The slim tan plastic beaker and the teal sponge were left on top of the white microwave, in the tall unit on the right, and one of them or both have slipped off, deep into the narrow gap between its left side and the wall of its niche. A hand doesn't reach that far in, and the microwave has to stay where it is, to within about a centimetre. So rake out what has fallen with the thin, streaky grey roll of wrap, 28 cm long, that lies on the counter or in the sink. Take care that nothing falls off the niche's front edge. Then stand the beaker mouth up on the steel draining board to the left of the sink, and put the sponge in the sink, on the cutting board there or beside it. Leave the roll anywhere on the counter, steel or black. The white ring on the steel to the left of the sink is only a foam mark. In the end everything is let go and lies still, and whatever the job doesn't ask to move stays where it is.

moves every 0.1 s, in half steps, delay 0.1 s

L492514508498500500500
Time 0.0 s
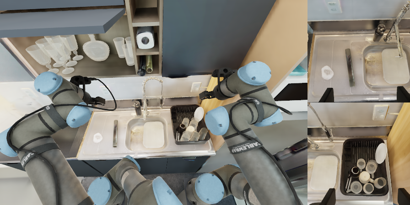C548 R575628372498586550600501503088 L419632370502588548600497501088

L472556528492496498500
L447616551484492497500
L434674566478490495500
L440718566474488498500
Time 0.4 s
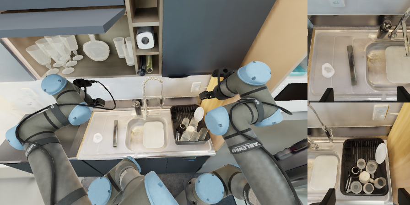C548 R575628372498586550600501503088 L413645376502591542600496504088

L457742555472488500500
L478742533470488502500
L495718512474490502500
L506674496478492503500
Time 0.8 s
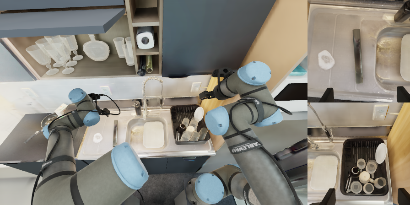C548 R575628372498586550600501503088 L405688385500597526599497512088

L510612491488494503500
L506548496494498502500
L502510500
hold
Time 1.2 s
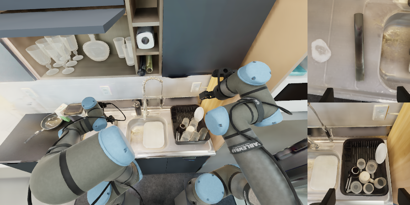C548 R575628372498586550600501503088 L406707384497598518599500516088

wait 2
L496508504
L489532517
L482568531
L478604541
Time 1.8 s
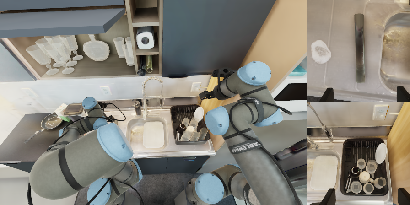C548 R575628372498586550600501503088 L405710386497598518599500516088

L478634541
L482654537
L488666527
L497664516498498500500
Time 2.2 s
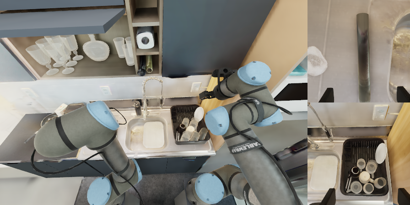C548 R575628372498586550600501503088 L401738394497598518599500516088

L504654504
L510634495
L509604489
L507566490
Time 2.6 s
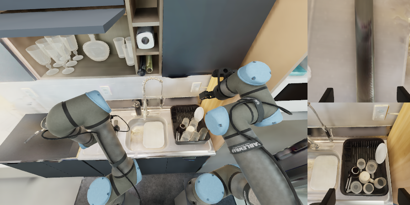C548 R575628372498586550600501503088 L402761394497598518599500516088

L506530494
L502508498
hold
hold
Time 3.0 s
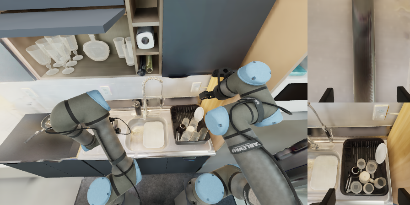C548 R575628372498586550600501503088 L402767393497598517599500516088

hold
L500508500500500500478
L500516502500500500478
L500522504500500500478
L500520506500500500493
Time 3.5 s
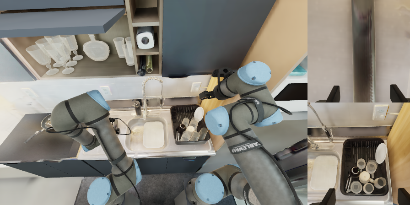C548 R575628372498586550600501503088 L402769393497598517599500516069

L500518504
L500514504
L500514504
L500512504
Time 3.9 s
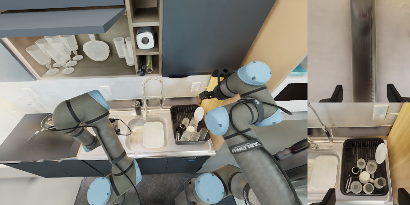C548 R575628372498586550600501503088 L403772394497598517599500516066

L500512504
L500510502
L500508504
L498508502
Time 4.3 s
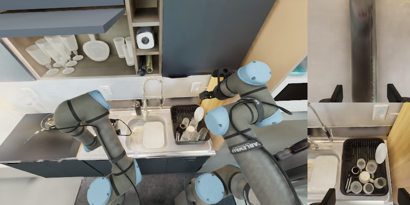C548 R575628372498586550600501503088 L403774394497598517599500516066

L498506504
L500508502
L500506502
L500506502
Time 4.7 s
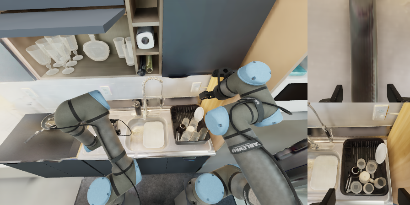C548 R575628372498586550600501503088 L403775395497598517599500516066

L498504502
L498504502
L500504502
L500506502
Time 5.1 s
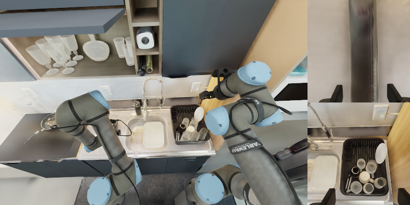C548 R575628372498586550600501503088 L403776395497598517599500516066

L500506504
L500506502
L500504502
L500504502
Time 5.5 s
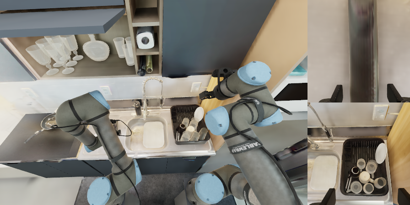C548 R575628372498586550600501503088 L403777395497598517599500516066

L500504502
hold
hold
hold
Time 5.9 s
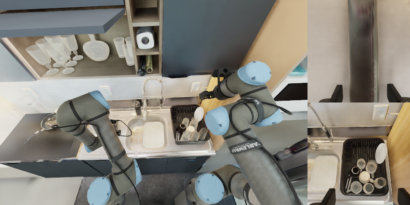C548 R575628372498586550600501503088 L403778395497598517599500516066

hold
L500500500500500500460
L500500500500500500460
L500500500500500500460
L500500500500500500460
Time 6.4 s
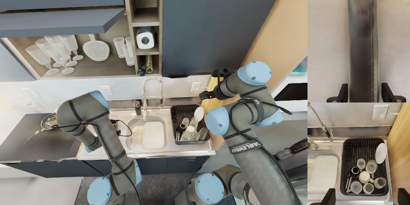C548 R575628372498586550600501503088 L403778395497598517599500516046

L500500500500500500460
L500500500500500500460
L500500500500500500460
hold
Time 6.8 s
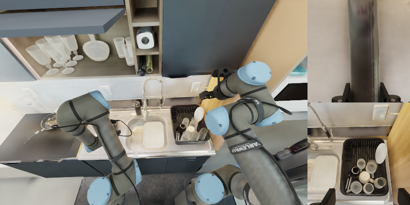C548 R575628372498586550600501503088 L403778395497598517599500516041

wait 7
R502504494496504504500
R505512476487516513500
R507520449471534526500
R505524424460552538500
R502522406451566545500
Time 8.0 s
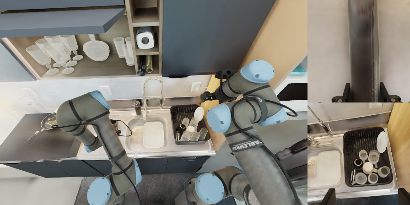C548 R576631364493592538598514483088 L403778395497598517599500516041

R496514396447574547500
R488502399445576545500
R483492411450570541500
R482486431458558533500
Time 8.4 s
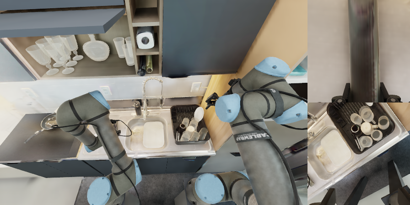C548 R575633348479597514576525440088 L403778395497598517599500516041

R487488457473538520500
R495494480488518509500
R498498496
hold
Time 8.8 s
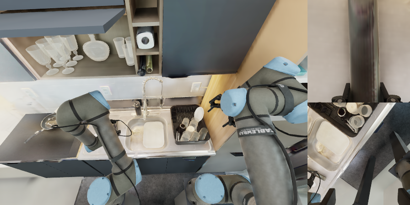C548 R573631340470595505557522421088 L403778395497598517599500516041

hold
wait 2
L525484490502506496490
L551468483504512492490
L556458467509524485490
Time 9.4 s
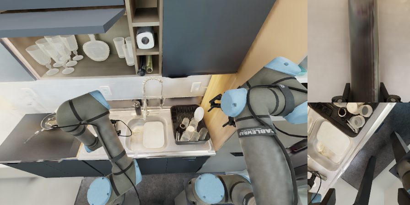C548 R573631340470595505557523421088 L405777394499598518599499514041

L540460458513532483490
L527462448515536479490
L529462450515536479490
L531462450513534479490
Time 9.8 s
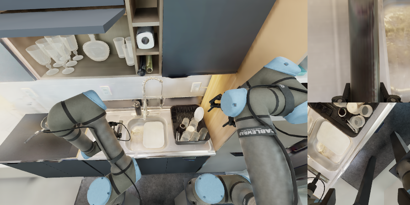C548 R573631340470595505557523421088 L413770386514596524599487494041

L533462450515534481490
L535460450515534481490
L537460450515536481490
L539458450515536481490
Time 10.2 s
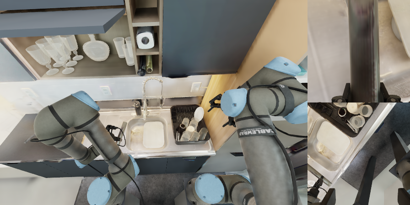C548 R573631340470595505557523421088 L419763377532591527593476471041

L541458451515536481490
L545458451517534481490
L549458453517534481490
L556458457517532483490
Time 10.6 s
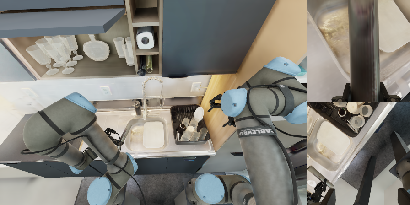C548 R573631340470595505557523421088 L427756368549583526580469448041

L560456464515532485490
L569454474515528487490
L575452480513526487490
L585448489513522489490
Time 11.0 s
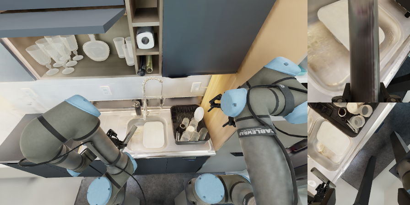C548 R573631340470595505557523421088 L439748362561575523565468431041

L592444497512520491490
L601440506512516493490
L605436510512516493490
L609434512512514493490
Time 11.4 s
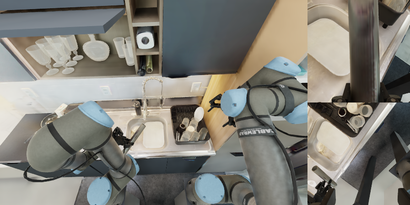C548 R573631340470595505557523421088 L456737361568570520554470421041

L609434512512514493490
L609436510512512493490
L607436508512512493490
L606434504514512493490
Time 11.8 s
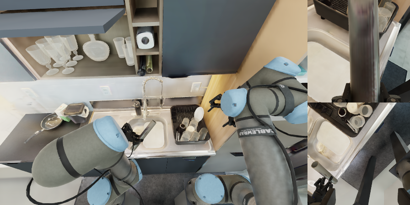C548 R573631340470595505557523421088 L476726363573566519546474415041

L606434500514512493490
L608434496516510493490
L608434492516510493490
L607434486515510491490
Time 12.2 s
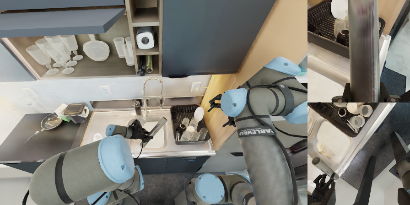C548 R573631340470595505557523421088 L495714363577561519539480410041

L607434482515510491490
L607434482517508489490
L607434480517508489490
L605436474517508485490
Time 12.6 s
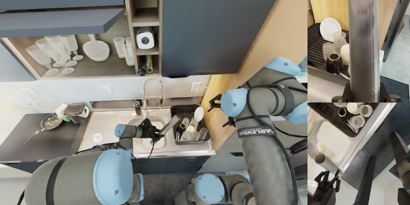C548 R573631340470595505557523421088 L515702360581554521532488406041

L605434472519510485490
L602434468521510481490
L602434466521508479490
L602434460521508475490
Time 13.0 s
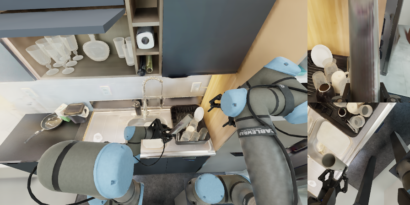C548 R573631340470595505557523421088 L534690355588542522526497403041

L602434458520508473490
L598436456520508473490
L596438458520508473490
L582438465517508477490
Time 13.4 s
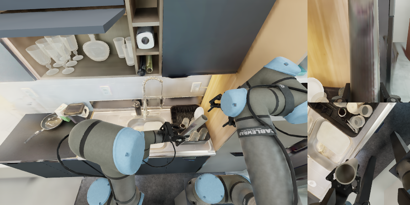C548 R573631340470595505557523421088 L553677347595524522521506403041

L568438472513506481490
L543438483505502490490
L531438490
L514460497
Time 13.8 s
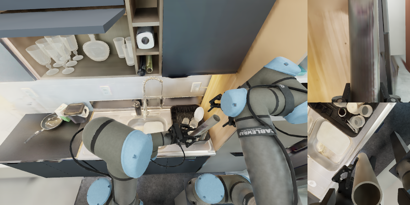C548 R573631340470595505557523421088 L564666342597512521519511402041

L506482498
hold
hold
R500500500500500500460
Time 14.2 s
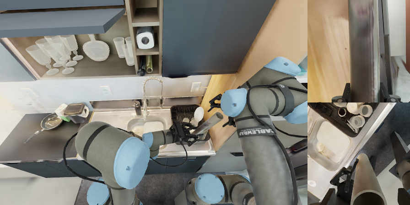C548 R573631340470595505557523421088 L565663342597512521519511402041

R500500500500500500460
R500500500500500500460
R500500500500500500460
R500500500500500500460
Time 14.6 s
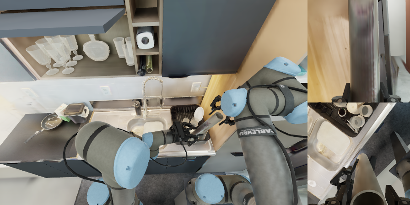C548 R573631340470595505557523421053 L565663342597512521519511402041

R500500500500500500460
R500500500500500500460
R500500500500500500460
R500500500500500500460
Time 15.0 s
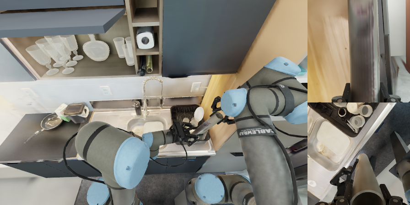C548 R573631340470595505557523421042 L565663342597512521519511402041

hold
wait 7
L500498500502500500540
L500498500502500500540
L500498500500500500540
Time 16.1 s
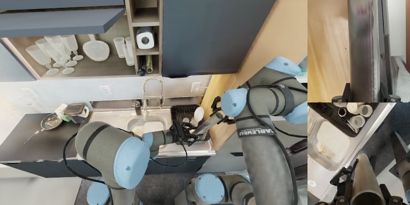C548 R573631340470595505557523421042 L565663342597512521519511403043

L500500500500500500540
L500502500500500500529
L500502500500500500517
hold
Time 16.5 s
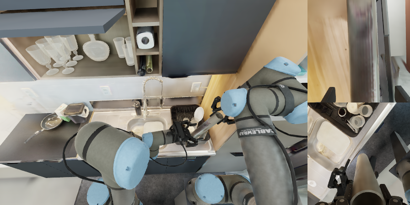C548 R573631340470595505557523421042 L565662342597512521519512403085

hold
hold
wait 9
R537474486504508498490
R572448472508514496490
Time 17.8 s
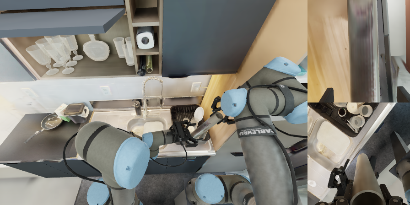C548 R574630340470595505557523421042 L565663342597512521519511403087

R600426460512522495490
R598426460512522495490
R598426458512522493490
R596426458512522493490
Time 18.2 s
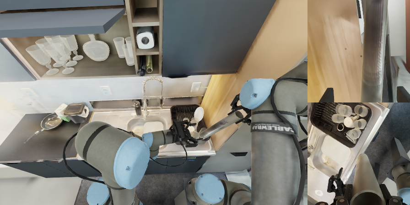C548 R590618333474595515547527416042 L565663342597512521519511403087

R596426458512522493490
R596426458512522493490
R596426458512522493490
R596426456512522493490
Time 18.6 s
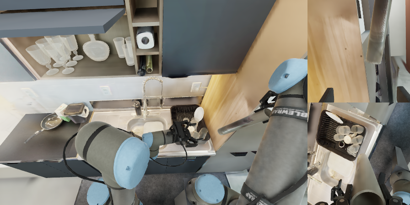C548 R608605325481595526537531412042 L565663342597512521519511403087

R596426458514524493490
R598426462514522493490
R599428474516522493490
R601428484518522493490
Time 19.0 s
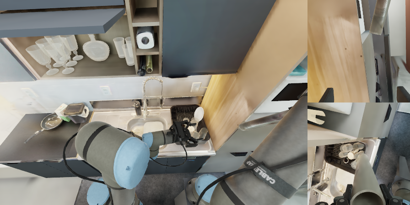C548 R626591318490593536525537411042 L565663342597512521519511403087

R574450500516516495490
R549472509512510497490
R527488516508506500490
R527486516510508499490
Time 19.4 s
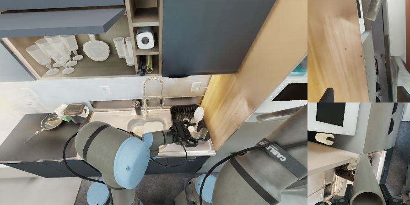C548 R638583318496590544518544412042 L565663342597512521519511403087

R527486516510508499490
R521490511508506500490
R511500517506504500490
R503506524506502502490
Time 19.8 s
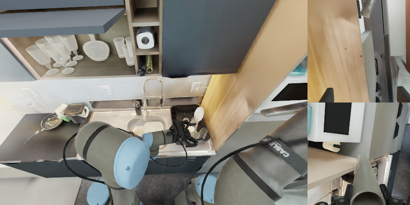C548 R642581320498587549515549414042 L565663342597512521519511403087

R502510532508504502490
R502508530510504503490
R502508532510504501490
R502508532510504503490
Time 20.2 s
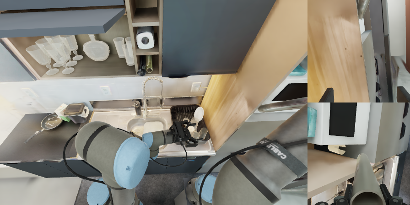C548 R643583326498584554512554416042 L565663342597512521519511403087

R502508528508504502490
R500510526508504502490
R500510528508502502490
R498512530508502504490
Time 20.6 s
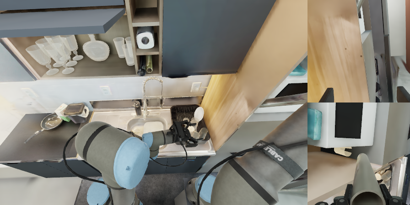C548 R643585331499581558509558419042 L565663342597512521519511403087

R498510530508502504490
R498512530508504502490
R500510530508504502490
R500512530508502502490
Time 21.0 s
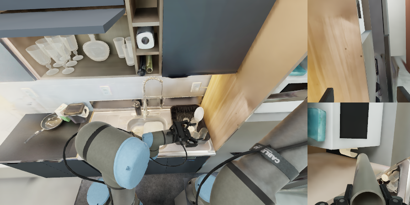C548 R643587337498578562507562422042 L565663342597512521519511403087

R498508526506502502490
R498510528506502502490
R498510528506502502490
R500514530508502502490
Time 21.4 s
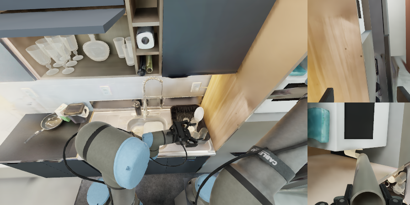C548 R643589342498576565505565425042 L565663342597512521519511403087

R498512528508502502490
R498512530508502502490
R498510530508500502490
R498512530508502502490
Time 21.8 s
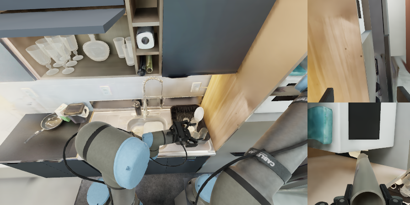C548 R643591348498572569504569428042 L565663342597512521519511403087

R500510526506502502490
R498512526506502502490
R500512526506500500490
R498514530506500502490
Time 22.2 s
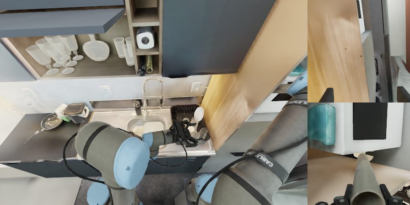C548 R643594353499569572502572431042 L565663342597512521519511403087

R498512530506500500490
R498512530506500502490
R500514530506500502490
R500512528506500502490
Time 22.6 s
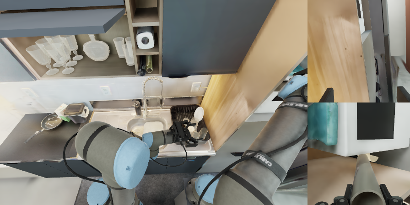C548 R643596358498566575502575434042 L565663342597512521519511403087

R500514526506500500490
R500514526506500500490
R500516528506500500490
R500516530506500502490
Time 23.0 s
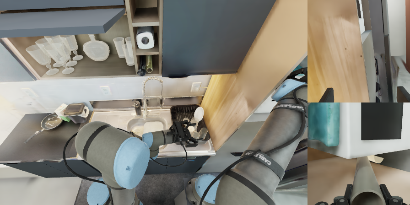C548 R642598363498563577502577437042 L565663342597512521519511403087

R500516528
R500516528506498502490
R500516528
R500516528506500500490
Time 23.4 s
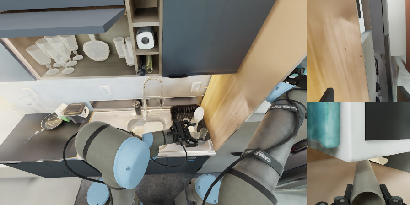C548 R642601368497561579502579439042 L565663342597512521519511403087

R498516526504500500490
R500520526506500500490
R500522526
R500522526504500500490
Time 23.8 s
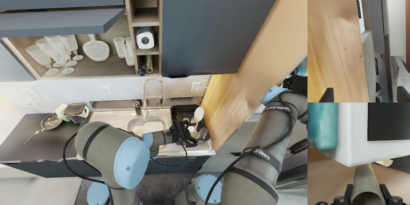C548 R642605373497558581502581442042 L565663342597512521519511403087

R500520526504500500490
R501516522
R501518520504500502490
R499522520
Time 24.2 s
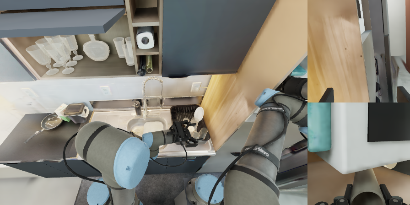C548 R642608377497556583502583444042 L565663342597512521519511403087

R499526522
R499524524502500500490
R501520520
R499520520504500500490
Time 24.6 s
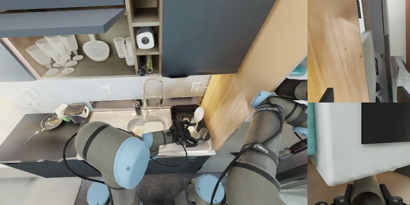C548 R642612381497555584502584445042 L565663342597512521519511403087

R499522520
R499526522
R501524522502500500490
R501520518
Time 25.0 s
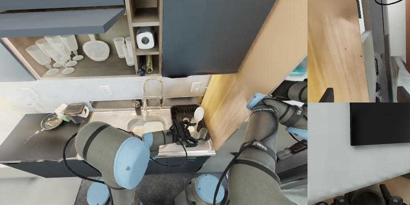C548 R642616385497553585502585447042 L565663342597512521519511403087

R500512504
R500506492496500500490
R501496480492500500490
R500488474490500499490
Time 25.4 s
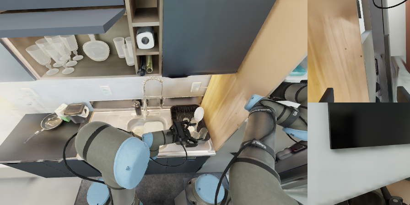C548 R642618386497554584502584446042 L565663342597512521519511403087

R502482470490500499490
R503486480492500498490
R503486480492500500490
R501484476492500498490
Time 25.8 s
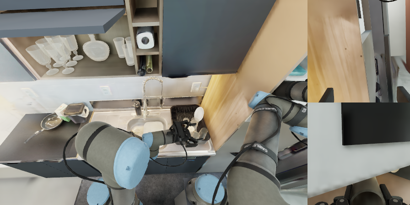C548 R642616381497559580502581441042 L565663342597512521519511403087

R500480470492500498490
R501486478
R503486480494502500490
R503486476492502500490
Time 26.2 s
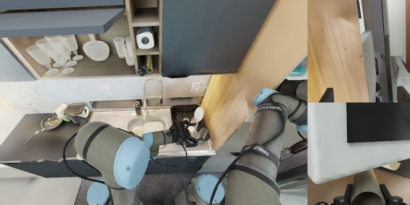C548 R642614377497563578502578437042 L565663342597512521519511403087

R502480470490500499490
R501486480494500498490
R501486480494500498490
R501488478492500500490
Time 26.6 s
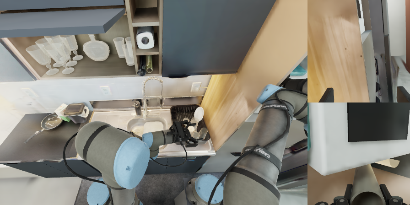C548 R642612373497567574502574433042 L565663342597512521519511403087

R500484472490500499490
R502482472490500499490
R502482470490502499490
R502484472492500500490
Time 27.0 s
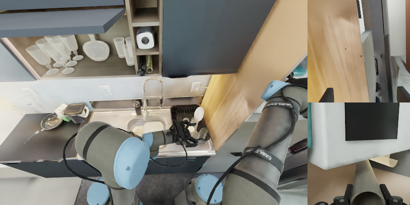C548 R642609367498572569502569428042 L565663342597512521519511403087

R501488476492502500490
R501486478494500498490
R501488480492502498490
R501488480494500498490
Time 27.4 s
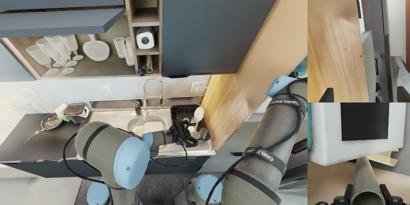C548 R642608364498575566502566425042 L565663342597512521519511403087

R501490482
R501490484496500500490
R501490486496500500490
R501490488494500498490
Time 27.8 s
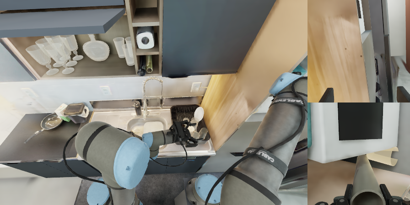C548 R642606361498577563502563423042 L565663342597512521519511403087

R501494488
R501494490
R502494492498500500490
R502492492
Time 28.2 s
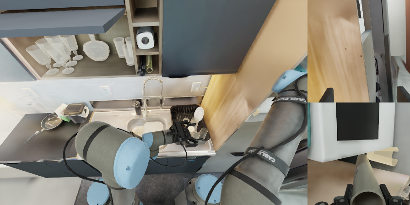C548 R643606359498579561502561421042 L565663342597512521519511403087

R502494492496500500490
R502496492
R500496494
R500496496
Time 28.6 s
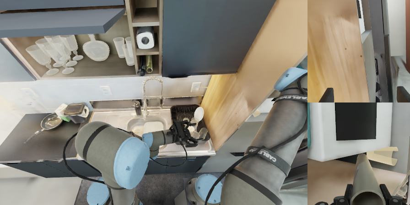C548 R643605357498580560502560420042 L565663342597512521519511403087

R500494496498502500490
R502494494
R502494494
R502496494498500498490
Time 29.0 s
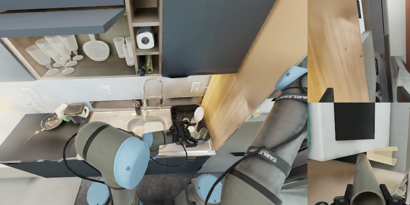C548 R643604356499581559501559419042 L565663342597512521519511403087

R500496494
R500496494
R500494494
R500496494498500500490
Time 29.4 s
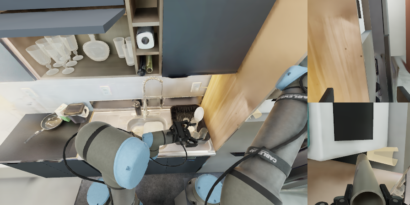C548 R643604356499581558502558419042 L565663342597512521519511403087

R500494494
R502496496
hold
hold
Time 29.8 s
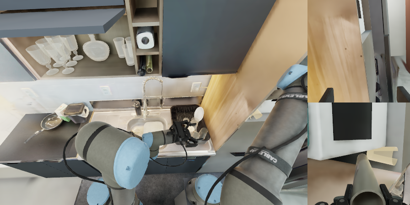C548 R643604355499582557502557418042 L565663342597512521519511403087

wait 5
R499478488502500500490
R500454474506500502490
R501438456506500500490
R501438446
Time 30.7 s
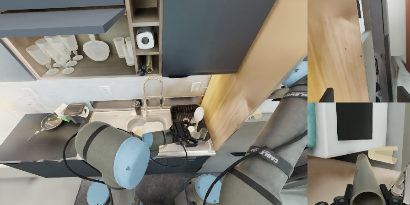C548 R643598352499581559502559419042 L565663342597512521519511403087

R500440428494500498490
R501436414490500501490
R502438406484500501490
R500440406484500499490
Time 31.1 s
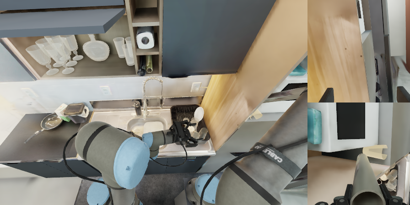C548 R643587338499583556502556417042 L565663342597512521519511403087

R487442413482496497490
R473442419484494495490
R452444431481488491490
R438446438481486489490
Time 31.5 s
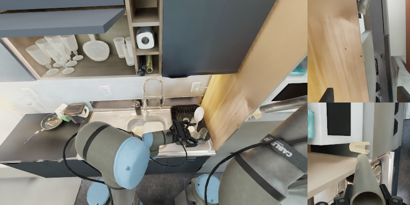C548 R640576322499588547505547412042 L565663342597512521519511403087

R448462461485486491490
R469478478492492494490
R483490491496496498490
R485490491496498498490
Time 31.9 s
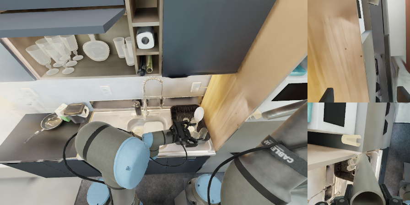C548 R632570315500592539514539409042 L565663342597512521519511403087

R487492491496498498490
R490494493
R490494493498496498490
R490494495
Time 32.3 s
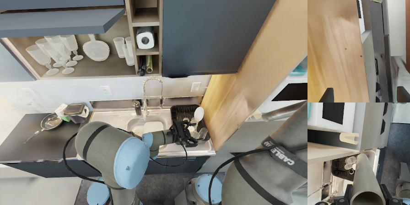C548 R629568314501593537515537408042 L565663342597512521519511403087

R492494494
R492494494498498498490
R492496494
R492496496
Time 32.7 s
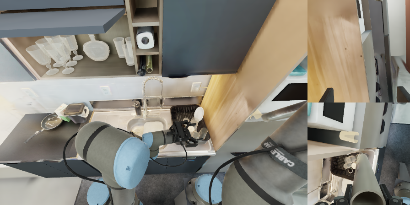C548 R628567313501593537517536408042 L565663342597512521519511403087

R494498496
R494498496498498498490
R496498496
R496496496
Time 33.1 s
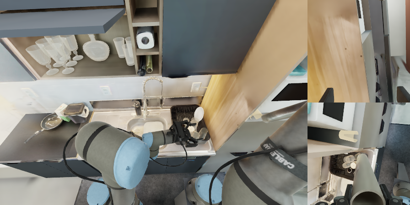C548 R627567313501593536518535408042 L565663342597512521519511403087

R496496496
R496498498
R496498498498500500490
R496498496
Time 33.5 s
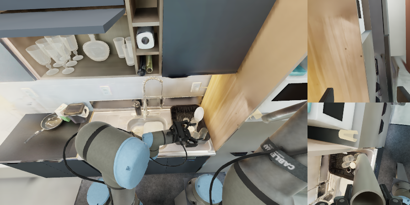C548 R626566312501593535518535408042 L565663342597512521519511403087

R496496496498498498490
R496498498
R494498496
R496498496
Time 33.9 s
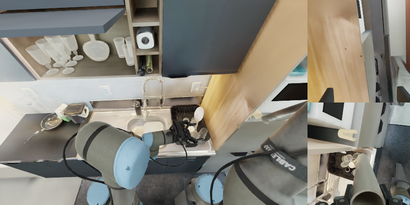C548 R625566312502594535520534408042 L565663342597512521519511403087

R498498498
hold
hold
hold
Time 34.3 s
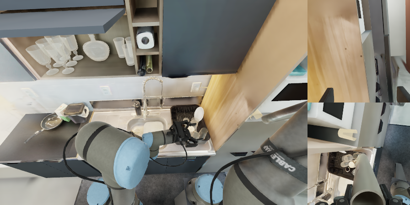C548 R625565311502594535520534408042 L565663342597512521519511403087

R496506506498498500490
R487520523498494504490
R473542546496488506490
R456564567497482510490
R437584582495476512490
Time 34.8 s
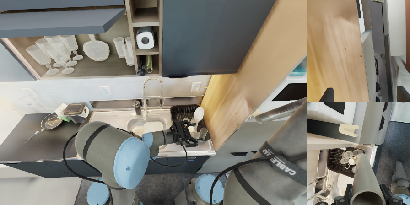C548 R622570317497594533523533408042 L565663342597512521519511403087

R421602589493472514490
R403620588491470517490
R388632577489470515490
R377642561487470515490
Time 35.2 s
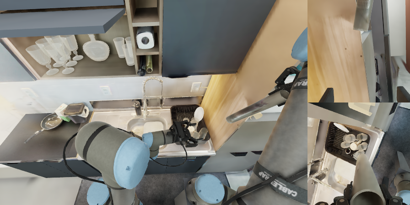C548 R607590333483595526536531412042 L565663342597512521519511403087

R374644546485470511490
R381640527485472511490
R393630512486474507490
R410612499488478507490
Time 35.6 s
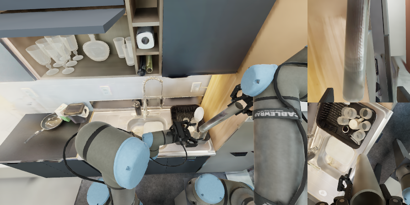C548 R585616341473595513550526417042 L565663342597512521519511403087

R430588496490482503490
R458554495494490502490
R482524497
R498506498
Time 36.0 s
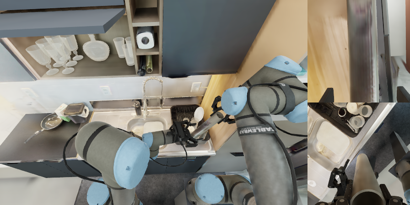C548 R573631340470595505558522421042 L565663342597512521519511403087

hold
hold
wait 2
L500500500500500500460
L500500500500500500460
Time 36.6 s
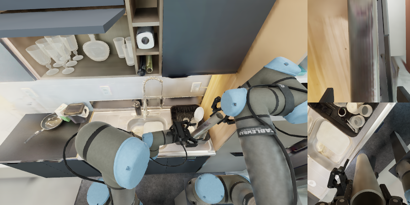C548 R573631340469595505558523421042 L565663342597512521519511403087

L500500500500500500460
L500500500500500500460
L500500500500500500460
L500500500500500500460
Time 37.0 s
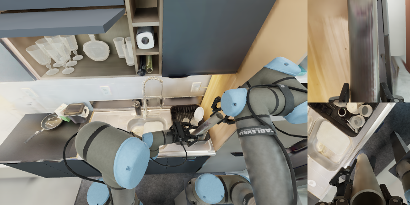C548 R573631340469595505558523421042 L565663342597512521519511403044

L500500500500500500460
L500500500500500500460
L500500500500500500460
hold
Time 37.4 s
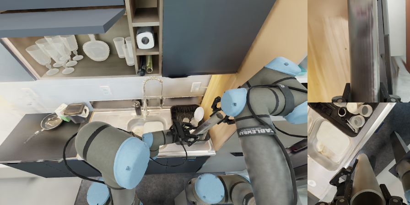C548 R573631340469595505558523421042 L565663342597512521519511403041

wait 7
R500500500500500500519
R498500500500500500519
R500500500500500500519
R500500500500500500516
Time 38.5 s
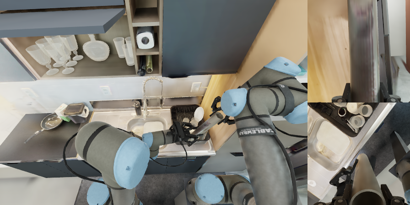C548 R573631340469595505558523421052 L565663342597512521519511403041

hold
hold
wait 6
R508470500500500500507
R518442497500500500507
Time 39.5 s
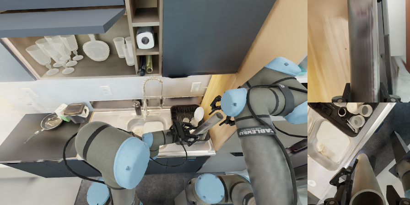C548 R573630340469595505558523421061 L565663342597512521519511403041

R526420496500500500514
R526424496500500500508
R516452499500500500507
R506480500
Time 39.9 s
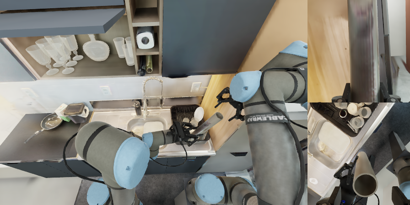C548 R577618339469595505558522421075 L565663342597512521519511403041

hold
hold
L491506519498496502490
L458526571492480508490
L406556640485458519490
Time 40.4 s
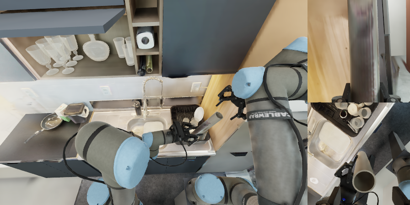C548 R578617339469595505558522421076 L564664344597513522521510403041

L343586694476438527490
L284614709468426534490
L344580634477450521490
L316592611473446524490
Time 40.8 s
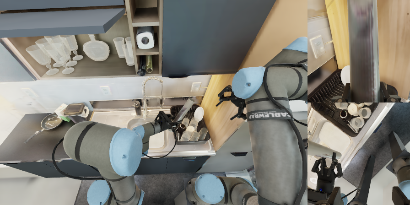C548 R578617339469595505558522421076 L536680377578534552554502416041

L271614596466440528490
L296598580469446524490
L302594540469452522490
L294602510463450520490
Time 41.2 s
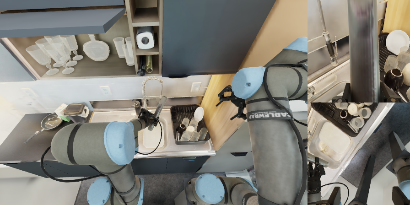C548 R578617339469595505558522421076 L501697392552555565579499438041

L245626495453442525490
L312594471463456516490
L384556471477474511490
L451524483490488505490
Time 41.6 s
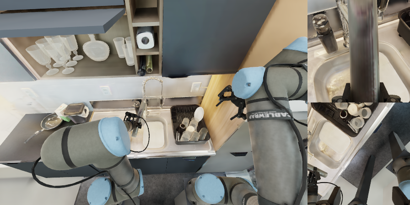C548 R578617339469595505558522421076 L463716391524576561594498466041

L488506495
hold
hold
hold
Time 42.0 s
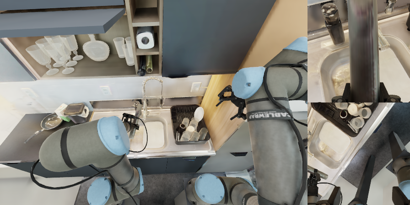C548 R578617339469595505558522421076 L459718390521578559595498469041

hold
L477508513496498502490
L413532545488490507490
L318570581479480513490
L229608590467472516490
L303580556477480511490
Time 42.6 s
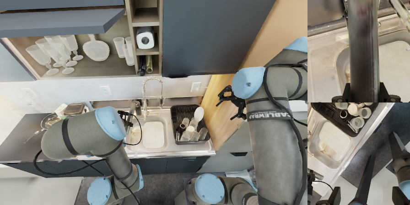C548 R578617339469595505558522421076 L438726399513583554597500476041

L271596532472478508490
L228622500466476506490
L257608498470480506490
L283608463470484502490
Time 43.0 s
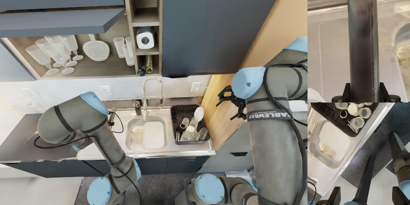C548 R578617339469595505558522421076 L391746404501593537600503491041

L286614439472484498490
L312596443476486497490
L370574444482490495490
L417548459488494497490
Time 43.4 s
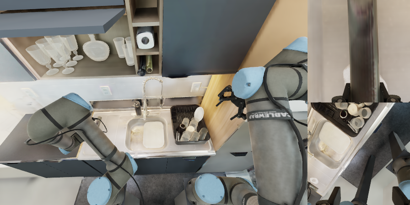C548 R578617339469595505558522421076 L358764396499598522600501499041

L430540466490494499490
L485510491
hold
hold
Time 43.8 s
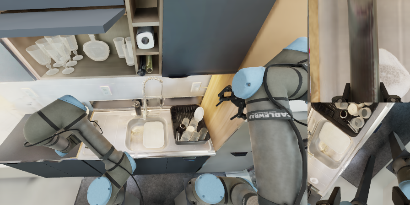C548 R578617339469595505558522421076 L348770391500599517600500502041

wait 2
L500506500
L500512500
L500514500
L500512500
L500512500
L498510500
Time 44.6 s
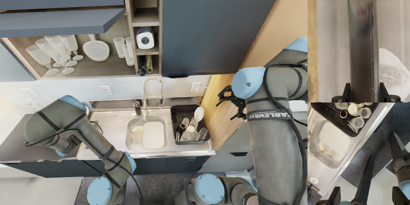C548 R578617339469595505558522421076 L348772391500599517600500502041

L498510502
L498508502
L500508500
L500506500
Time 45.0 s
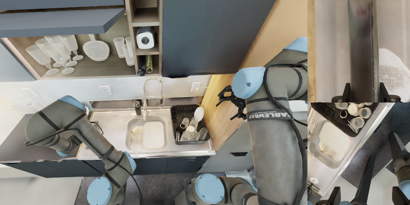C548 R578617339469595505558522421076 L348774391500599517600500502041

L500506500
L500506500
L498504500
L498504500
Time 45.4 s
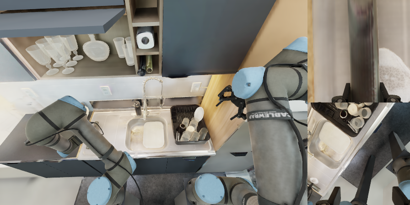C548 R578617339469595505558522421076 L348775391500599517600500502041

L498506500
L498506500
L498506502
L498504500
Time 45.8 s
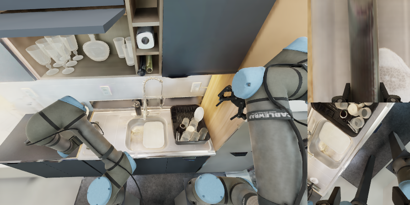C548 R578617339469595505558522421076 L348776391500599517600500502041

L498504500
L500504500
L500504500
hold
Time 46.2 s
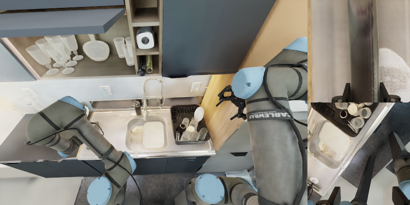C548 R578617339469595505558522421076 L348777391500599517600500502041

hold
hold
hold
L500500500500500500525
L500500500500500500525
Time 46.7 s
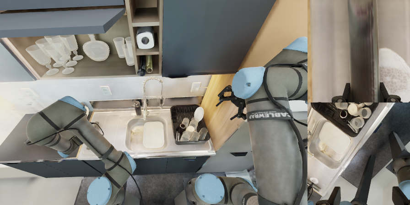C548 R578617339469595505558522421076 L348777391500599517600500502041

L500502500500500500525
L500500500500500500521
L500500500500500500508
hold
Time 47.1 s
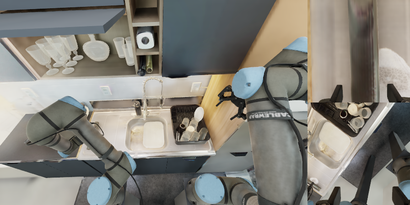C548 R578617339469595505558522421076 L348777391500599517600500502066

hold
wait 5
L499460484502500500516
L498422468502500500516
L491400446506494502522
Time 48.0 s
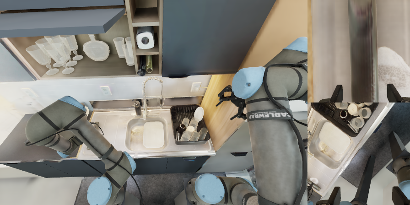C548 R578617339469595505558522421076 L348773389500598517600500502071

L486412437508488502511
L477424421516480503506
L473432413518478503500
L468436408520474505500
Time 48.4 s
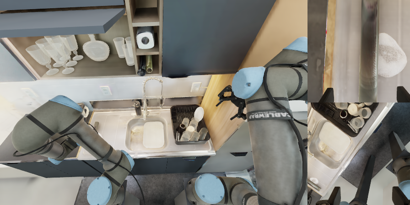C548 R578617339469595505558522421076 L345757377497597524599501510088

L468436408520474505500
L469434410522474505500
L468436408522476505500
L468436408520476505500
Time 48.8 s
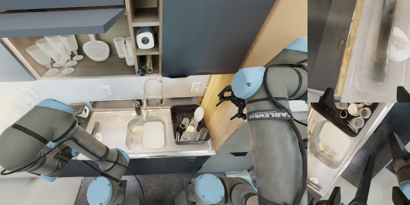C548 R578617339469595505558522421076 L339745360489593535596501527088

L466436408520474505500
L479458443512484503500
L493484476506492502500
hold
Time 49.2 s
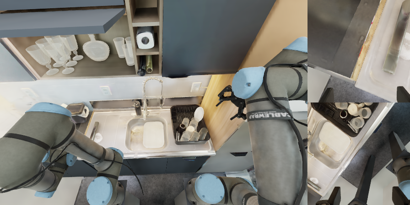C548 R578617339469595505558522421076 L334735346482588543592500539088

hold
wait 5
R504504502502500500500
R516512505508502502500
R535528510518502503500
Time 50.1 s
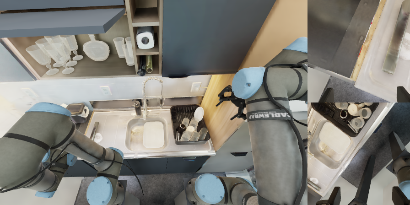C548 R578617339469595506557523421076 L335736346481588543592500539088

R555540511528504504500
R571552508534504502500
R586560501540506498500
R596566490546508491500
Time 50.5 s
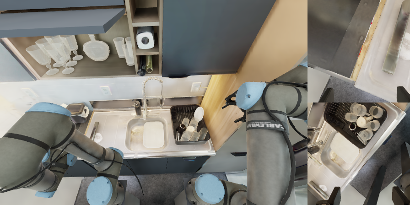C548 R589625341468592523555538426076 L335736346481588543592500539088

R601568476547508485500
R600568462547508477500
R595566450542508471500
R585562443538508468500
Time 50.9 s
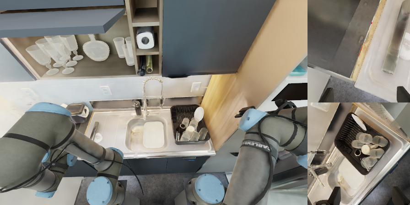C548 R607637336480584551557552436075 L335736346481588543592500539088

R571554442530508468500
R553546447524506471500
R537534456517506477500
R522522471509504485500
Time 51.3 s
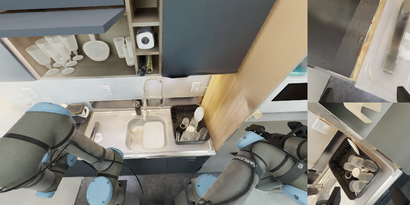C548 R619647326498575566564552443075 L335736346481588543592500539088

R509508487504502494500
hold
hold
hold
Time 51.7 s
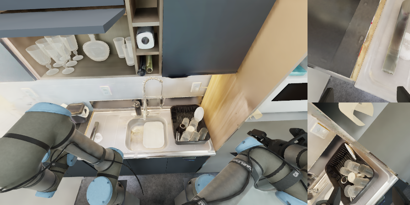C548 R621649324502573568566550444075 L335736346481588543592500539088

hold
R502500502
R508498508502498498500
R517496517506498496500
R528492526510496493500
R536490536512496491500
R543490542513494489500
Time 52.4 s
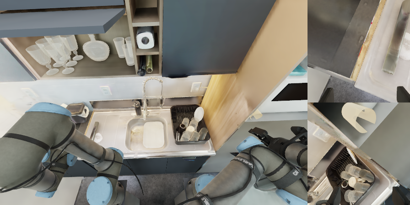C548 R625648327503570572568551447075 L335736346481588543592500540088

R547488545517494485500
R551490549519492485500
R553490551521490483500
R553492551521490481500
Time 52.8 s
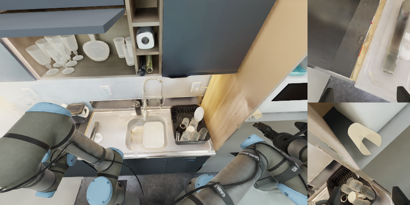C548 R634645336506561579575549456075 L335736346481588543592500540088

R551492547521490479500
R549496545521490479500
R545498541523488477500
R540502538523488475500
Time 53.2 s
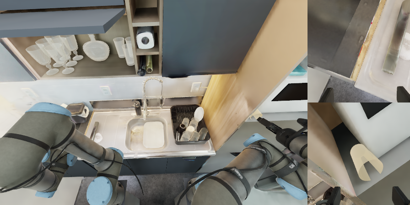C548 R643644344508548587584543468075 L335736346481588543592500540088

R534504532523488475500
R528508528521488475500
R521512523521486475500
R515516517519486475500
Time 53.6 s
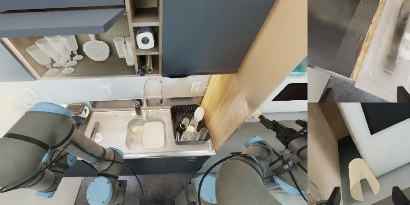C548 R649644350508534594593532481075 L335736346481588543592500540088

R509520512519488475500
R502522508517490475500
R498522504515490477500
R494522500513490477500
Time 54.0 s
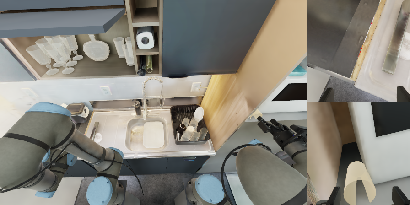C548 R650647352505521598598518491075 L335736346481588543592500540088

R490522499513490479500
R490522497511492481500
R490520497509494485500
R492516496507494488500
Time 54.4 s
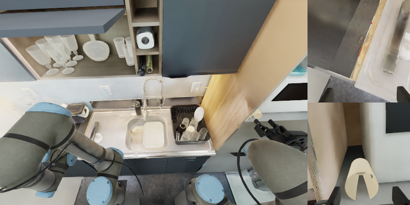C548 R648651352501513599600504498075 L335736346481588543592500540088

R492512498506496492500
R496508498502498496500
hold
hold
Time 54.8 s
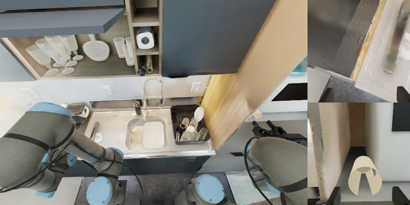C548 R647653351500510599600500500075 L335736346481588543592500540088

hold
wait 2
R499500512
R499502522
R500502528
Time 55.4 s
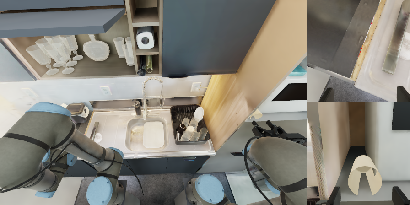C548 R647653353500511599600500500075 L335736346481588543592500540088

R501502524
R501502522
R501502520
R501502516
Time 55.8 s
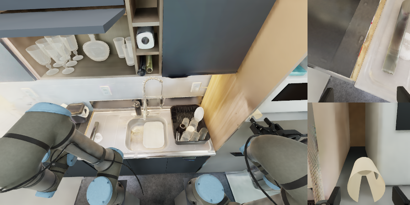C548 R647654357500511599600500500075 L335736346481588543592500540088

R501502514
R501502514
R501502516
R501502514
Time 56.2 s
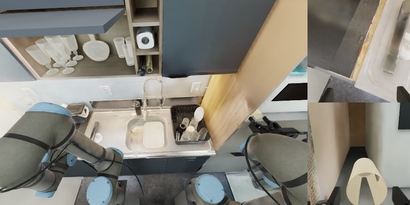C548 R647654359500511599600500500075 L335736346481588543592500540088

R501502512
R501500510
R501500510
R500500508
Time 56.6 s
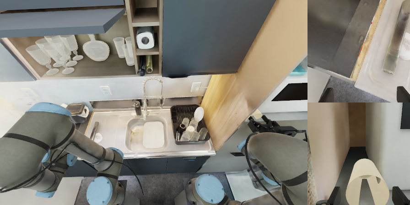C548 R647654361500511599600500500075 L335736346481588543592500540088

R500502508
R500502508
R500502508
R500500506
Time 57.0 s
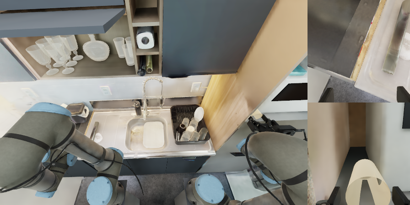C548 R647654363500511599600500500075 L335736346481588543592500540088

R502500506
R502500506
R502500508
R500500506
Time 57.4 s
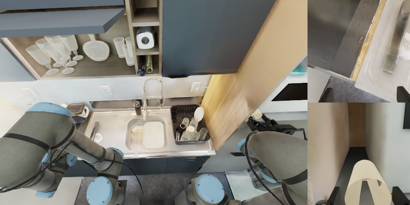C548 R647654364500511599600500500075 L335736346481588543592500540088

R500502506
R500502506
R500502508
R500500506
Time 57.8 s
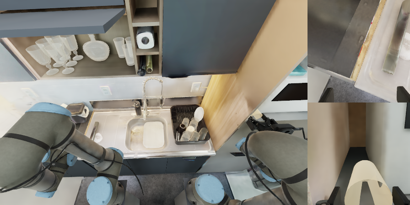C548 R647654365500511599600500500075 L335736346481588543592500540088

R500500504
hold
hold
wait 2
R502500500500500498460
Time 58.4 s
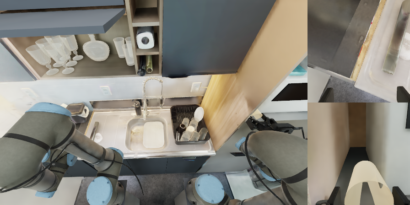C548 R647654365500511599600500500075 L335736346481588543592500540088

R502500500500500500460
R500500500500500500460
R500500500500500500460
R500500500500500498460
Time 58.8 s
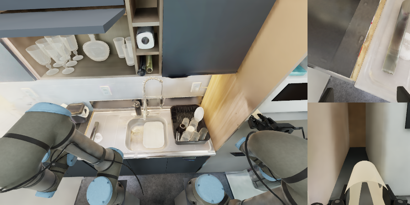C548 R647654365500511599600500500051 L335736346481588543592500540088

R500500500500500500460
R500502500500500500460
hold
hold
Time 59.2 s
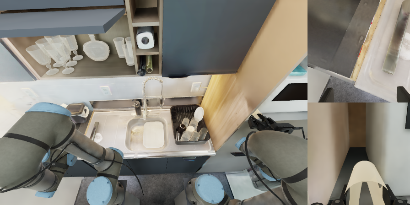C548 R647654365500511599600500500051 L335736346481588543592500540088

hold
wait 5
R497480478494500500490
R491458456486500501490
R491438424476506501490
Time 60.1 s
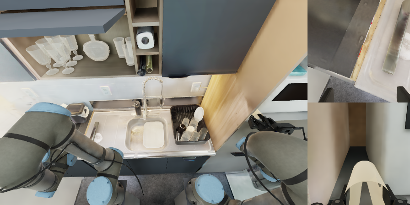C548 R647653363500513599600500500051 L335736346481588543592500540088

R493436412470510502490
R496434398466516500490
R498432396464516500490
R498430392464516500490
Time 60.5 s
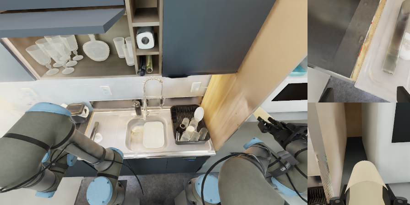C548 R646642347506532594600501493051 L335736346481588543592500540088

R500430392462516502490
R498454432476510499490
R500478472490504499490
hold
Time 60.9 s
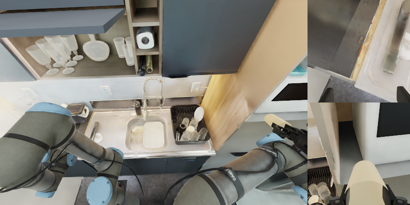C548 R645632331513550585599500484051 L335736346481588543592500540088

hold
hold
hold
R486510499496500502490
R450546495486500507490
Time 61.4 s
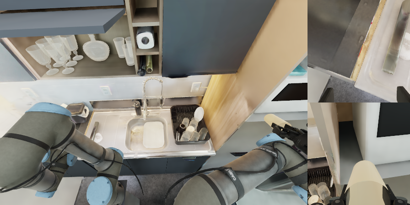C548 R645632331513550585599500485051 L335736346481588543592500540088

R403596482473500512490
R369644462461498512490
R362678436453498511490
R375694415448498507490
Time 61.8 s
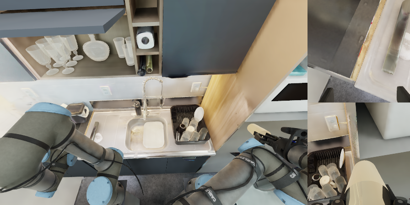C548 R628651327509566575599504485051 L335736346481588543592500540088

R404686408452498503490
R437654418460496498490
R465602444474496498490
R486544475488498497490
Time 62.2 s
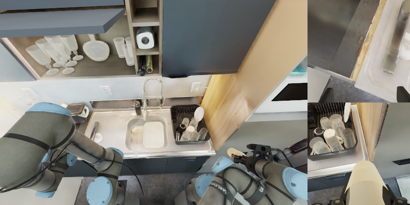C548 R611683311507585553599501486051 L335736346481588543592500540088

R498512494
hold
hold
hold
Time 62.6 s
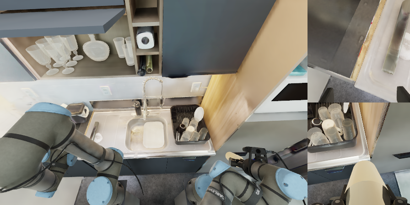C548 R610686309507586550599500486051 L335736346481588543592500540088

R498500502
R497500512498498504490
R492502529496496508490
R487504545493496512490
R478504561491494515490
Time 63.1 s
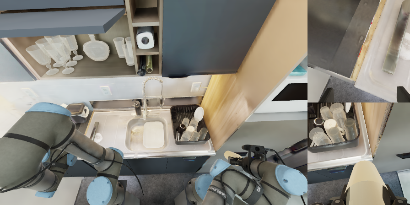C548 R609687313504587549599503488051 L335736346481588543592500540088

R470506574487494517490
R461510584483492517490
R447514593479492517490
R434518598477492515490
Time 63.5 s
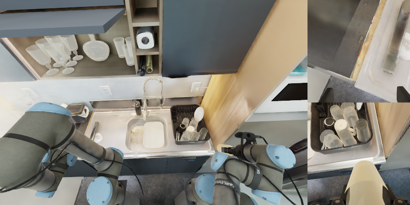C548 R603688326492591541599512491051 L335736346481588543592500540088

R418522601475492514490
R402526600475492510490
R386530597472490506490
R371534588472492502490
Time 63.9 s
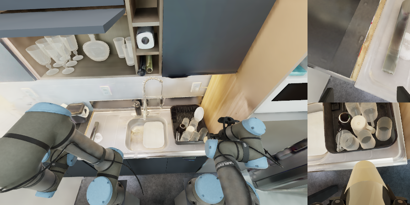C548 R587693344483595525598519494051 L335736346481588543592500540088

R358536577474492498490
R351540561476492493490
R346542545477492489490
R345546529479492487490
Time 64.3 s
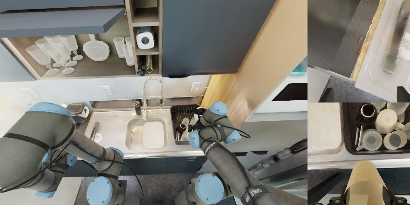C548 R561700357484598508599516496051 L335736346481588543592500540088

R351544515483492487490
R360544502487492487490
R375540491491494487490
R391536484493496486490
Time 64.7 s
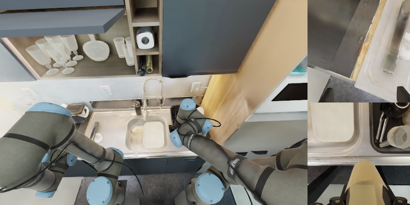C548 R535708360493600497600507500051 L335736346481588543592500540088

R411530483495496488490
R433522486498496492490
R461514492
R484504497
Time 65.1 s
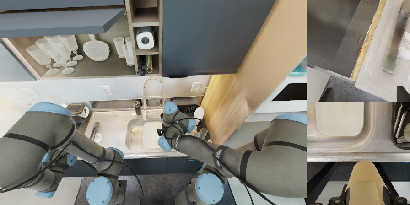C548 R519714357499600494600501502051 L335736346481588543592500540088

R496500500
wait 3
R494498504
R479494515
R456488531
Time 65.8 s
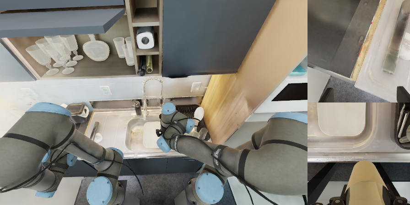C548 R518714357499600494600501502051 L335736346481588543592500540088

R433484546
R411482559
R390484571
R370486578
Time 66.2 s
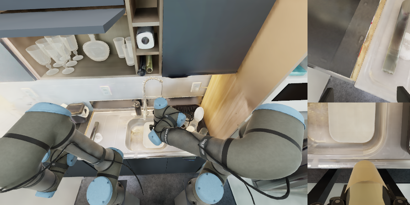C548 R504710366499600494600501502051 L335736346481588543592500540088

R355492585
R343502587
R333514588
R325526585
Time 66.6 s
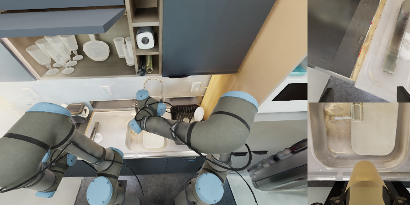C548 R477709382499600494600501502051 L335736346481588543592500540088

R318540581
R318554573
R322568565
R329578554
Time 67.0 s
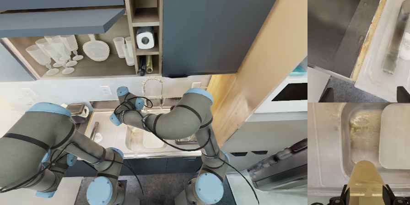C548 R444716397499600494600501502051 L335736346481588543592500540088

R336586546
R350594535
R363598524
R381600515
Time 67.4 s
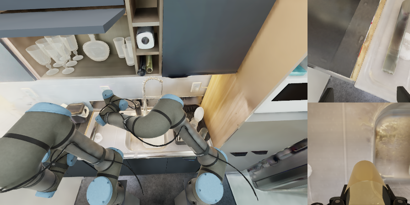C548 R415731405499600494600501502051 L335736346481588543592500540088

R396596508
R412588503
R428578498
R446566495
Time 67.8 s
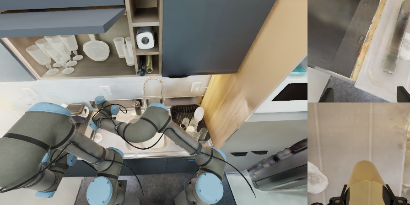C548 R396748407499600494600501502051 L335736346481588543592500540088

R462552494
R478534495
R492518496
R500506498
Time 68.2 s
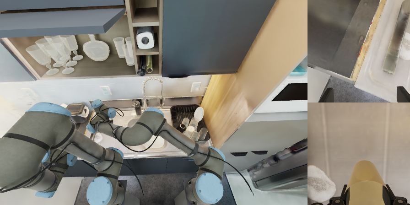C548 R389756406499600494600501502051 L335736346481588543592500540088

R500504498
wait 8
R500506500
R500510500
R500514500
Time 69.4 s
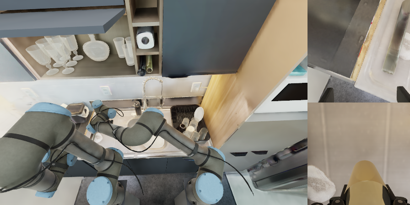C548 R389757406500600494600500502051 L335736346481588543592500540088

R500514500
R500514500
R502512500
R500510500
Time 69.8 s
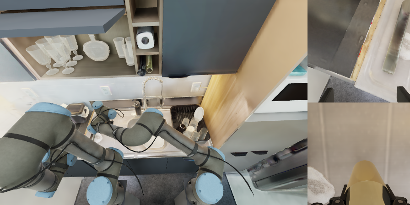C548 R389759406500600494600500502051 L335736346481588543592500540088

R500508500
R500510500
R500506500
R500506500
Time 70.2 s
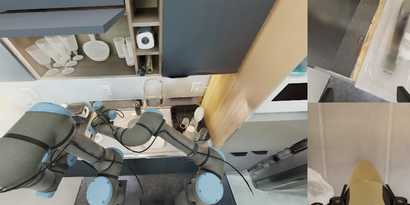C548 R389761406500600494600500502051 L335736346481588543592500540088

R500506500
R500506500
R500506500
R500506500
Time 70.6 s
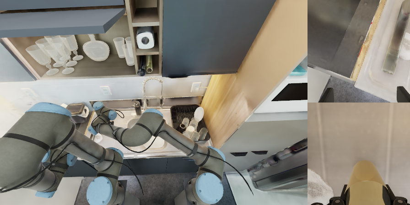C548 R389762406500600494600500502051 L335736346481588543592500540088

R500506500
R500508500
R500508500
R500506500
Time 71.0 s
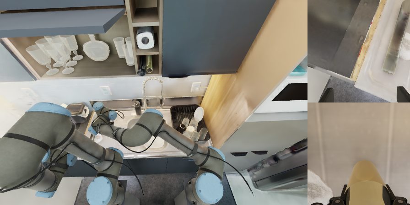C548 R389763406500600494600500502051 L335736346481588543592500540088

R500504502
R500504500
hold
hold
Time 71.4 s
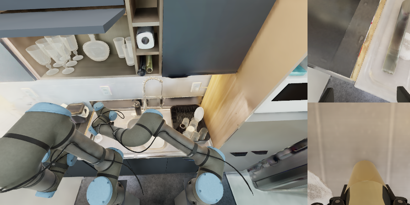C548 R389763406500600494600501502051 L335736346481588543592500540088

hold
hold
R500502500500500498537
R500502500500500498537
R500500500500500498537
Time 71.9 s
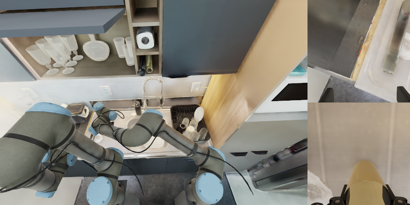C548 R389764406500600494600500502053 L335736346481588543592500540088

R500500500500500500532
R500498502500500500520
R500498502500500500508
hold
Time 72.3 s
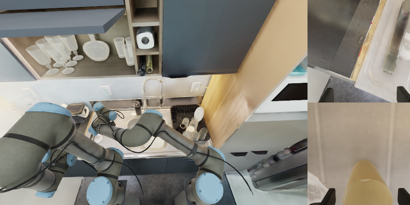C548 R389764406500600494600500502088 L335736346481588543592500540088

hold
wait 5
R506456498
R510412497
R542392492502500502500
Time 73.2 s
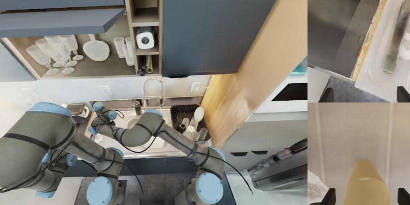C548 R389760406501600493600500502088 L335736346481588543592500540088

R567404488504500502500
R597422480506498502500
R601422482506498504500
R607426480506498504500
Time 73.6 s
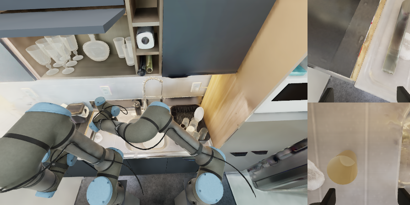C548 R402743403500600496600500503088 L335736346481588543592500540088

R607426480506500504500
R607428478508498502500
R609428479508498504500
R607428480506498504500
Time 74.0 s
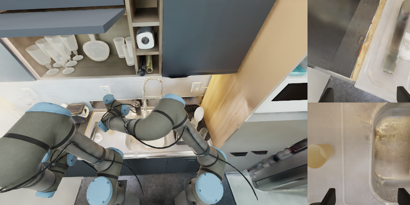C548 R422731399498600500600502504088 L335736346481588543592500540088

R609428479506500504500
R607428478506500504500
R609428477508498506500
R607428478508498506500
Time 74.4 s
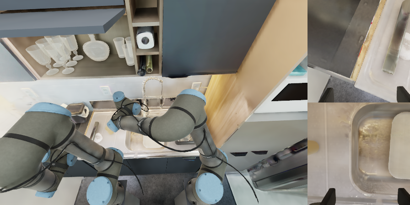C548 R442718395496600504600504505088 L335736346481588543592500540088

R607428478508498506500
R607430476508500506500
R609430475508500508500
R609430475510500507500
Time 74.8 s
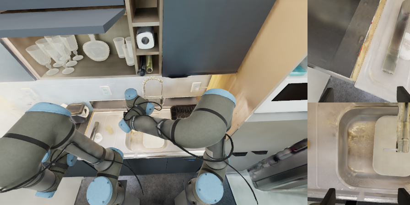C548 R462705391493599509600507506088 L335736346481588543592500540088

R607430478510498507500
R607430476510498507500
R607430476508498508500
R609430473508500508500
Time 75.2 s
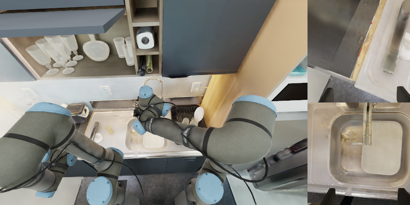C548 R482693387488598515599511507088 L335736346481588543592500540088

R609432473510500507500
R609432473510500507500
R609432473512500505500
R609432473512500507500
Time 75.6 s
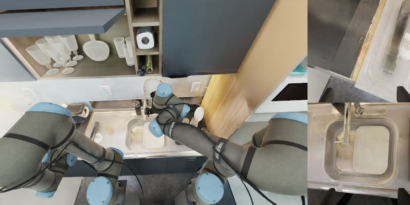C548 R502680382483596521599515508088 L335736346481588543592500540088

R608432471512500507500
R608434471510500507500
R607434472512500507500
R607434472512500507500
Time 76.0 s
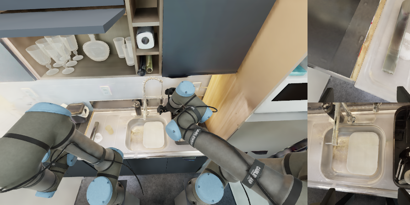C548 R521667377479594529598519509088 L335736346481588543592500540088

R606432470512502507500
R606434468512502507500
R604430468514502507500
R604430466516502505500
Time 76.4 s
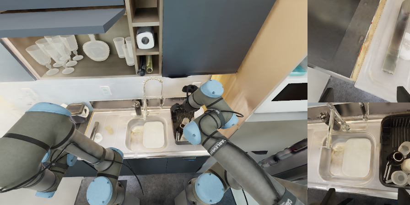C548 R541655372475590536597522510088 L335736346481588543592500540088

R604430464518504503500
R602432462518506503500
R602432460518508503500
R602430458520508501500
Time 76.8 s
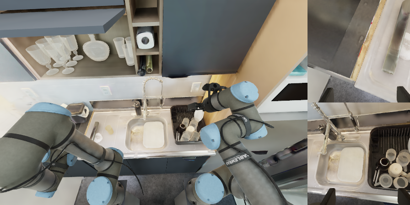C548 R560643365475585547597523510088 L335736346481588543592500540088

R602430456520508501500
R599430454522510499500
R599430454522512499500
R601430454524512495500
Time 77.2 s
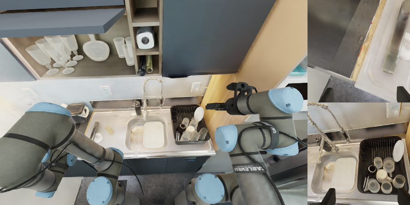C548 R579630357478578559597522507088 L335736346481588543592500540088

R602430456524512495500
R602432458526512492500
R602432458526512492500
R602430460525512490500
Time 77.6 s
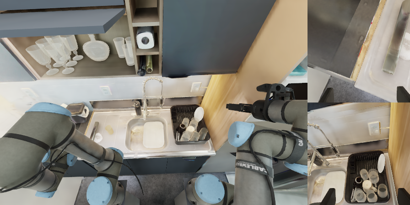C548 R598617349486568572598518502088 L335736346481588543592500540088

R602430462525514488500
R604430462527514486500
R604432462529514484500
R604432462529514484500
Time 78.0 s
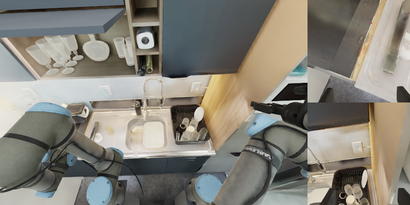C548 R617604342497556583599510496088 L335736346481588543592500540088

R604432464529516484500
R604430464527516486500
R604430464527516486500
R565456476517510491500
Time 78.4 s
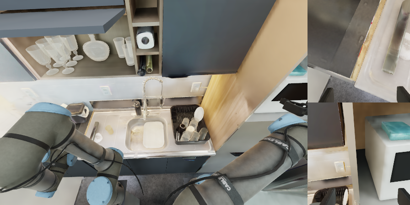C548 R636592335511540591599502487088 L335736346481588543592500540088

R527484488508504496500
R498500500
hold
hold
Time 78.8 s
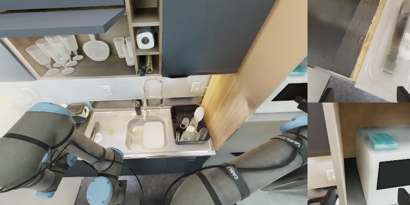C548 R642588333515534593599500484088 L335736346481588543592500540087

hold
R513498515500496500500
R547492553502488500500
R589488607504476500500
R617498651506470500500
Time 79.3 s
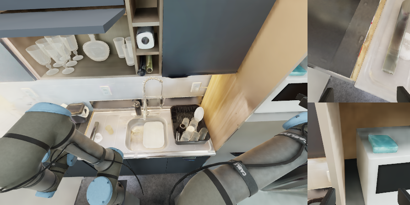C548 R647587339510534594599500489088 L335736346481588543592500540087

R620518671508466500500
R602534658506470500500
R567532610504480500500
R529516552502492500500
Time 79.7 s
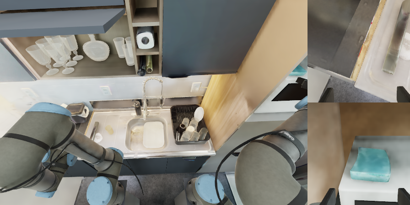C548 R667591367492530595600500508088 L335736346481588543592500540087

R507502514
hold
hold
hold
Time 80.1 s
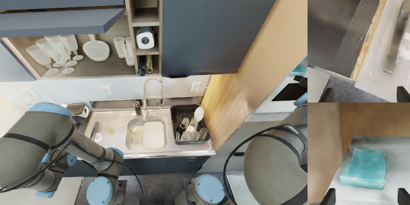C548 R669592371490529595599500510088 L335736346481588543592500540087

R497500510
R495502518500502500500
R493502522498504500500
R495506520
R493502518498504500500
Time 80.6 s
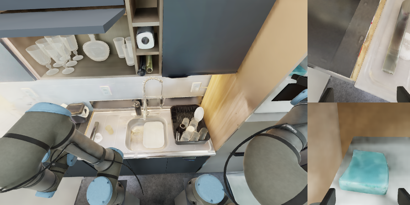C548 R669592374491530595600500509088 L335736346481588543592500540087

R495502514
R497502514
R499502512
R499502512
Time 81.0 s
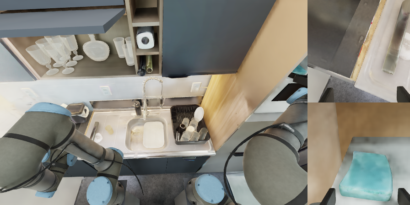C548 R668592377493530595600500508088 L335736346481588543592500540087

R501502512
R501500510
R501502510
R498500508
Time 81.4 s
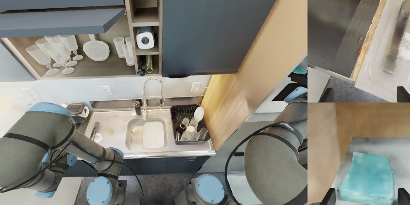C548 R668593379493530595600500508088 L335736346481588543592500540087

R500500508
R500502508
R500500506
R500500506
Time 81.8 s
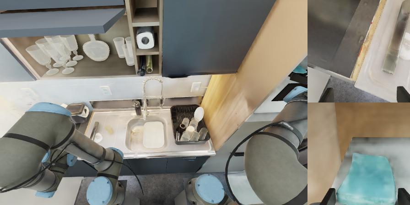C548 R668593381493530595600500508088 L335736346481588543592500540087

R500502506
R500502506
R500500506
R500502506
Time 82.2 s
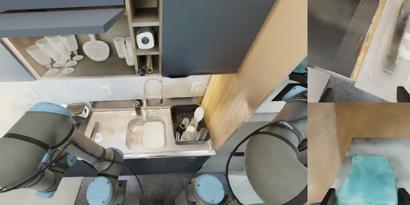C548 R668593382493530595600500508088 L335736346481588543592500540087

R500500506
R500500504
R500500504
R500500506
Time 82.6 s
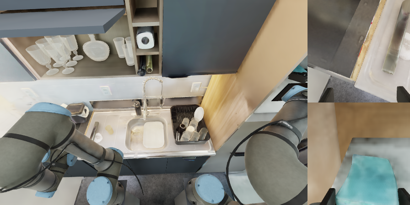C548 R667593383493530595600500508088 L335736346481588543592500540087

R500500506
hold
hold
hold
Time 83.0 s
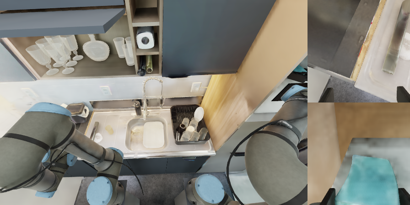C548 R667593383493530595600500508088 L335736346481588543592500540087

hold
R500500500500502500460
R500500500500502500460
R500500500500500500460
R500500498500500500460
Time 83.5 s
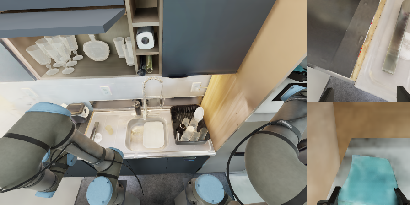C548 R668593384493530595600500507072 L335736346481588543592500540087

R500500498500500500460
R500500500500500500460
R500500500500500500460
hold
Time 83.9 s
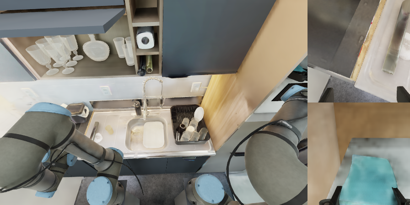C548 R668593383493530595600500507070 L335736346481588543592500540087

hold
hold
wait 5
R500478466514500501490
R500454430526500500490
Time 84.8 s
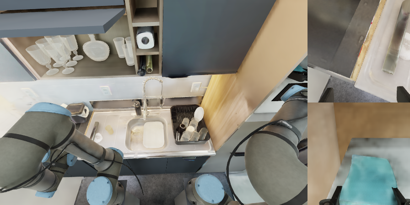C548 R668592383493529595600500507070 L335736346481588543592500540087

R500462438522500501490
R500484474508500502490
hold
hold
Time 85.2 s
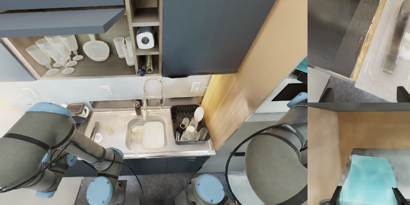C548 R668587375493519598600500507070 L335736346481588543592500540087

hold
hold
R497498486
R485496445500506502490
R465494388500514502490
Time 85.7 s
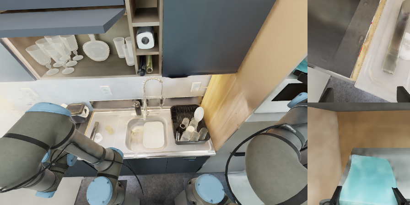C548 R668587373493519598600500507070 L335736346481588543592500540087

R442498339500524504490
R419508313500528506490
R392526302502532508490
R373544311503534510490
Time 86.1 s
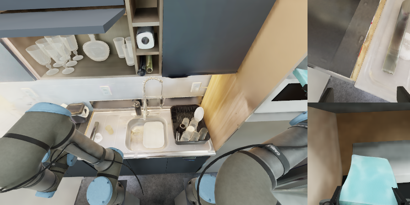C548 R656588344507519598600504492070 L335736346481588543592500540087

R362566332503536510490
R364580364502534508490
R376590395504532506490
R395586422504526506490
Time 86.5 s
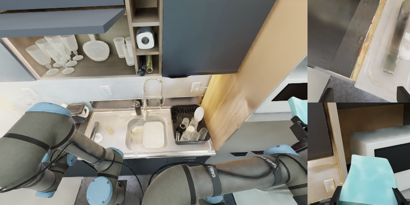C548 R632600315528518594595509470070 L335736346481588543592500540087

R423574448504520504490
R452548471502512502490
R479522489500506500490
R494504498
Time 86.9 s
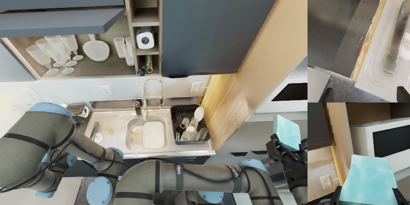C548 R619612306538517591591512460070 L335736346481588543592500540087

hold
hold
hold
hold
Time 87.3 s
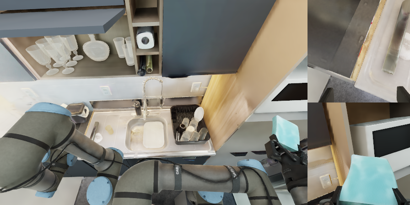C548 R619613306538518591590512459070 L335736346481588543592500540087

R498502502500498500490
R497510512500494502490
R494522528500488506490
R491534547498480508490
R483544559499474510490
R474552572497470510490
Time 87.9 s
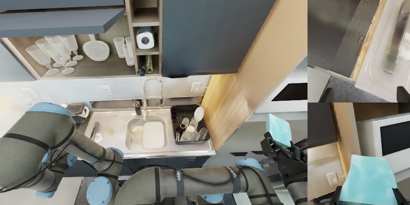C548 R617616312530519594593515467069 L335736346481588543592500540087

R463560578497466512490
R451566585495462514490
R439570588495458514490
R425574589493458514490
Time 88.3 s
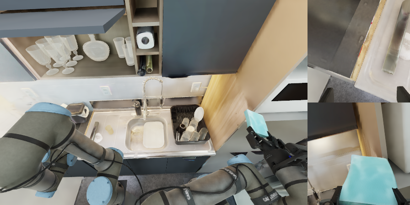C548 R610627326507522597597521489069 L335736346481588543592500540087

R415574583491458513490
R404574576489456513490
R398572566489456511490
R393570556491458511490
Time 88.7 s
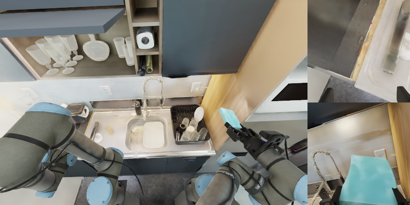C548 R594640341478527594595529514069 L335736346481588543592500540087

R392566544490462509490
R396560532490464507490
R403554520490468505490
R417546511490472505490
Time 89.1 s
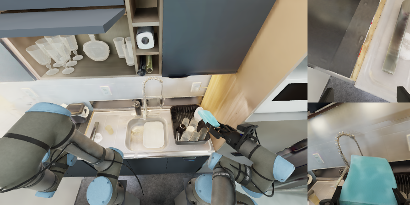C548 R574651349454531583587535535069 L335736346481588543592500540087

R432538506492478504490
R448530503494482502490
R468520500496490502490
R486510499
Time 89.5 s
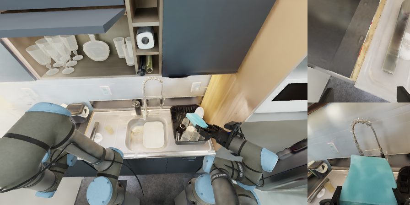C548 R562657350443533575581538545069 L335736346481588543592500540087

R498504498
hold
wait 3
R500504504
R501508516496500498490
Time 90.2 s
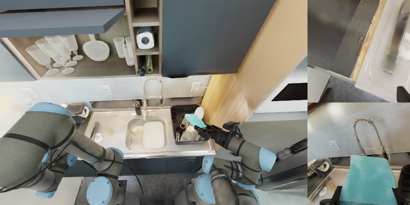C548 R561658350442533574580539545069 L335736346481588543592500540087

R504514532492502498490
R505520550488504499490
R504530568486506499490
R501540584482508497490
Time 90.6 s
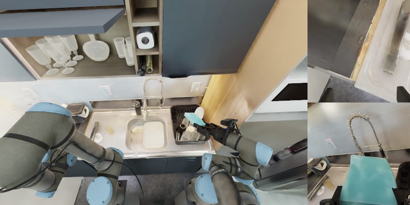C548 R562661356443538573581541542069 L335736346481588543592500540087

R496552598480508493490
R489562611477510491490
R477576620477512491490
R467588624477514489490
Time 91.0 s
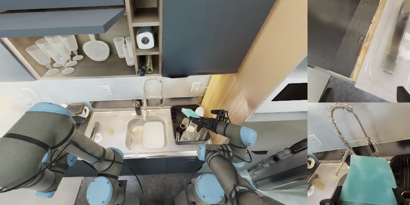C548 R561671374449550571585542531069 L335736346481588543592500540087

R453602627477514487490
R441614628479514485490
R427628623481514483490
R414638611485516481490
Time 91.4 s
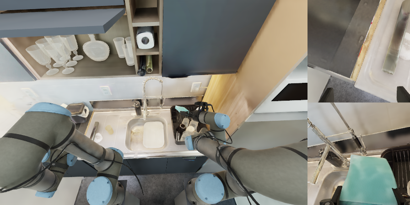C548 R552691397460563567591539518069 L335736346481588543592500540087

R404646598489516479490
R395652580493516478490
R392656565497514476490
R390654545503514478490
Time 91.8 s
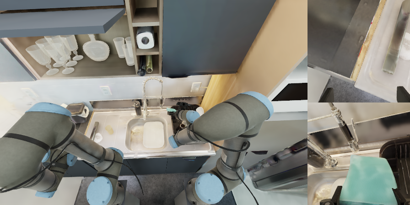C548 R534718415476572565596527506069 L335736346481588543592500540087

R395652526507514478490
R400648508509512479490
R411640493511512481490
R421630481515510483490
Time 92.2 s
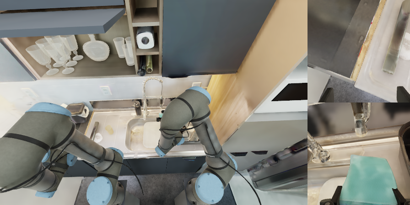C548 R515745419492572569599513498069 L335736346481588543592500540087

R432618470517508485490
R444604463519506487490
R458590460517504489490
R468576462517502491490
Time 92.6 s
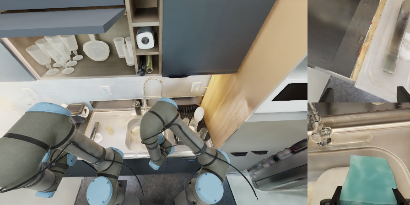C548 R503766414502564577600504494069 L335736346481588543592500540087

R476562465516502493490
R484550471514502495490
R491536477510502497490
R495522486506500498490
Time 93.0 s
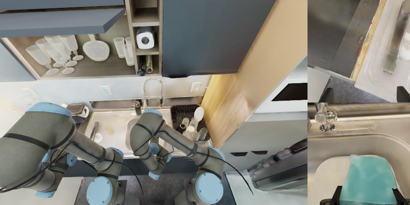C548 R499777408505556583600500493069 L335736346481588543592500540087

R498508494
hold
hold
hold
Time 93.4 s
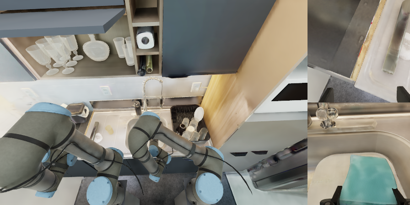C548 R498779406506555584600500493069 L335736346481588543592500540087

hold
R500508500
R498514498
R498516498
R496514498
R498514500
R498512500
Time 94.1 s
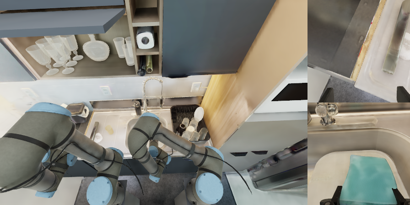C548 R498781406506554584600500493069 L335736346481588543592500540087

R498510500
R498510500
R498510498
R500510498
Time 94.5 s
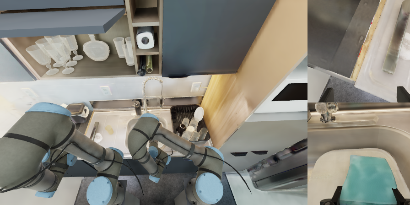C548 R498783406506554584600500493069 L335736346481588543592500540087

R498508500
R498506500502500500490
R498506500
R500506498
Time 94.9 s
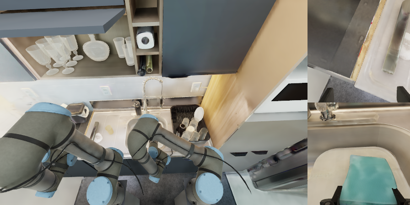C548 R498785406506554584600500493069 L335736346481588543592500540087

R500506500
R500506500
R498506500
R498506500
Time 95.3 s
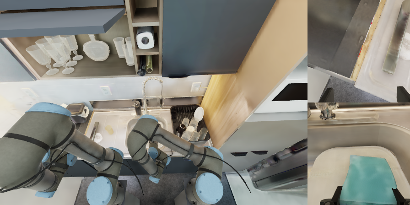C548 R497786406506554584600500493068 L335736346481588543592500540087

R498506500
R500508500
R500508498
R500504500
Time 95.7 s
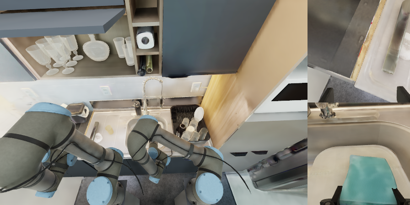C548 R497787406506554584600499493068 L335736346481588543592500540087

hold
hold
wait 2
R500502500500500500520
R500502500500500500520
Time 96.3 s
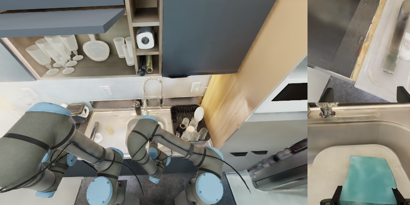C548 R497787406506554584600499493068 L335736346481588543592500540087

R500500500500500500520
R500500500500500500516
hold
hold
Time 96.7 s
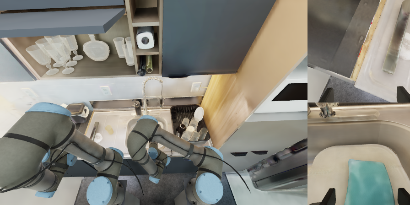C548 R497787406506554584600500493088 L335736346481588543592500540087

hold
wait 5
R503456488492500500500
R505412478482500501500
R506376472474500504500
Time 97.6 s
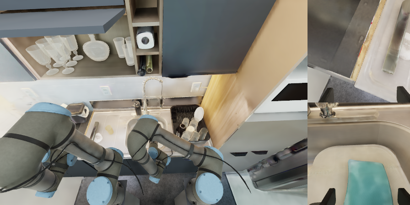C548 R498783405506556582600499493088 L335736346481588543592500540087

R504378474474500504500
R503422484484500503500
R500466494494500500500
hold
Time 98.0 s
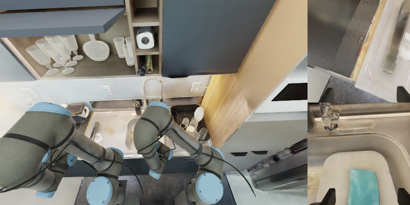C548 R498765401505567574600500494088 L335736346481588543592500540087

hold
hold
hold
hold
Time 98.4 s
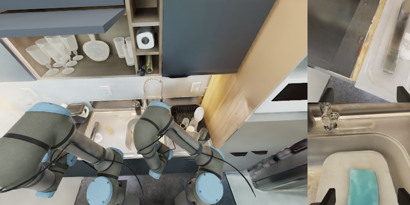C548 R499765401505567574600500494088 L335736346481588543592500540087

hold
hold
hold
hold
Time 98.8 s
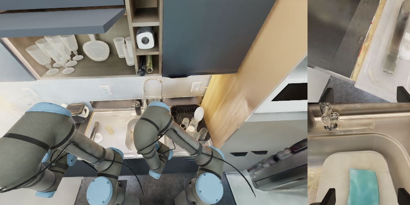C548 R499765401505567574600500494088 L335736346481588543592500540087

hold
hold
hold
hold
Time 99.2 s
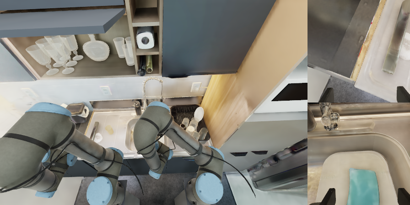C548 R498765401505567574600500494088 L335736346481588543592500540087

hold
hold
hold
hold
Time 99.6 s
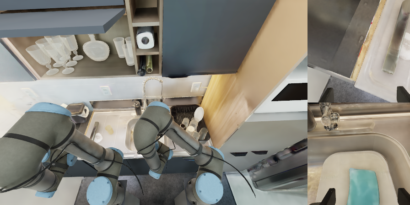C548 R498765401505567574600500494088 L335736346481588543592500540087

done
